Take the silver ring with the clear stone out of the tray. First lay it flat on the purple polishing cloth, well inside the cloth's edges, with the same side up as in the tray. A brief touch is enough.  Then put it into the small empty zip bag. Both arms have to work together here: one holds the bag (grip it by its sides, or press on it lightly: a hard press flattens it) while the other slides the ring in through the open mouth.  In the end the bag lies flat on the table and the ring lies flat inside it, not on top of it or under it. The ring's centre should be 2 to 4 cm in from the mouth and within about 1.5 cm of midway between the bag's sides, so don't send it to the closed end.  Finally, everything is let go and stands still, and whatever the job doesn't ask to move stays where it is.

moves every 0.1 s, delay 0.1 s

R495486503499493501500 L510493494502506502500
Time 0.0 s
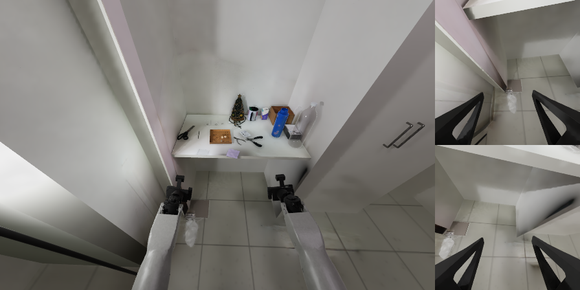C542 R587685361509562578599485501089e578655210 L447685361495561579599514495089e450655209 E500542

R488471506498486503500 L520490485504513503500
R496474506499489501500 L516492487503511503500
R500468510500490500500 L510499483501510504500
R492468509498486502500 L516495483502513505500
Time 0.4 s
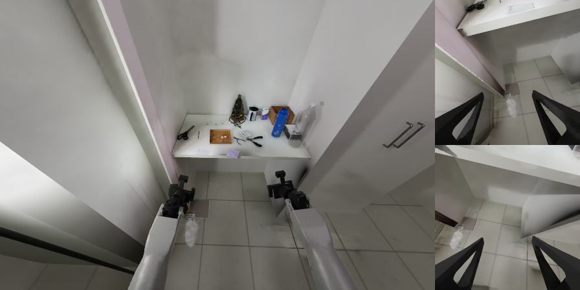C542 R584678361496564577598489515089e587654212 L453679359504557582597517484089e444654205 E500542

R490478506498489502500 L516494486502511503500
R497471509500489500500 L513494486503511503500
R493468507499486501500 L517493484503514504500
R493477505499489501500 L515495485502511503500
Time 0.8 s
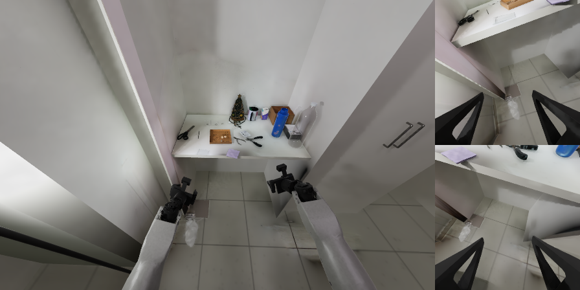C542 R580669363480566572595494532089e597651217 L459675355514553584593522470089e436652202 E500542

R498471509500490500500 L512494485503510504500
R491469508498486502500 L518492484504513504500
R490477505498488502500 L517495485502511503500
R500472509499490500500e533481523 L513494486502511504500
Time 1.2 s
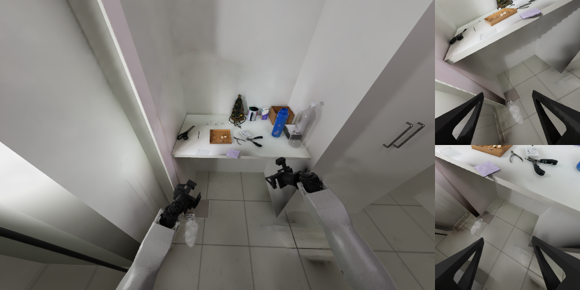C542 R575659365465566566587498548089e609646224 L466670350526549583585529457089e428650199 E500542

R495469508498486501500 L518491485503514504500
R494478504498489501500 L515494486502511503500
R505486508501497499500 L513494486503510504500
R503496504 L520492483504514504500
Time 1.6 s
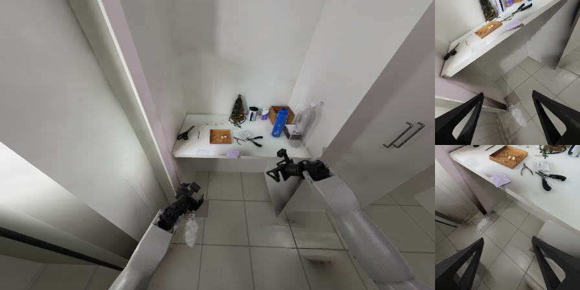C542 R575648368455567560580500560089e619639232 L472665347535546581577535447089e420647199 E500542

R495505498 L526489479504518505500
R496504498 L522487481505517505500
R498502499e507496500 L519488483504515505500
R498502500e508495500 L517490485503513504500
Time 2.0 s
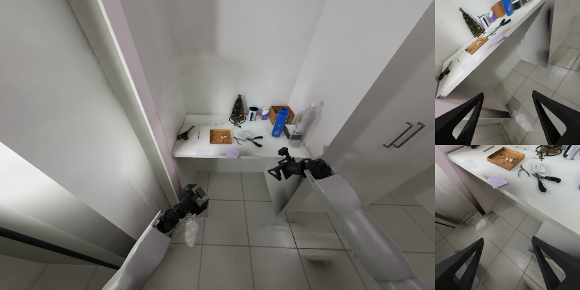C542 R575648368455567560580500560089e620639232 L481660340550543575562543434089e412643199 E500542

L516493487503511504500
R503499501 L508496492502506502500
R502498501 L507499492501505502500
L508500491500506502500
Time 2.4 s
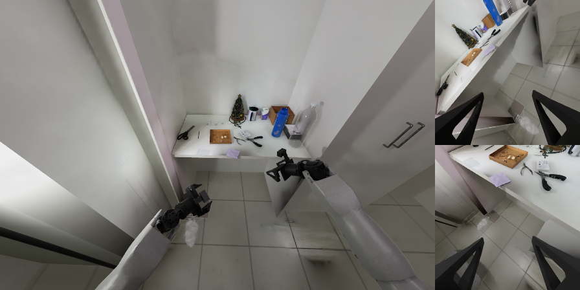C542 R574650367455567558580501560089e621638232 L486656336557542571552548430089e407641201 E500542

L508499491500506502500
Re509494500 L506498494501505501500
Re510494501 L506499494501505501500
L506501493500505502500
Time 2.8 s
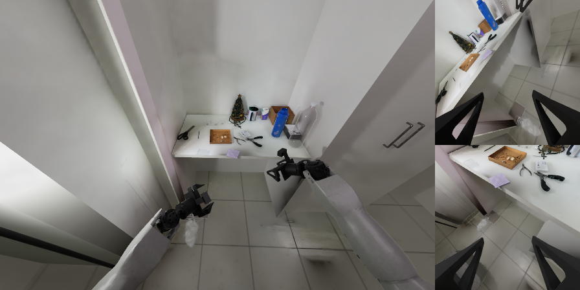C542 R574649367455567559580501560089e623637232 L489655335561541568547550427089e405640202 E500542

L507501493500504502500
L506500494501504501500
L503502495
Re506496500 L501504495
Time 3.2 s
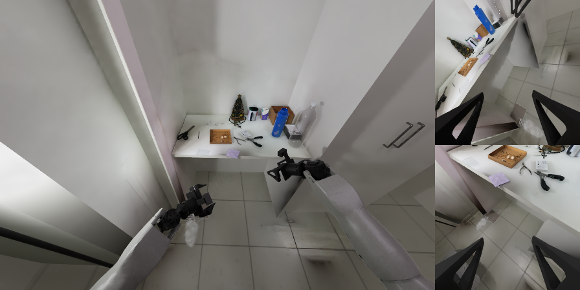C542 R575649367455567559580501560089e624636232 L491653334564541565543552426089e404639203 E500542

Re505497500 L500505496
L501505496
L501505496
L500505496
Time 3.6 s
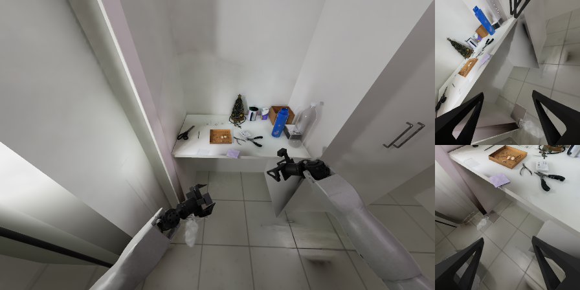C542 R574649367455567559580501560089e625636233 L491653333564541565542552426089e403639203 E500542

L501503497
L500502498
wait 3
B504498505
B509496510
B513494514
B517492515
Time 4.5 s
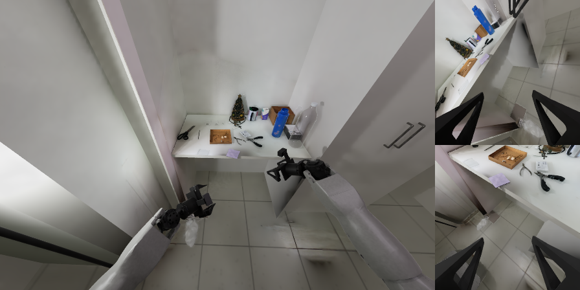C542 R574649368455567559580501561089e625636234 L491653333564541565542552426089e404639203 E500542

B518491516
B518491516
B518491516
B518491516
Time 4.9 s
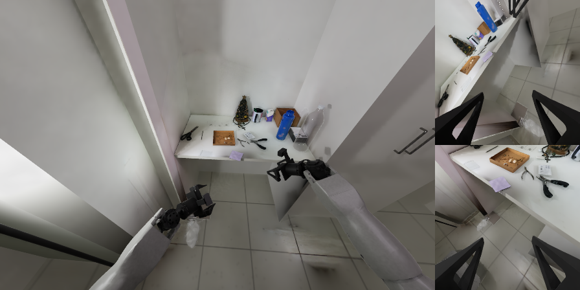C541 R573646370454567558579501561089e625633236 L490650335563541565542552426089e403636204 E500542

B518491516
B518491516
B518491516
B518491516
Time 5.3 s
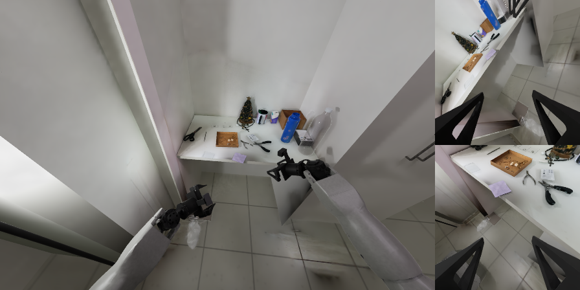C542 R572649368455567559580501560089e622636233 L489654334564541564541552425089e400639204 E500542

B518492515
B518492515
B518492515
B518491516
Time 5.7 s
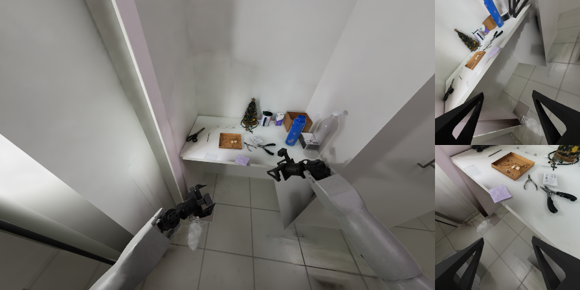C542 R575647370454567558579501561089e627634236 L492652335564541565542552426089e406637204 E500542

B518491516
B518491516
B518491516
B518491516
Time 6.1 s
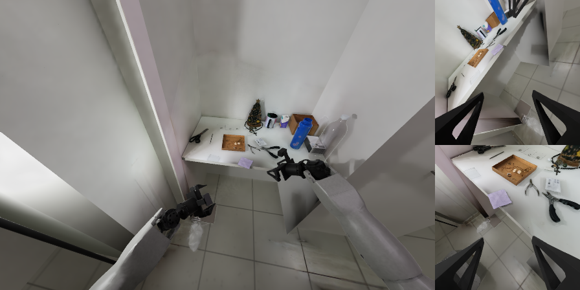C542 R575644369454567558579501561089e627631235 L492649334563541565542552426089e405634203 E500542

B518491516
B518491516
B518491516
B518491515
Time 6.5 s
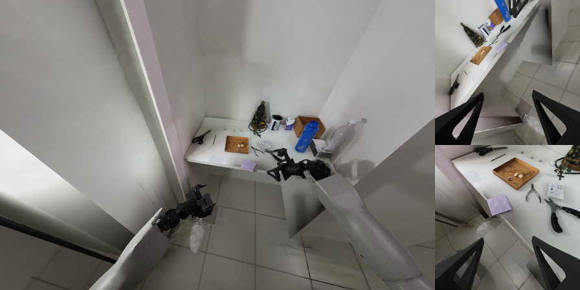C542 R575650370454567558579501562089e628636236 L492654334563541566543552426089e407640203 E500542

B518491515
B518491515
B518491516
B518491516
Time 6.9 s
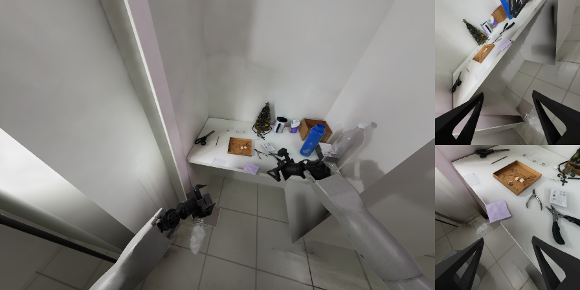C541 R572649369454567558579501561089e624635235 L489653334563541566543552426089e403639203 E500542

B518491516
B518491516
B518491516
B518491515
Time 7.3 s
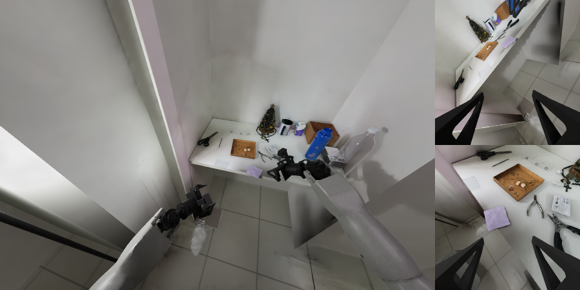C541 R570647371454567558579501561089e623634237 L488652336563541566543552426089e402637205 E500542

B518491516
B518491516
B518491516
B518491516
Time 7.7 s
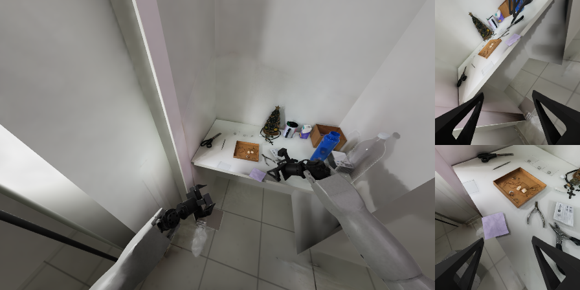C542 R572648368454567558579501562089e626635234 L490653332563541566543552426089e404638200 E500542

B518491516
B518491515
B518491515
B518491515
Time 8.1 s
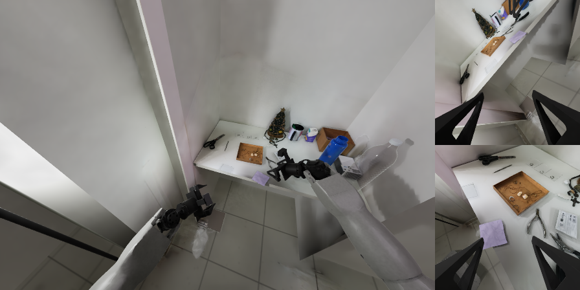C542 R575649369455567559580501560089e625635234 L492653335564541565542552425089e404639204 E500542

B518491516
B518491516
B518491516
B517491516
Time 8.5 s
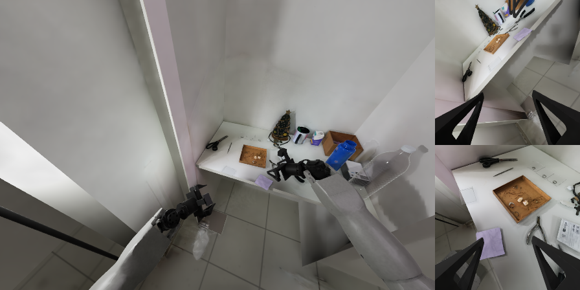C540 R574641373454567558579501561089e626628239 L491646338564541565542552426089e404631207 E500542

B517491516
B517491516
B518491516
B518491515
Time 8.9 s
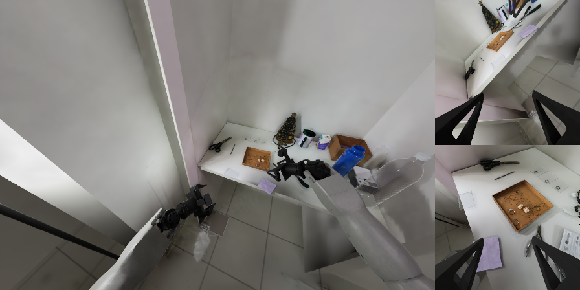C542 R573649369454567558579501561089e625635235 L490653333563541566543552426089e404639202 E500542

B518491515
B513493511
B509495506
B504497503
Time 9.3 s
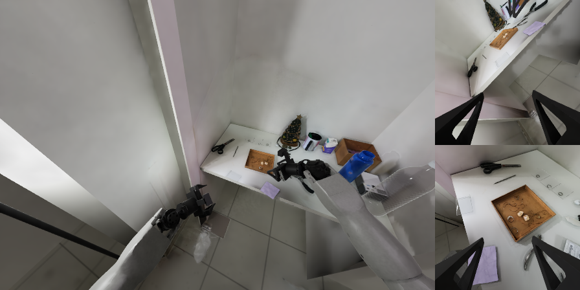C542 R578650369454567558579501561089e630636234 L495654333563541566543552426089e409640202 E500542

hold
hold
hold
R485503500498498497491
R470505500495495494491
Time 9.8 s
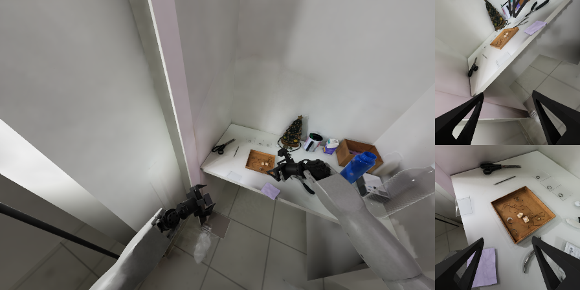C542 R578650368454568558579501561087e630636235 L495654333563541565542552426089e409640202 E500542

R462504502494493493495
R475497505497496496500
R479496506497497495500e530464533
R479501504495495493500
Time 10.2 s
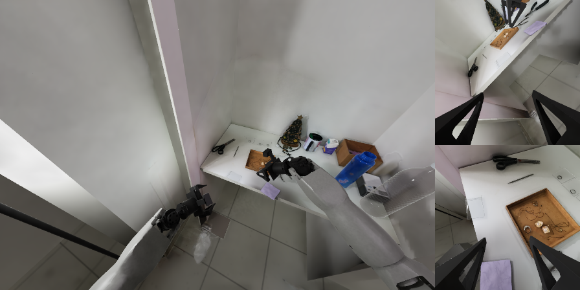C542 R562652367454574550574501568080e631633244 L495654333563541565542552426089e409640202 E500542

R474503505494494490500e535440554
R477497507495495492500e527446550
R469499506494494491500e519443557
R464503505492493490500e512437565
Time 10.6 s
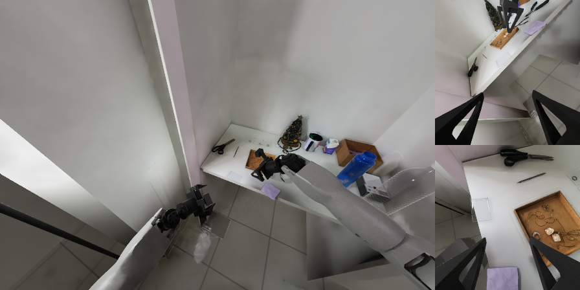C542 R555654367456578544570500572080e639621254 L495654333563541565542552426089e409640202 E500542

R458505505491492488500e504431573
R465503506493493489500e503433568
R459504507492492487500e494429575
R455505507491491486500e485423580
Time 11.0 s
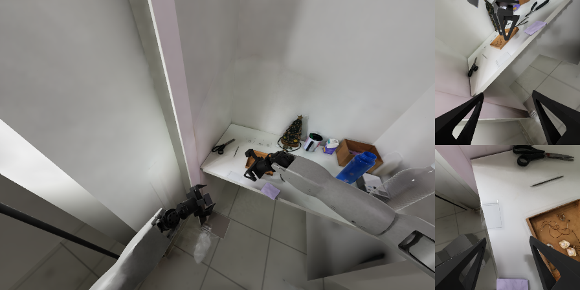C542 R545655367456582537565501576080e640612265 L495654333563541565542552426089e409640202 E500542

R453505507490491485500e478420583
R454505508491491485500e473420582
R461503507492492486500e475424573
R465505508495493489500e477431564
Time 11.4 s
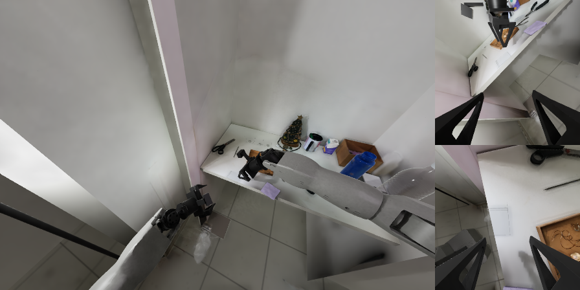C542 R537657366459586530561502579080e638603276 L495654333563541565542552426089e409640202 E500542

R471505510498494492500e479439554
R476506511500495495500e482448544
R480505511501496497500e485458535
R487501511501497498500e488468526
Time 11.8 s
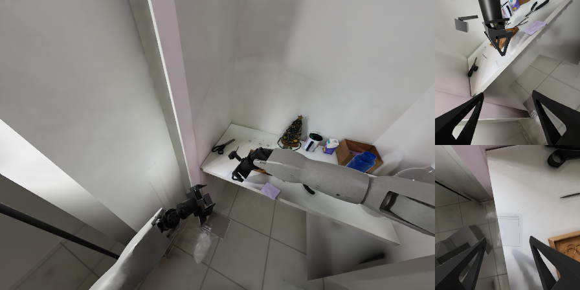C542 R529660366461589525557502582080e634593286 L495654333563541565542552426089e409640202 E500542

R493500510504498502500e496482512
R496498509506500505500
R500504504506501507500
R505512498504500506500
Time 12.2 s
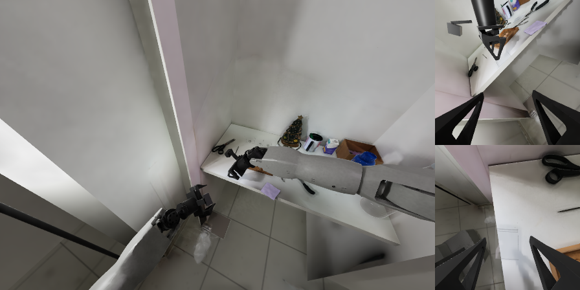C542 R524659371457585529555499583080e632587291 L495654333563541565542552426089e409640202 E500542

R504513495502500505500
R502507497
R500502498
hold
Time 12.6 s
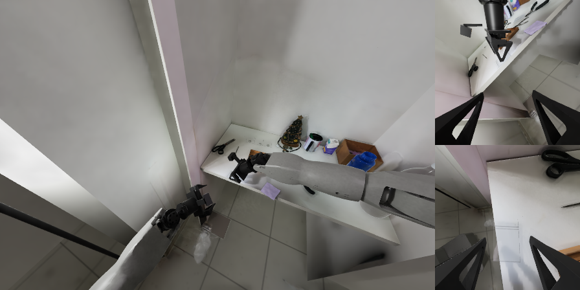C542 R526664369453582532556500583080e634589288 L495654333563541565542552426089e409640202 E500542

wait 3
R501504499
R502507498501501500500
R503507498
R502509498
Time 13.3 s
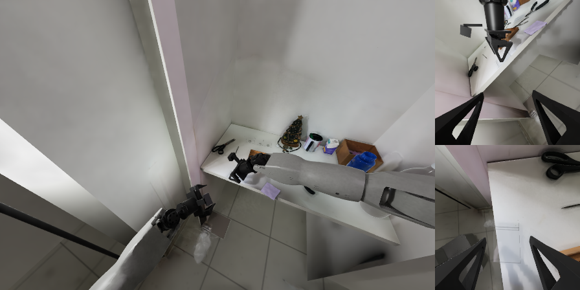C542 R526664369452582533556499583080e634590288 L495654333563541565542552426089e409640202 E500542

R502509498
R502509500e498510496
R501510499e498511496
R502510498
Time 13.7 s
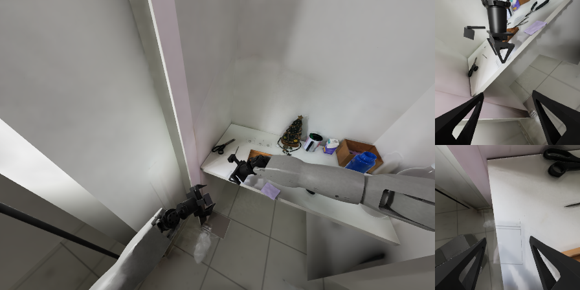C542 R526666369452581534556499583080e634591287 L495654333563541565542552426089e409640202 E500542

R502506498
R501502500
hold
hold
hold
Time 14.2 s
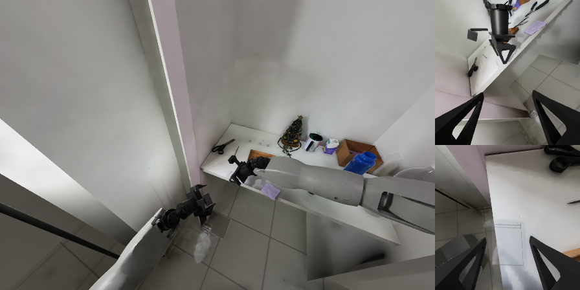C542 R526667369452581533557499582080e634593286 L495654333563541565542552426089e409640202 E500542

hold
hold
R500501500
R500503500
R500502499
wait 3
R500501500500500500495
R500501500500500500495
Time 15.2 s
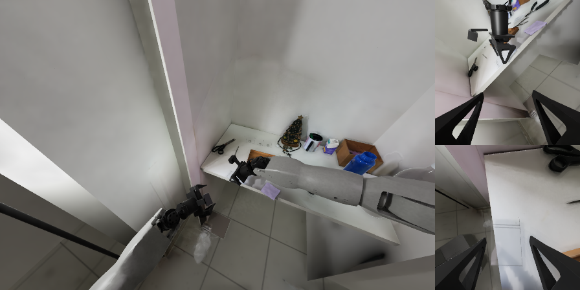C542 R527668369453582533557499582079e634593286 L495654333563541565542552426089e409640202 E500542

R500501499500500500492
R500500500500500500492
R500500500500500500492
R500501500500500500492
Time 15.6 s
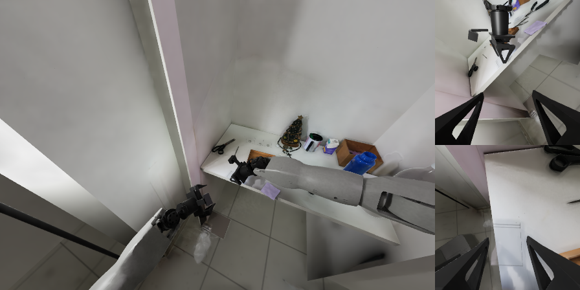C542 R527668369453582533557499582068e634593286 L495654333563541565542552426089e409640202 E500542

R500500500500500500492
R500500500500500500492
R500500500500500500492
R500500500500500500492
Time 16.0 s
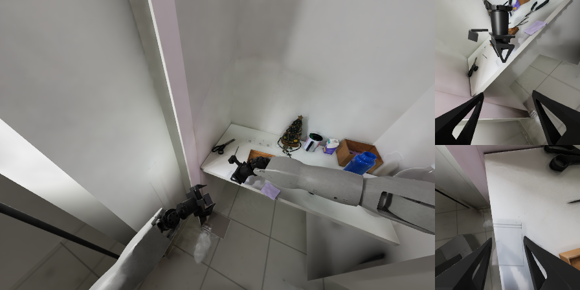C542 R527668369453582533557499582057e634593286 L495654333563541565542552426089e409640202 E500542

R500500500500500500492
R500501500500500500495
R500500500500500500495
R500500500500500500506
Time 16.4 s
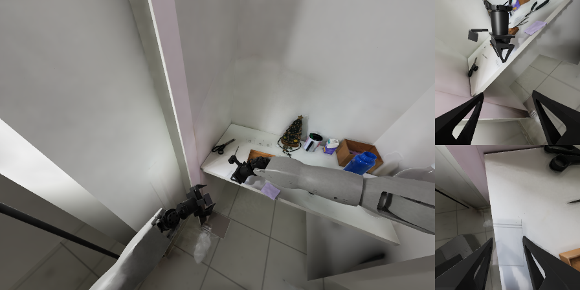C542 R527668369453582533557499582055e634593286 L495654333563541565542552426089e409640202 E500542

hold
R500497500
R500494500
R500492501500492500500
R499492501500484500500
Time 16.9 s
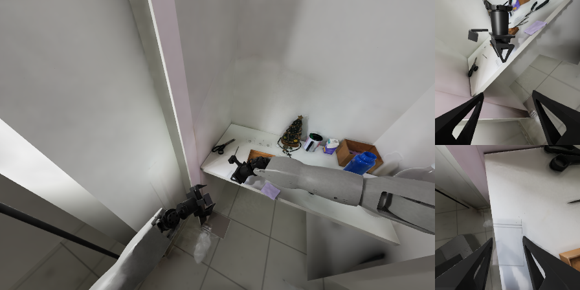C542 R526668368452582532555500584055e634593286 L495654333563541565542552426089e409640202 E500542

R502492508500481500500
R507492519502482500500e492494509
R506493521502481500500e489500508
R503497516501481500500
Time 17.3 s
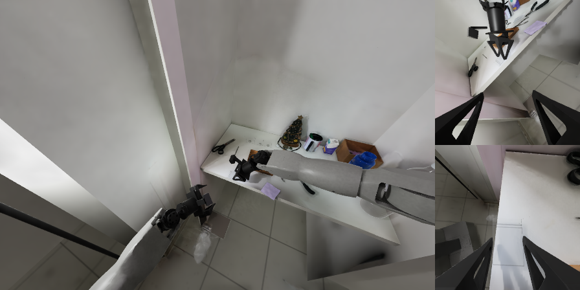C542 R528666370446582517530500595055e633588290 L495654333563541565542552426089e409640202 E500542

R504503511500481499500
R503499514501481500500e482502511
R502493518501481501500e480506510
R502496516501482501500
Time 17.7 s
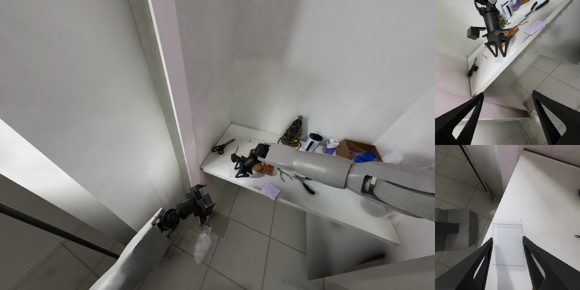C542 R530666374443582501502500600055e627588294 L495654333563541565542552426089e409640202 E500542

R501503507500481500500
R500501506500480500500
R498497508501481500500e474508510
R498494510502481500500e473509509
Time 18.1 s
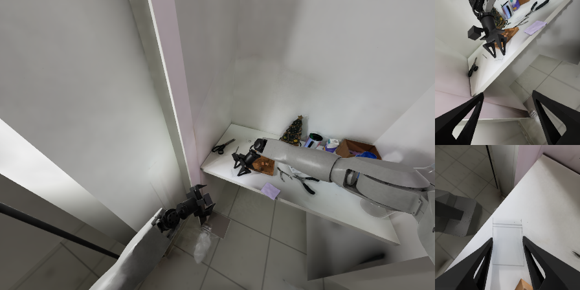C542 R532667376445582484474501596055e618588299 L495654333563541565542552426089e409640202 E500542

R495498504500481501500
R498507498499480500500
R497507500500488500500
R496503503501497500500
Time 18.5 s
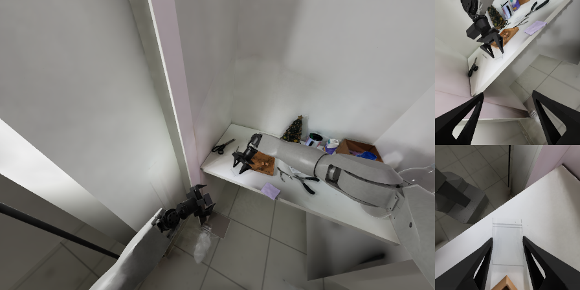C542 R532667378451582471450501586055e608590302 L495654333563541565542552426089e409640202 E500542

R498503502e496508498
R501504502e497509497
R500504499
R501504498
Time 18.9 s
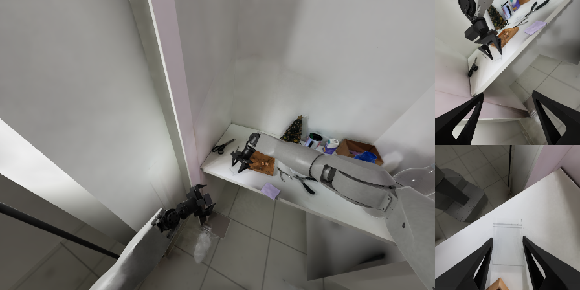C542 R530668379451582471448499586055e606592302 L495654333563541565542552426089e409640202 E500542

hold
hold
hold
R501501500500500500514
R501501500500500500511
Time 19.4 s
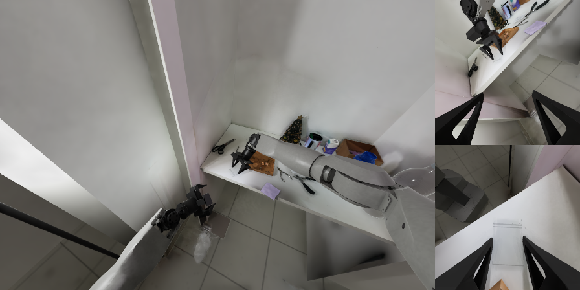C542 R530668379451582471449499586057e606593302 L495654333563541565542552426089e409640202 E500542

R500500500500500500507
hold
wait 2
R500491500
R500484500
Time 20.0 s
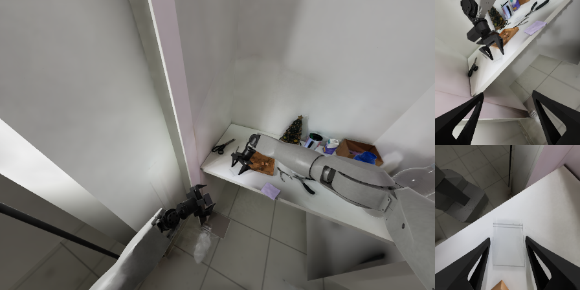C542 R530668378451582471449500586065e606592302 L495654333563541565542552426089e409640202 E500542

R502477500503500494500
R505471504508501488500
R511473506507505487500
R515481506504510490500
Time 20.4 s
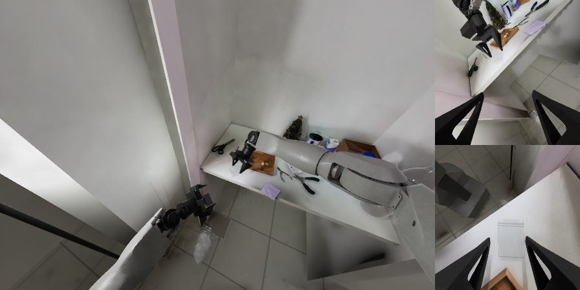C542 R531662377460588475450502586065e610588302 L495654333563541565542552426089e409640202 E500542

R523494504502514490500e519497493
R530502502502515489500e520502490
R530506500501516490500
R528502500501515491500
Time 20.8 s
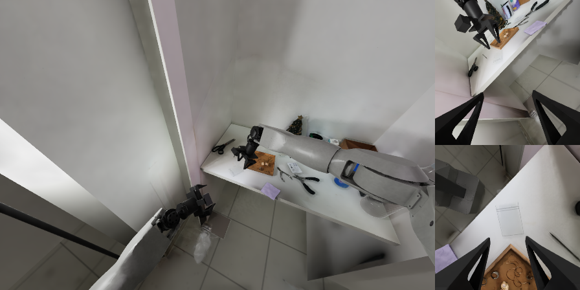C542 R540658380470594486468504595065e617584301 L495654333563541565542552426089e409640202 E500542

R526499502501515491500
R526499502501515491500
R527497505502515490500
R527497505502515490500
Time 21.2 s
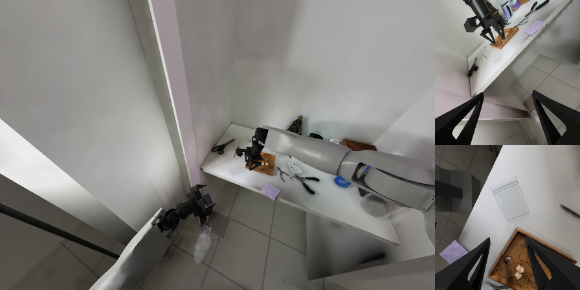C542 R550659380480598492490507599065e622583299 L495654333563541565542552426089e409640202 E500542

R527497504502515490500e509500495
R526497503502515490500e508501494
R525499502502514491500
R522501501501513493500
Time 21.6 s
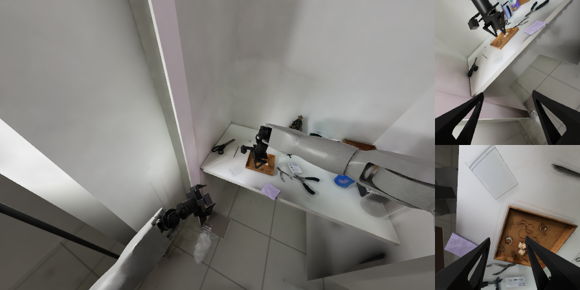C542 R561657383494600498513503599065e626582297 L495654333563541565542552426089e409640202 E500542

R517501501500509494500
R513501502501505495500
R511503501501503496500
R509502502501503497500
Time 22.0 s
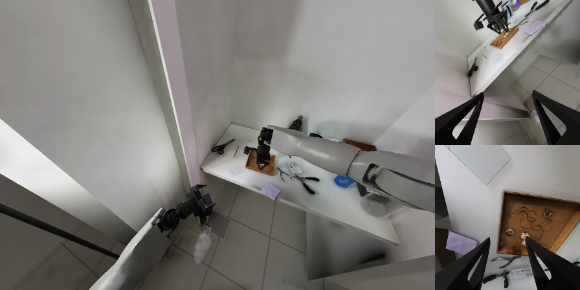C542 R567659382501600498524502597065e627582296 L495654333563541565542552426089e409640202 E500542

R507501502501502498500
R504503502501498499500
R502505501500494499500
R502507501500493499500
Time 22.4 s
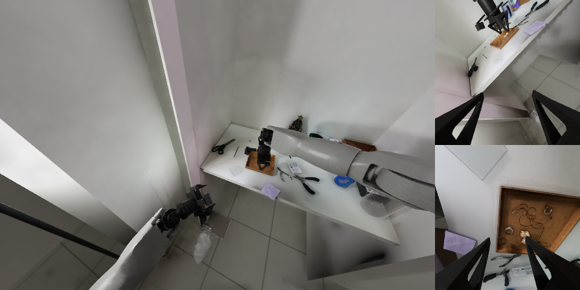C542 R568660382504600499523500597065e627582296 L495654333563541565542552426089e409640202 E500542

R501507502500493500500e498509498
R501504502501495500500e499509497
R499505499
R499505496
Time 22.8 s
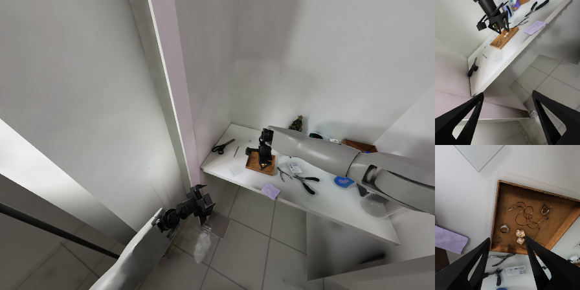C542 R570661384505600501516499599065e627583296 L495654333563541565542552426089e409640202 E500542

R499503498
hold
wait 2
R500502500500498500495
R500504499500496500495
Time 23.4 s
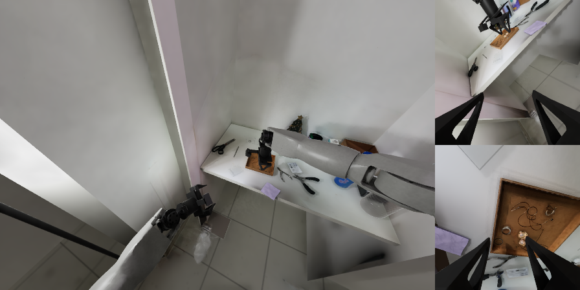C542 R570662383505600500516499599064e627584296 L495654333563541565542552426089e409640202 E500542

R500505499500495500492
R501506499500495500492
R501506499500495500492
R501507498500495500492
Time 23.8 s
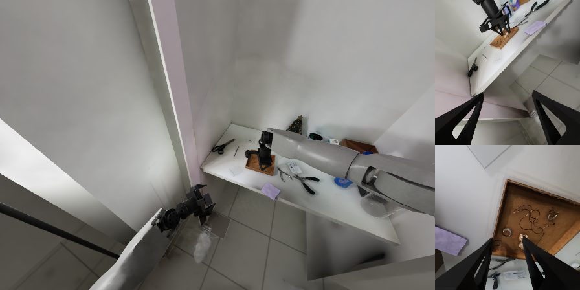C542 R570663383504600500509499600053e627584296 L495654333563541565542552426089e409640202 E500542

R501508498500497500492
R501509499500499500492
R500506499499500500492e497509498
R501507500499500500492e497510498
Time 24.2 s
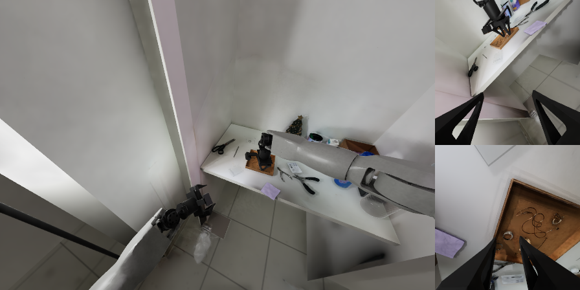C542 R570665382504600500505499600041e627585295 L495654333563541565542552426089e409640202 E500542

R500511498500500499492
R499508498500500500493
R499507498
R499507500
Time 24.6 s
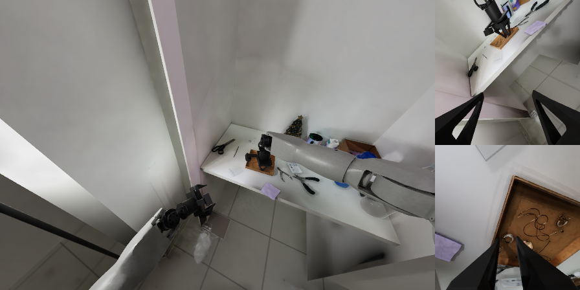C542 R570668382504600500505500600030e626588295 L495654333563541565542552426089e409640202 E500542

R499505500
R499503500
hold
hold
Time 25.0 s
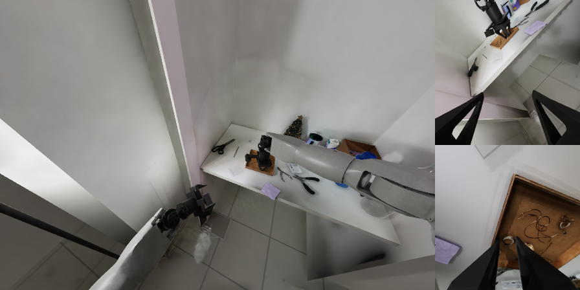C542 R570669382504600500506499600030e626588294 L495654333563541565542552426089e409640202 E500542

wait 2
R500501499500500500495
R500501499500500500495
R500501499500500500491
R500501500500500500491
R501501500500500500491
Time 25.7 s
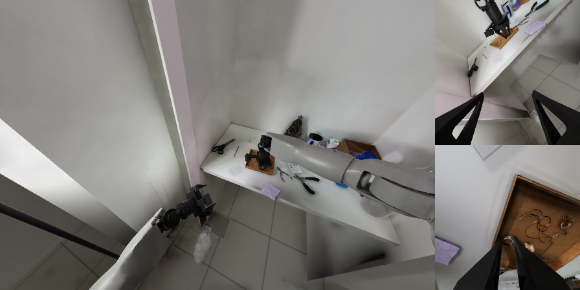C542 R570669382504600500506499600021e626588294 L495654333563541565542552426089e409640202 E500542

R500500499499500500492
R500500500500500500495
R500500500500500500495
R500501500500500500505
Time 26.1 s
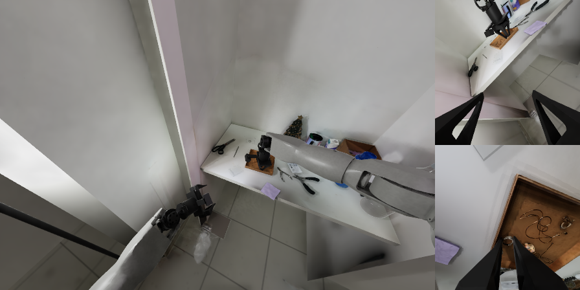C542 R570669382504600500506499600020e626588294 L495654333563541565542552426089e409640202 E500542

R500500500
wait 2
R501494500
R500487500
R501477498
R501469496
R504474485500492500500
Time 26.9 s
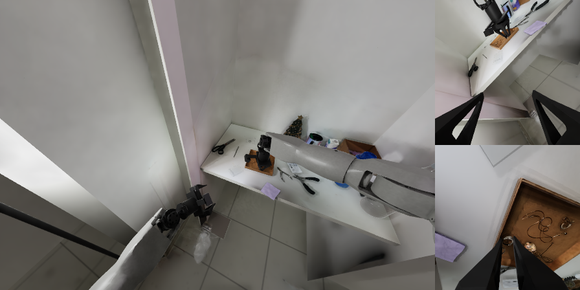C542 R569667380504600499504501600020e627587294 L495654333563541565542552426089e409640202 E500542

R506484474501485501500
R507494464500482501500
R509501460499483501500
R508500473499490500500
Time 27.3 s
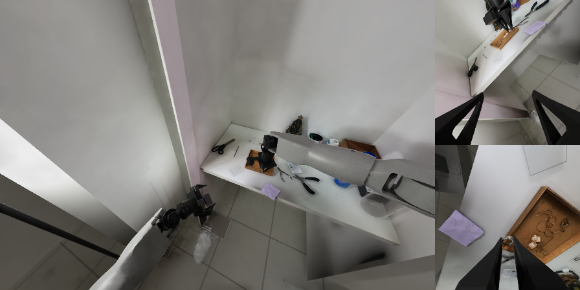C542 R569660370503600501484500599020e636583289 L495654333563541565542552426089e409640202 E500542

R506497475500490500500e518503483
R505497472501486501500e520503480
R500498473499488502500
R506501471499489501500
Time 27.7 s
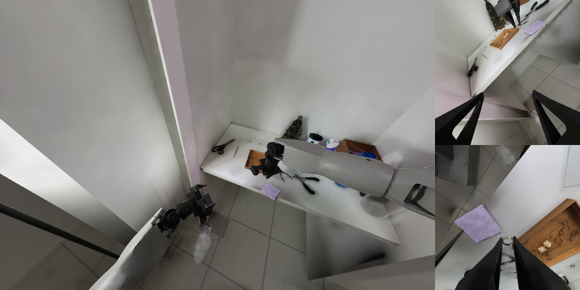C542 R570660359501600502467499594020e644583283 L495654333563541565542552426089e409640202 E500542

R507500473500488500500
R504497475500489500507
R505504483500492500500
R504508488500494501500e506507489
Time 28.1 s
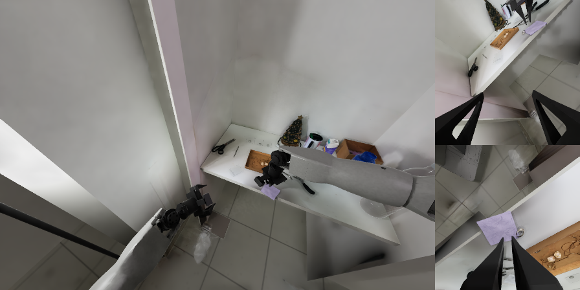C542 R571661349501600501453500588014e649582278 L495654333563541565542552426089e409640202 E500542

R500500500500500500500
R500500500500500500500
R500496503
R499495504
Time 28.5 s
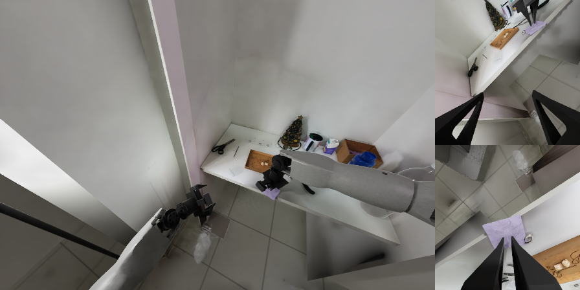C542 R572665346501600499450501587013e650584275 L495654333563541565542552426089e409640202 E500542

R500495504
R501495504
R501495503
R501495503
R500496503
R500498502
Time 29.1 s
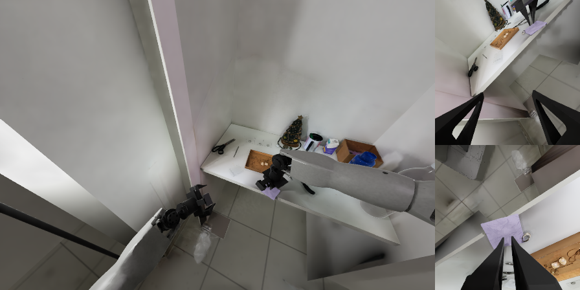C542 R572664347500600500450500586013e650584276 L495654333563541565542552426089e409640202 E500542

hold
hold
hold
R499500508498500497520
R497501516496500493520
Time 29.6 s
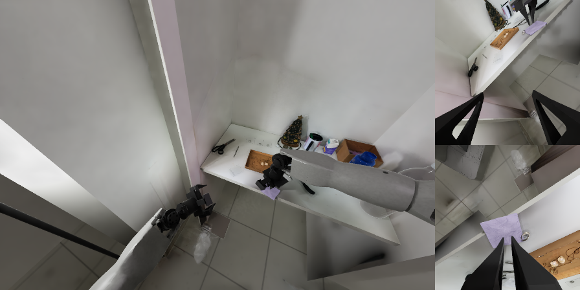C542 R572663347501600500450501587017e649584276 L495654333563541565542552426089e409640202 E500542

R494500516498500495513
R490499513498499497500
R493501509496499496500
R497502511496500495500
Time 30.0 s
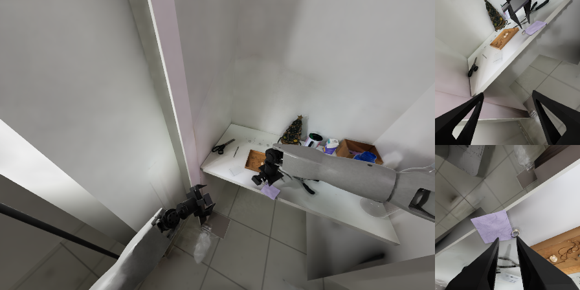C542 R571663353508600496450507586032e643584283 L495654333563541565542552426089e409640202 E500542

R496501510498500497500
R495501508499499498500
R497504506498499497500
R498505505498500497500
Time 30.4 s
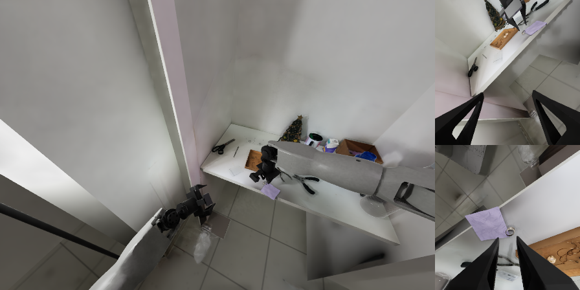C542 R570663357512599493451512586032e639584287 L495654333563541565542552426089e409640202 E500542

R498506503
R499507500
R500506499
R501504499
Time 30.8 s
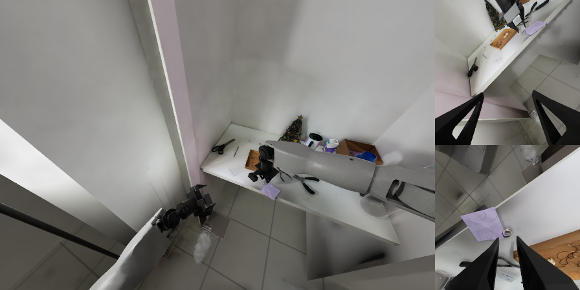C542 R569664358514599492451514586032e637585288 L495654333563541565542552426089e409640202 E500542

R500503499
R500503499
R499502499
R499502499
R500502499
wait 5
R500502499
R500504499
R500506498
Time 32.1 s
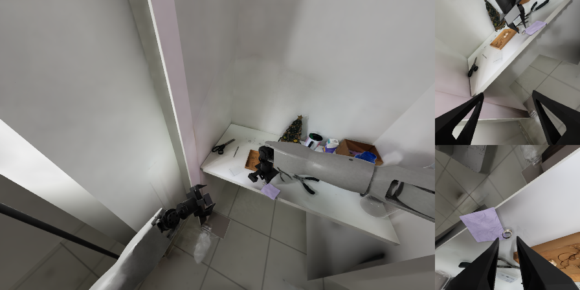C542 R569665358514599492451514586032e637585288 L495654333563541565542552426089e409640202 E500542

R501506498
R500505499
R500504499
R499504500
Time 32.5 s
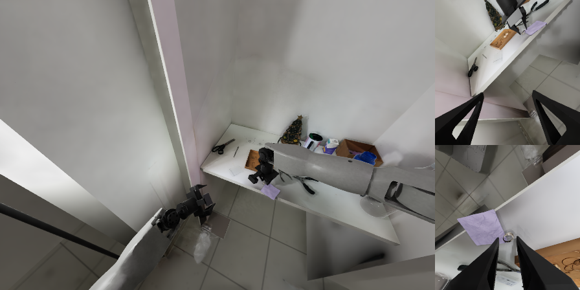C542 R570667357514599492451514586032e636586288 L495654333563541565542552426089e409640202 E500542

R499504500
R499503500
Re499505498
Re500505498
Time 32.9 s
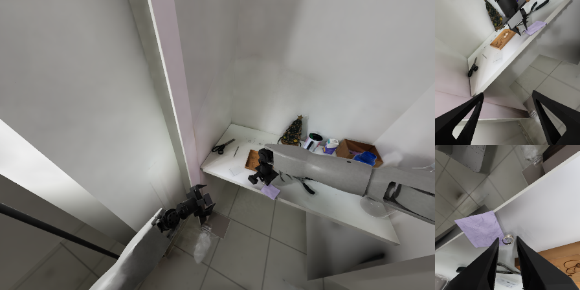C542 R570669357515599492451514586032e636586288 L495654333563541565542552426089e409640202 E500542

R499501499
hold
hold
R499499500500500500495
R499500500500500500495
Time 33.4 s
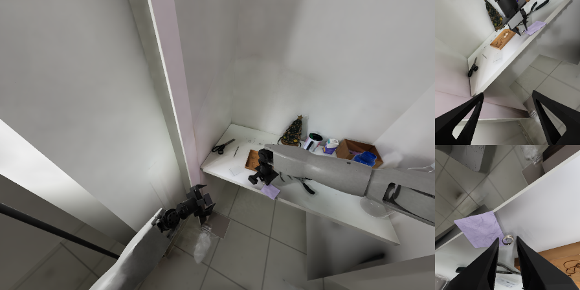C542 R570669357515599492451514586032e636587287 L495654333563541565542552426089e409640202 E500542

R500500500500500500491
R500500499500500500491
R500500500500500500491
R500500500500500500491
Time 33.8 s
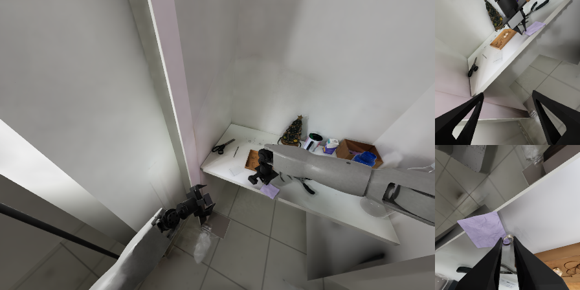C542 R570669357515599492451515586021e636587288 L495654333563541565542552426089e409640202 E500542

R500501500500500500495
R500496500500500500495
R500492500500500500495
R501489499500500500505
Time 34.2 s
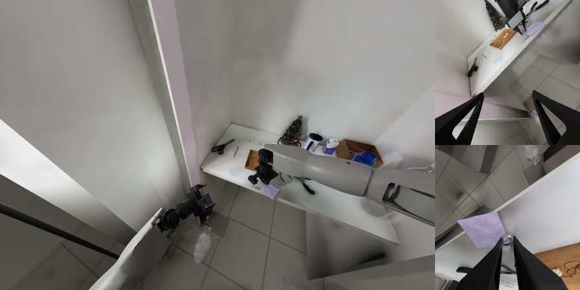C542 R570669357515599492451515586020e636587287 L495654333563541565542552426089e409640202 E500542

R501488499
R503490492503500503500
R506494487506500506500
R509498482506500506500
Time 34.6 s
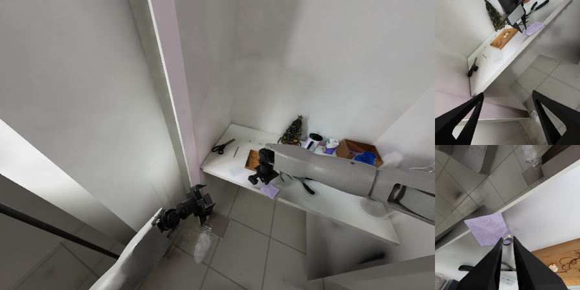C542 R568665355512599495449511585020e639587286 L495654333563541565542552426089e409640202 E500542

R511502481504501504500
R508503484503500503500
R504501490
R503502495501500501500
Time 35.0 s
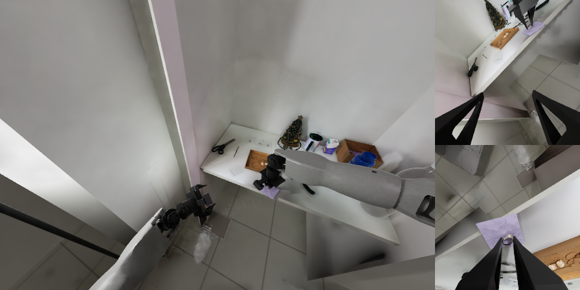C542 R572666349506600500448503586020e647586278 L495654333563541565542552426089e409640202 E500542

R502503497502500501500
R501503496
R501504497
R503504501
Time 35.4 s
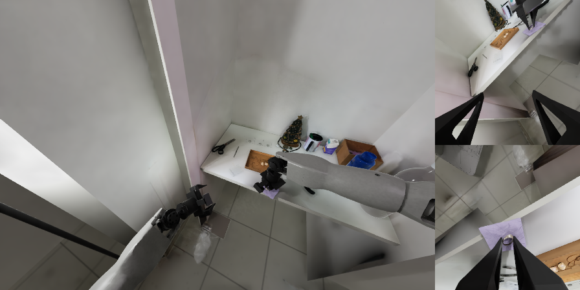C542 R571667347504600502447501585020e648587277 L495654333563541565542552426089e409640202 E500542

R502504501
R501504500
R501503501
R502501502
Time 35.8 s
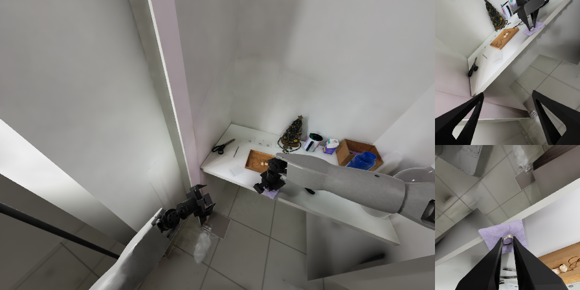C542 R571668347504600502447500585020e648587276 L495654333563541565542552426089e409640202 E500542

R502501502
R503501501
R502501501
R502501501
hold
R502500501
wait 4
R500501500500500500514
R500501500500500500506
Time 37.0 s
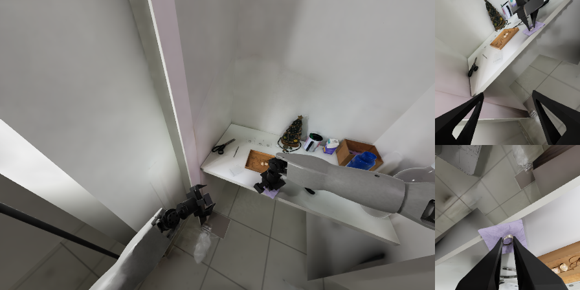C542 R572668348504600503448500585021e648587276 L495654333563541565542552426089e409640202 E500542

hold
hold
hold
hold
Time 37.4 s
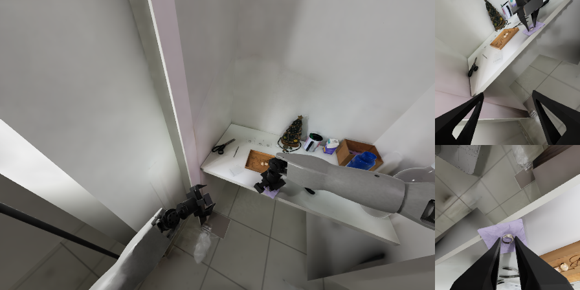C542 R572669348504600503448500586026e648587276 L495654333563541565542552426089e409640202 E500542

R499497499
R499495499
R499494500
R498494500
R496496499
R496498499
R497500500
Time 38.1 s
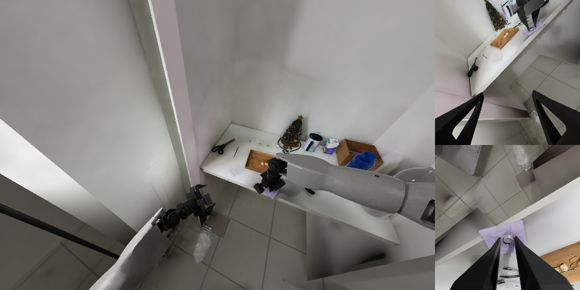C542 R571668347504600503448500586026e648587276 L495654333563541565542552426089e409640202 E500542

R498502501
R499502501
R500501501
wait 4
R499500501500500501495
R499500501500500501495
R500499501500500500491
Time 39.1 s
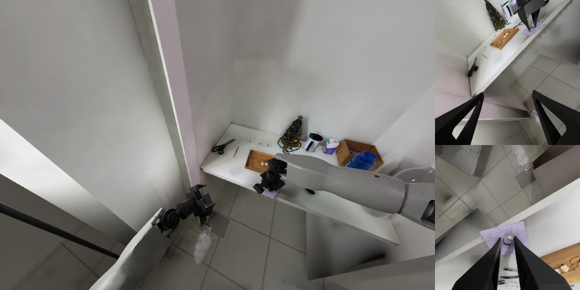C542 R571669347504600503448500586023e648587276 L495654333563541565542552426089e409640202 E500542

R500500500500500500491
R500500500500500500492
R500500500500500500495
R499489500500500500495 L497501503505504504461
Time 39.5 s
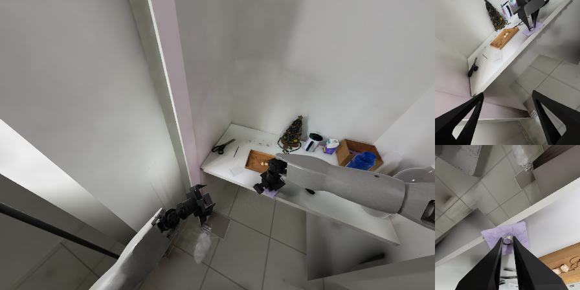C542 R571669347504600503448500586020e648587276 L495654333563541565542552426089e408639202 E500542

R499478500500500500505 L494502505510509508461
R488477506501500499500 L490504507512511510475
R474478513503500498500 L487501510513510510495
R465487516503500498500 L489500509511509509500
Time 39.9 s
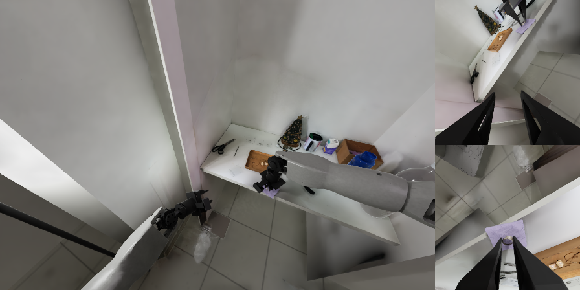C542 R569664347505600502449501586020e647586278 L494655333567539562528565429048e404636204 E500542

R458495515502499498500 L492501506509508507500
R460498514502499497500 L493502506508507506500
R462499514502500497500 L492502506508507506500
R462498515502500497500 L492501506509507507500
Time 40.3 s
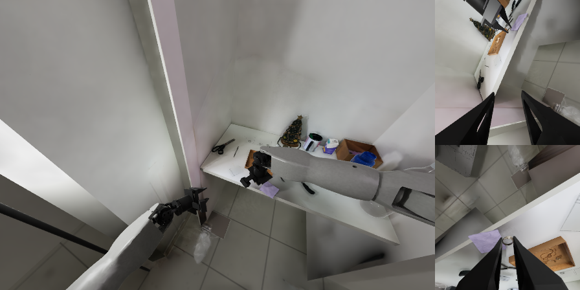C542 R555662353509600505448500586020e636587287 L491656336571538560513576436049e399633208 E500542

R462498515502500497500 L493501506509507507500
R462498515502500497500 L493501506508507506500
R462497514502499497500 L493501506508507506500
R462498515502499497500 L492501507509507506500
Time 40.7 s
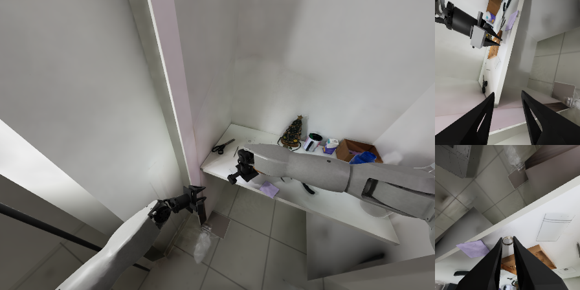C542 R541662358513599507449500586020e623589296 L489656337573538557500583445049e396630211 E500542

R462498515502500498500 L493500506509507506500
R461497515503500498500 L493501506508507506500
R462498513502500497500 L493501506508507506500
R476498508 L495500505505504504500
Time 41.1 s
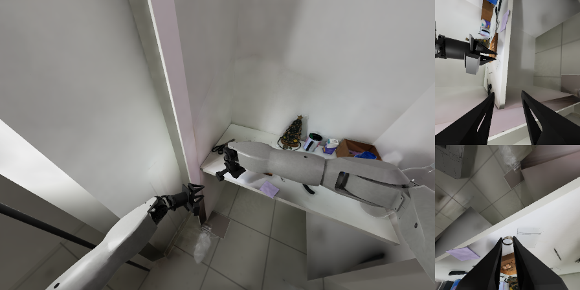C542 R527662364516598509449500586020e610589302 L486657339576537553487589456049e393628214 E500542

R478499508502500498500 L495500504506504504500
R481500509 L496501503507505505500
R482502510502500497500 L495501504506506505500
R481500507 L494500505505504504500
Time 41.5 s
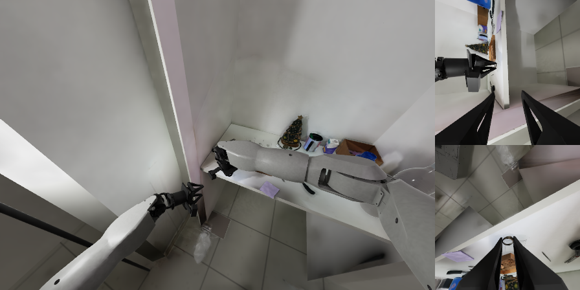C542 R519663367519598511449500586020e600590305 L485657340577538551479591465049e392627216 E500542

R488499504 L496499504503502502500
R495502503 L495501504506505504500
R500506504 L495502504509508506500
R503507504 L493501506508506506500
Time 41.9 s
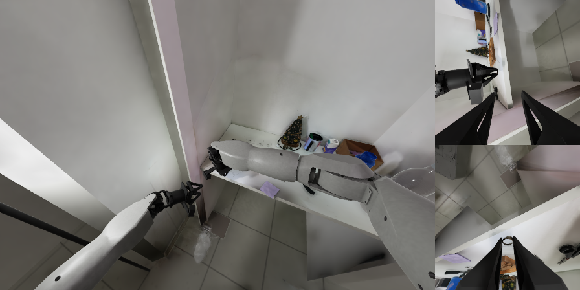C542 R514663368519597512448500585020e594590306 L484658341578538549472592474049e391625218 E500542

R502506502 L495499505503502503500
R502507500 L498499502
R503508501e500509496
R504508502e500510496
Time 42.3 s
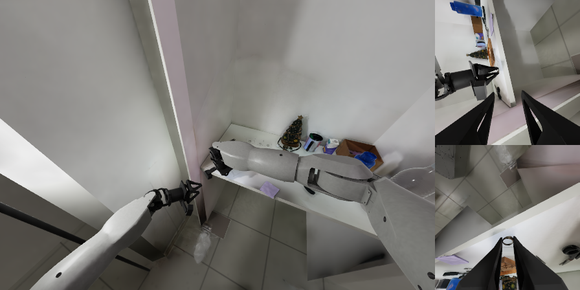C542 R516665370520597512449500586020e594591306 L482657342579539548467592479049e390624220 E500542

R503508499
R501503499
hold
hold
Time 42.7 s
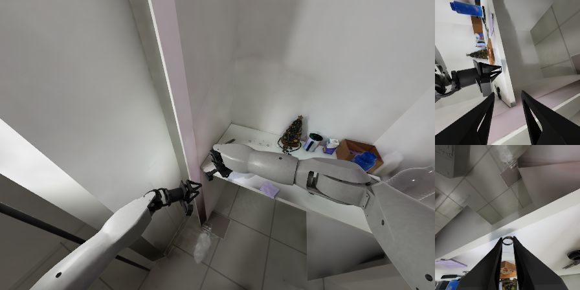C542 R516669369520597512449500586020e594594305 L482657342579539548467592479049e390624220 E500542

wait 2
R502501502
R504503502
R505504503
R505504503
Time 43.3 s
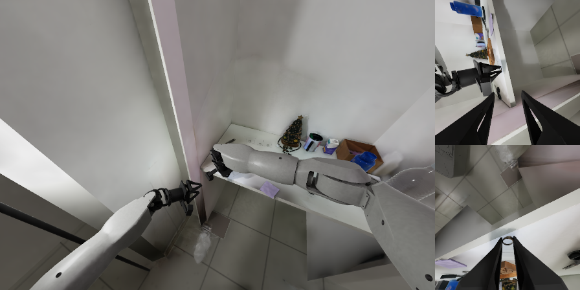C542 R517669370520597512448500586020e594594305 L482657342578539548467592479049e390624220 E500542

R505502503
R506502503
R507501504
R508501505
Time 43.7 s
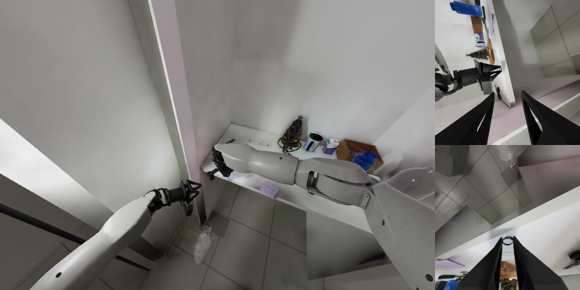C542 R518669371520597512448500585020e595594305 L482657342578539548467592479049e390624220 E500542

R508500504
R508500504
R506500503
R503501501
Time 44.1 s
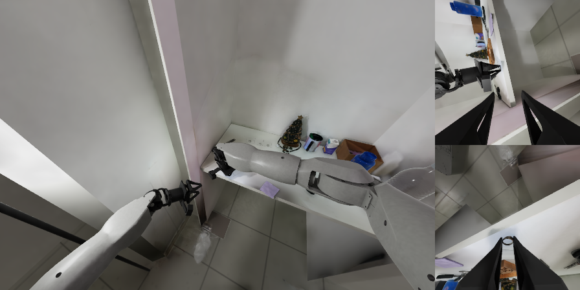C542 R520669372520597512448500585020e596594304 L482657342578539548467592479049e390624220 E500542

hold
hold
hold
R501500500500500500540
R501500500500500500540
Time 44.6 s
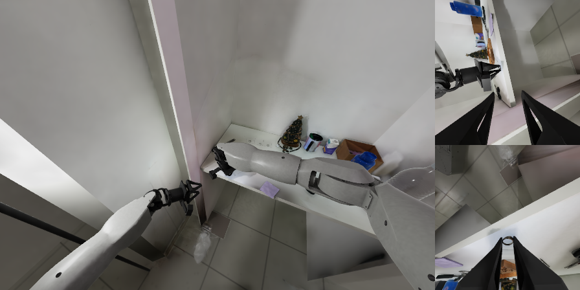C542 R521669373520597512448500585025e596594304 L482657342578539548467592479049e390624220 E500542

R501500500500500500538
R500500500500500500518
R499500500500500500507
hold
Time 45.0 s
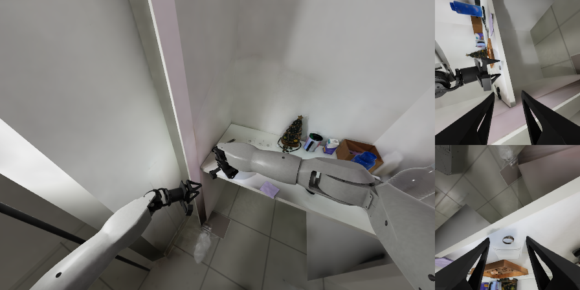C542 R521669373520597512448500586067e596594304 L482657342578539548467592479049e390624220 E500542

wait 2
R499495500
R498490499
R499486499497500505500
R501482501494500511500
R509486506492501514500
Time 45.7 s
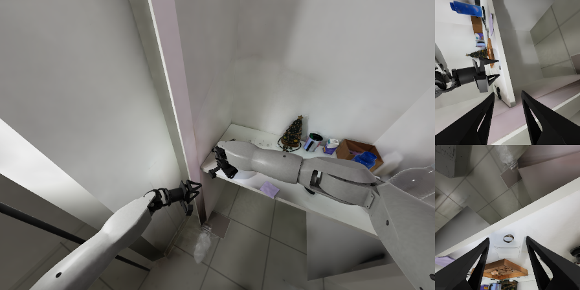C542 R519666372515598509448500585067e598593304 L482657342578539548467592479049e390624220 E500542

R518495509491501514500
R522503509490501515500
R523507507490501515500
R522508507490501515500
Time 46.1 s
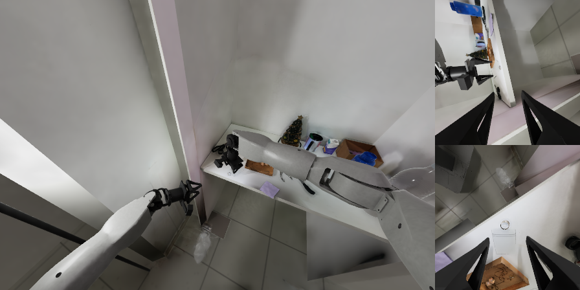C542 R524661376493600497448499585067e604594302 L482657342578539548467592479049e390624220 E500542

R521505509490501514500
R514503506494501508500
R510506504495501508500
R506506502494500511500
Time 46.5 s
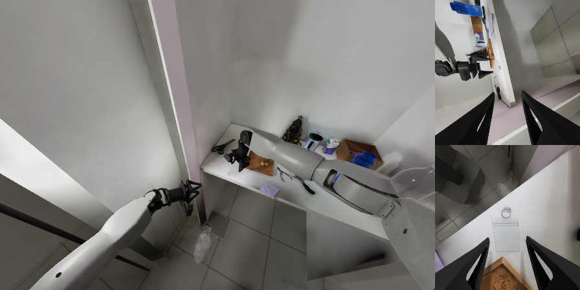C542 R531662379476596486449500586067e607597300 L482657342578539548467592479049e390624220 E500542

R505507502495500508500
R505510500496500503500
R500509498497500503500
R496508498498500504500
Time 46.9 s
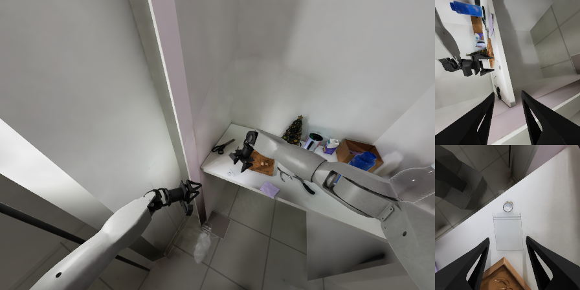C542 R534665380468593481449500586067e607599299 L482657342578539548467592479049e390624220 E500542

R497507498498499503500e498500501
R499507499e498499502
R501508500
R499505502
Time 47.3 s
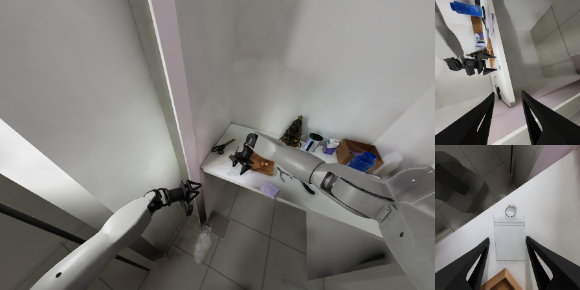C542 R533669378464591477448501586067e606600299 L482657342578539548467592479049e390624220 E500542

R498502501
R498501500
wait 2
R499501501501500500495 L512501510
R499500501501500500495 L523503520
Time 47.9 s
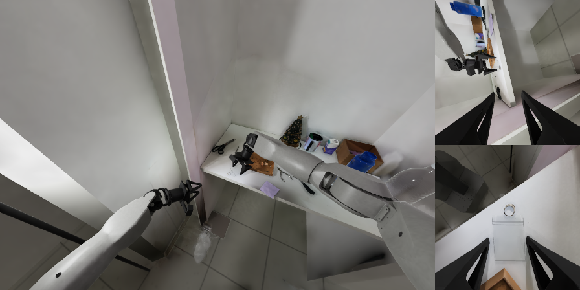C542 R533669379464591477448501586067e605600299 L482658343578540548466592479049e391625221 E500542

R499500502500500500492 L530500526501498499500
R500500501500500500492 L533497527502498498500
R499500500500500500492 L531499527
R499500500500500500492 L529501528500498499500
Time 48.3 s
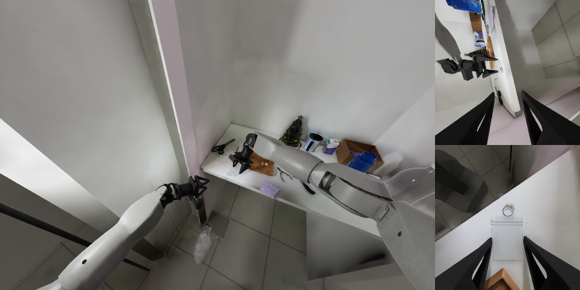C542 R532669380464591478448501586057e605600299 L492659351578539548467592479049e400631228 E500542

R501500500500500500492 L530499527
R500500500500500500495 L531499527501498499500
R500501499500500500495 L528500523
R500500500500500500506 L524501519
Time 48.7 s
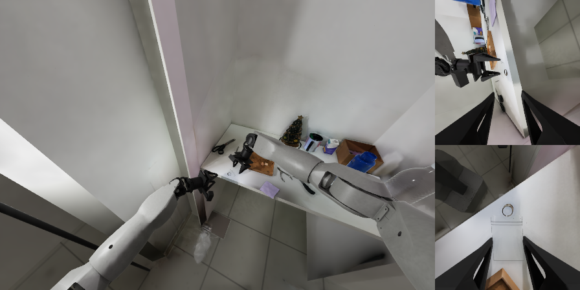C542 R532669380464591478449500586055e605600299 L503660361577539550467592478049e410636237 E500542

L522502516
L513502510
L512501509
L513502508
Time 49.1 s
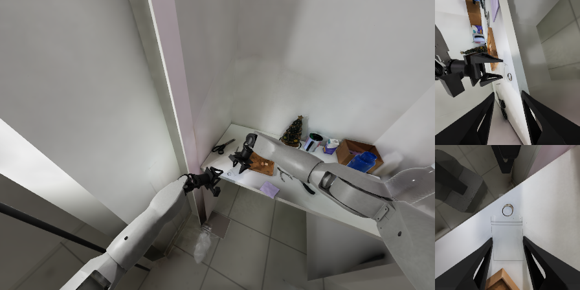C542 R532669380464591478449500586055e605600299 L510661366577539550468592478049e417639242 E500542

L513503509
L510500506
L508499505
L507501505
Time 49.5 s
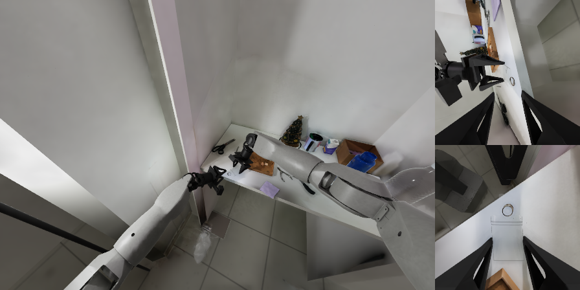C542 R532669380464591478449500586055e605600299 L514662368577538550468592479049e420639245 E500542

L507501506
Re502495502 L508500505
Re502495502 L508500505
L507501505
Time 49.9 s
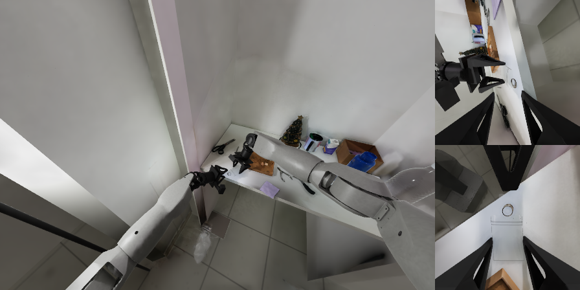C542 R532669380464591478449500586055e605599299 L516662370577539550468592479049e422640247 E500542

L506500504
L504500502
L502500501
hold
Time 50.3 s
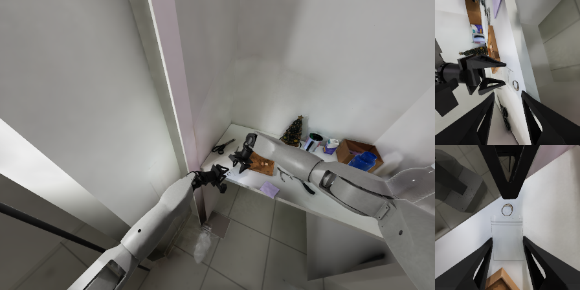C542 R532669380464591478449500586055e605598299 L517662371577539550468592479049e424640248 E500542

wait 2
L504501502
L506502503
L508501503
L508501503
L507501504
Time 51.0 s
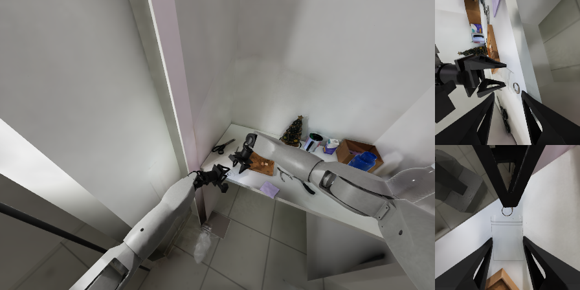C542 R532669380464591478449500586055e605598299 L519663372577539551468592478049e425640249 E500542

L506501504
L506501504
L506500503
L506500503
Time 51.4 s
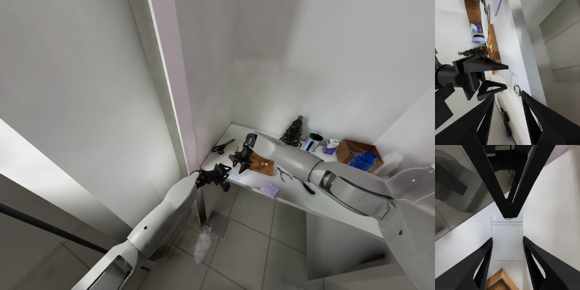C542 R532669380464591478449500586055e605598299 L522663373577538551468592479049e427640250 E500542

L505500503
L504499503
L504499503
L502499502
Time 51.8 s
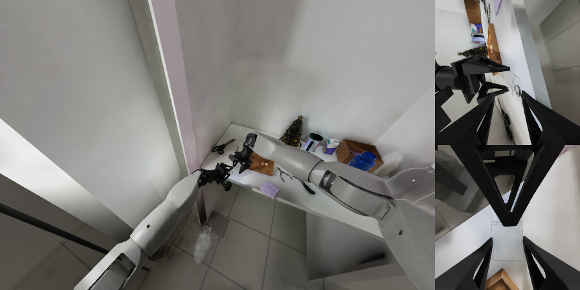C542 R532669380464591478449500586055e605598299 L524663374577538551468592478049e429640251 E500542

hold
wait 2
L501500501
L502500502
L504499503
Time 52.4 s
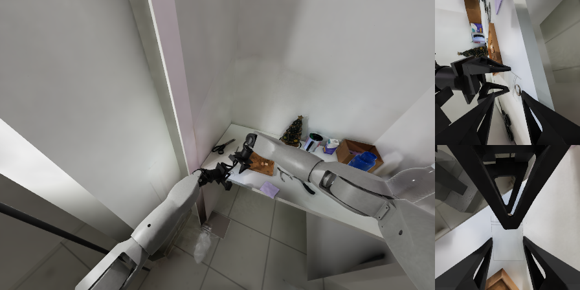C542 R532669380464591478449500586055e605598299 L524663375577539551468592478049e429640252 E500542

L506498504
L507499504
L508499504
L507499502
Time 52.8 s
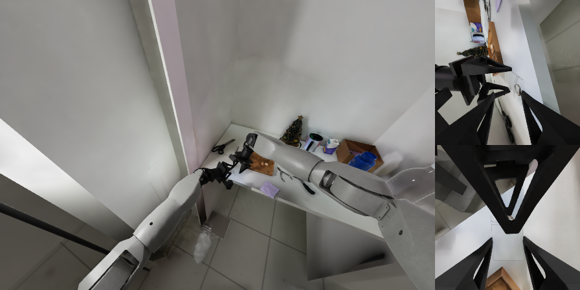C542 R533669380464591479449500586055e605598299 L526663376577539551468592478049e431640253 E500542

L507500502
L506500503
L505500503
L503500502
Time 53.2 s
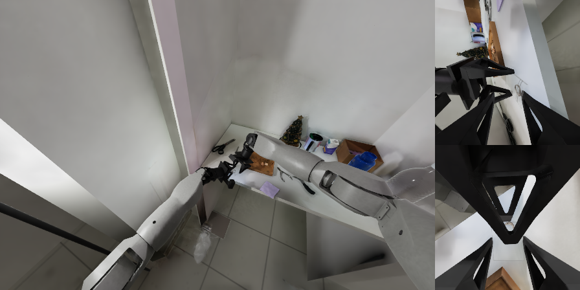C542 R533669380464591479449500586055e605598299 L528663377577539551468592478049e433640255 E500542

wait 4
L496500497
L491500494
L489500492
L486498492
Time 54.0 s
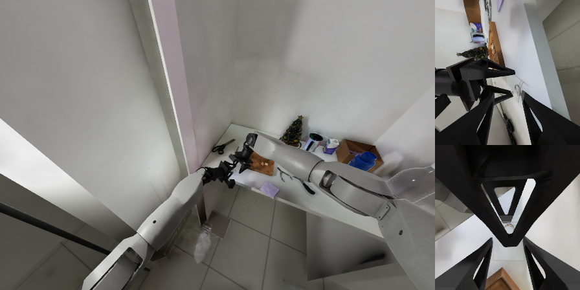C542 R532669380464591478449500586055e605598299 L527662377577539551467592479049e432640254 E500542

L482497489
L479496486
L479496487
L486499492
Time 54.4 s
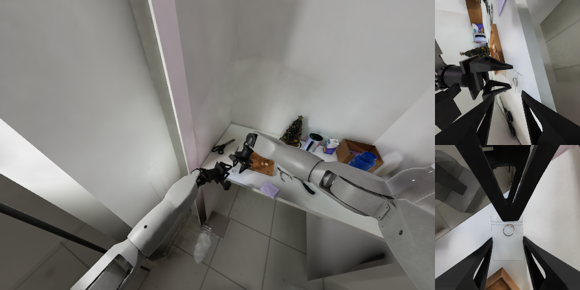C542 R533669380464591478449500586055e605598299 L521660373577538551468592480049e427640251 E500542

L490500493
L491498493
L491496492
L489498494
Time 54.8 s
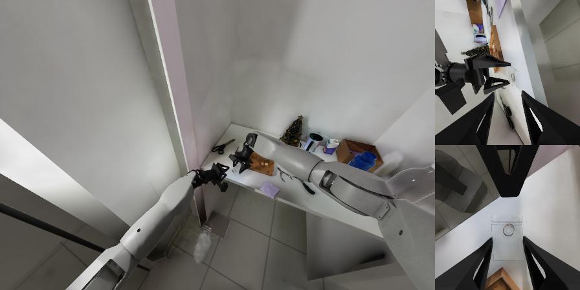C542 R533669380464591478449500586055e605598299 L518659371577538551468592480049e423639248 E500542

L490499495
L492499495
L493498494
L493499495
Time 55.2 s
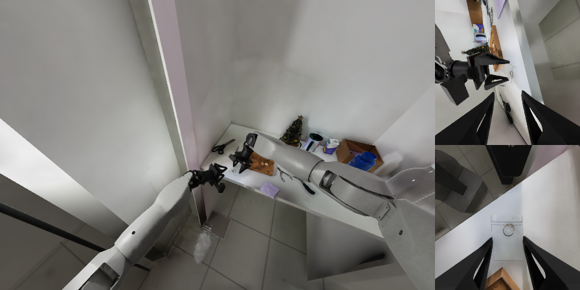C542 R533669380464591478449500586055e605598299 L515658369577538552468592479049e420639246 E500542

L495500497
L497500498
L499500498
hold
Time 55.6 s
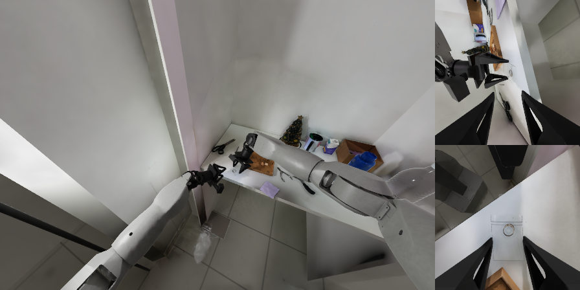C542 R533669380464591478449500586055e605598299 L513658369577538552468592479049e419638245 E500542

hold
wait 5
R500500500500500500514
R500501500500500500513
R500500500500500500509
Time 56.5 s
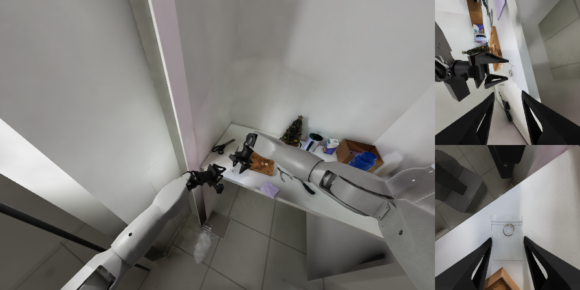C542 R533669380464591478449500586062e605598299 L513658368577538551468592479049e419638245 E500542

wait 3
R500495500
R500490500
R500479500
R500471501
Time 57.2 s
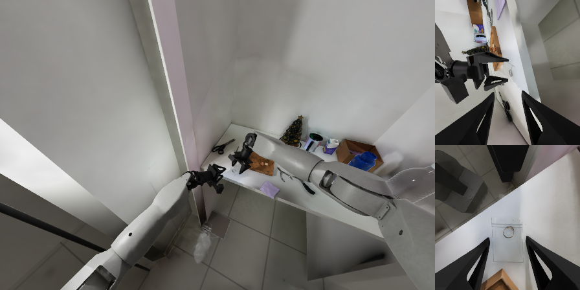C542 R531667379464591478448500585066e606598300 L513658368577538551468592479049e419638245 E500542

R502463502
R502458504
R501473502
R501488502
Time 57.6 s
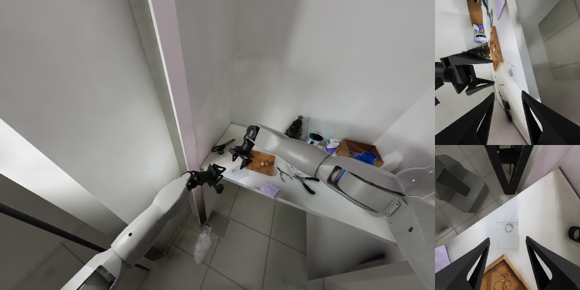C542 R532655379464591478448500585066e609594300 L513658368577538551468592479049e419638245 E500542

R500498500
R500503498
R500502498
hold
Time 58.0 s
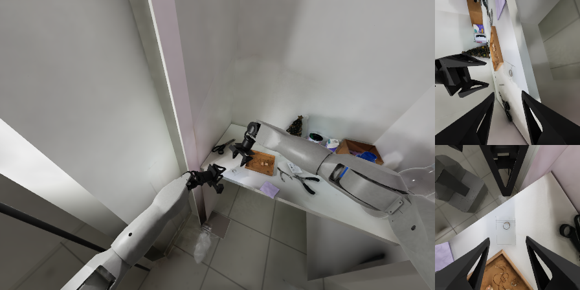C542 R532652380464591479448499586066e609592301 L513658368577538551468592479049e419638245 E500542

hold
hold
hold
hold
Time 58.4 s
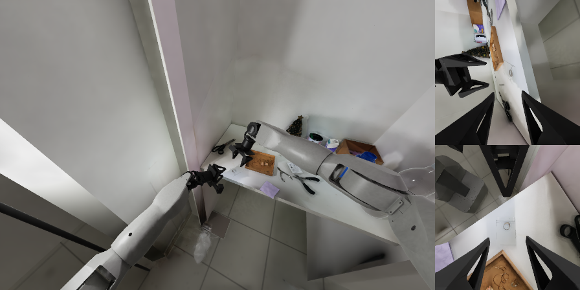C542 R532652380464591479448499586066e610592301 L513658368577538551468592479049e419638245 E500542

hold
hold
hold
hold
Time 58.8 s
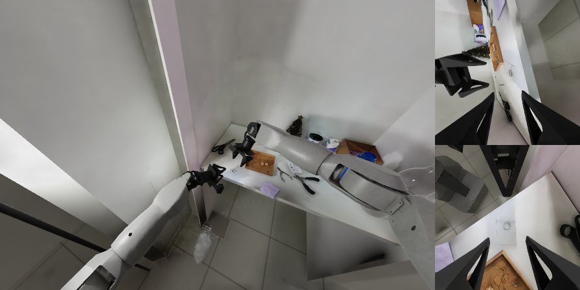C542 R532652380464591479448499586066e610592301 L513658368577538551468592479049e419638245 E500542

hold
hold
hold
hold
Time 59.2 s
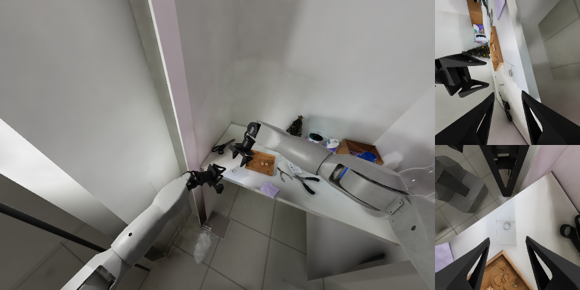C542 R532652380464591479448499586066e610592301 L513658368577538551468592479049e419638245 E500542

done
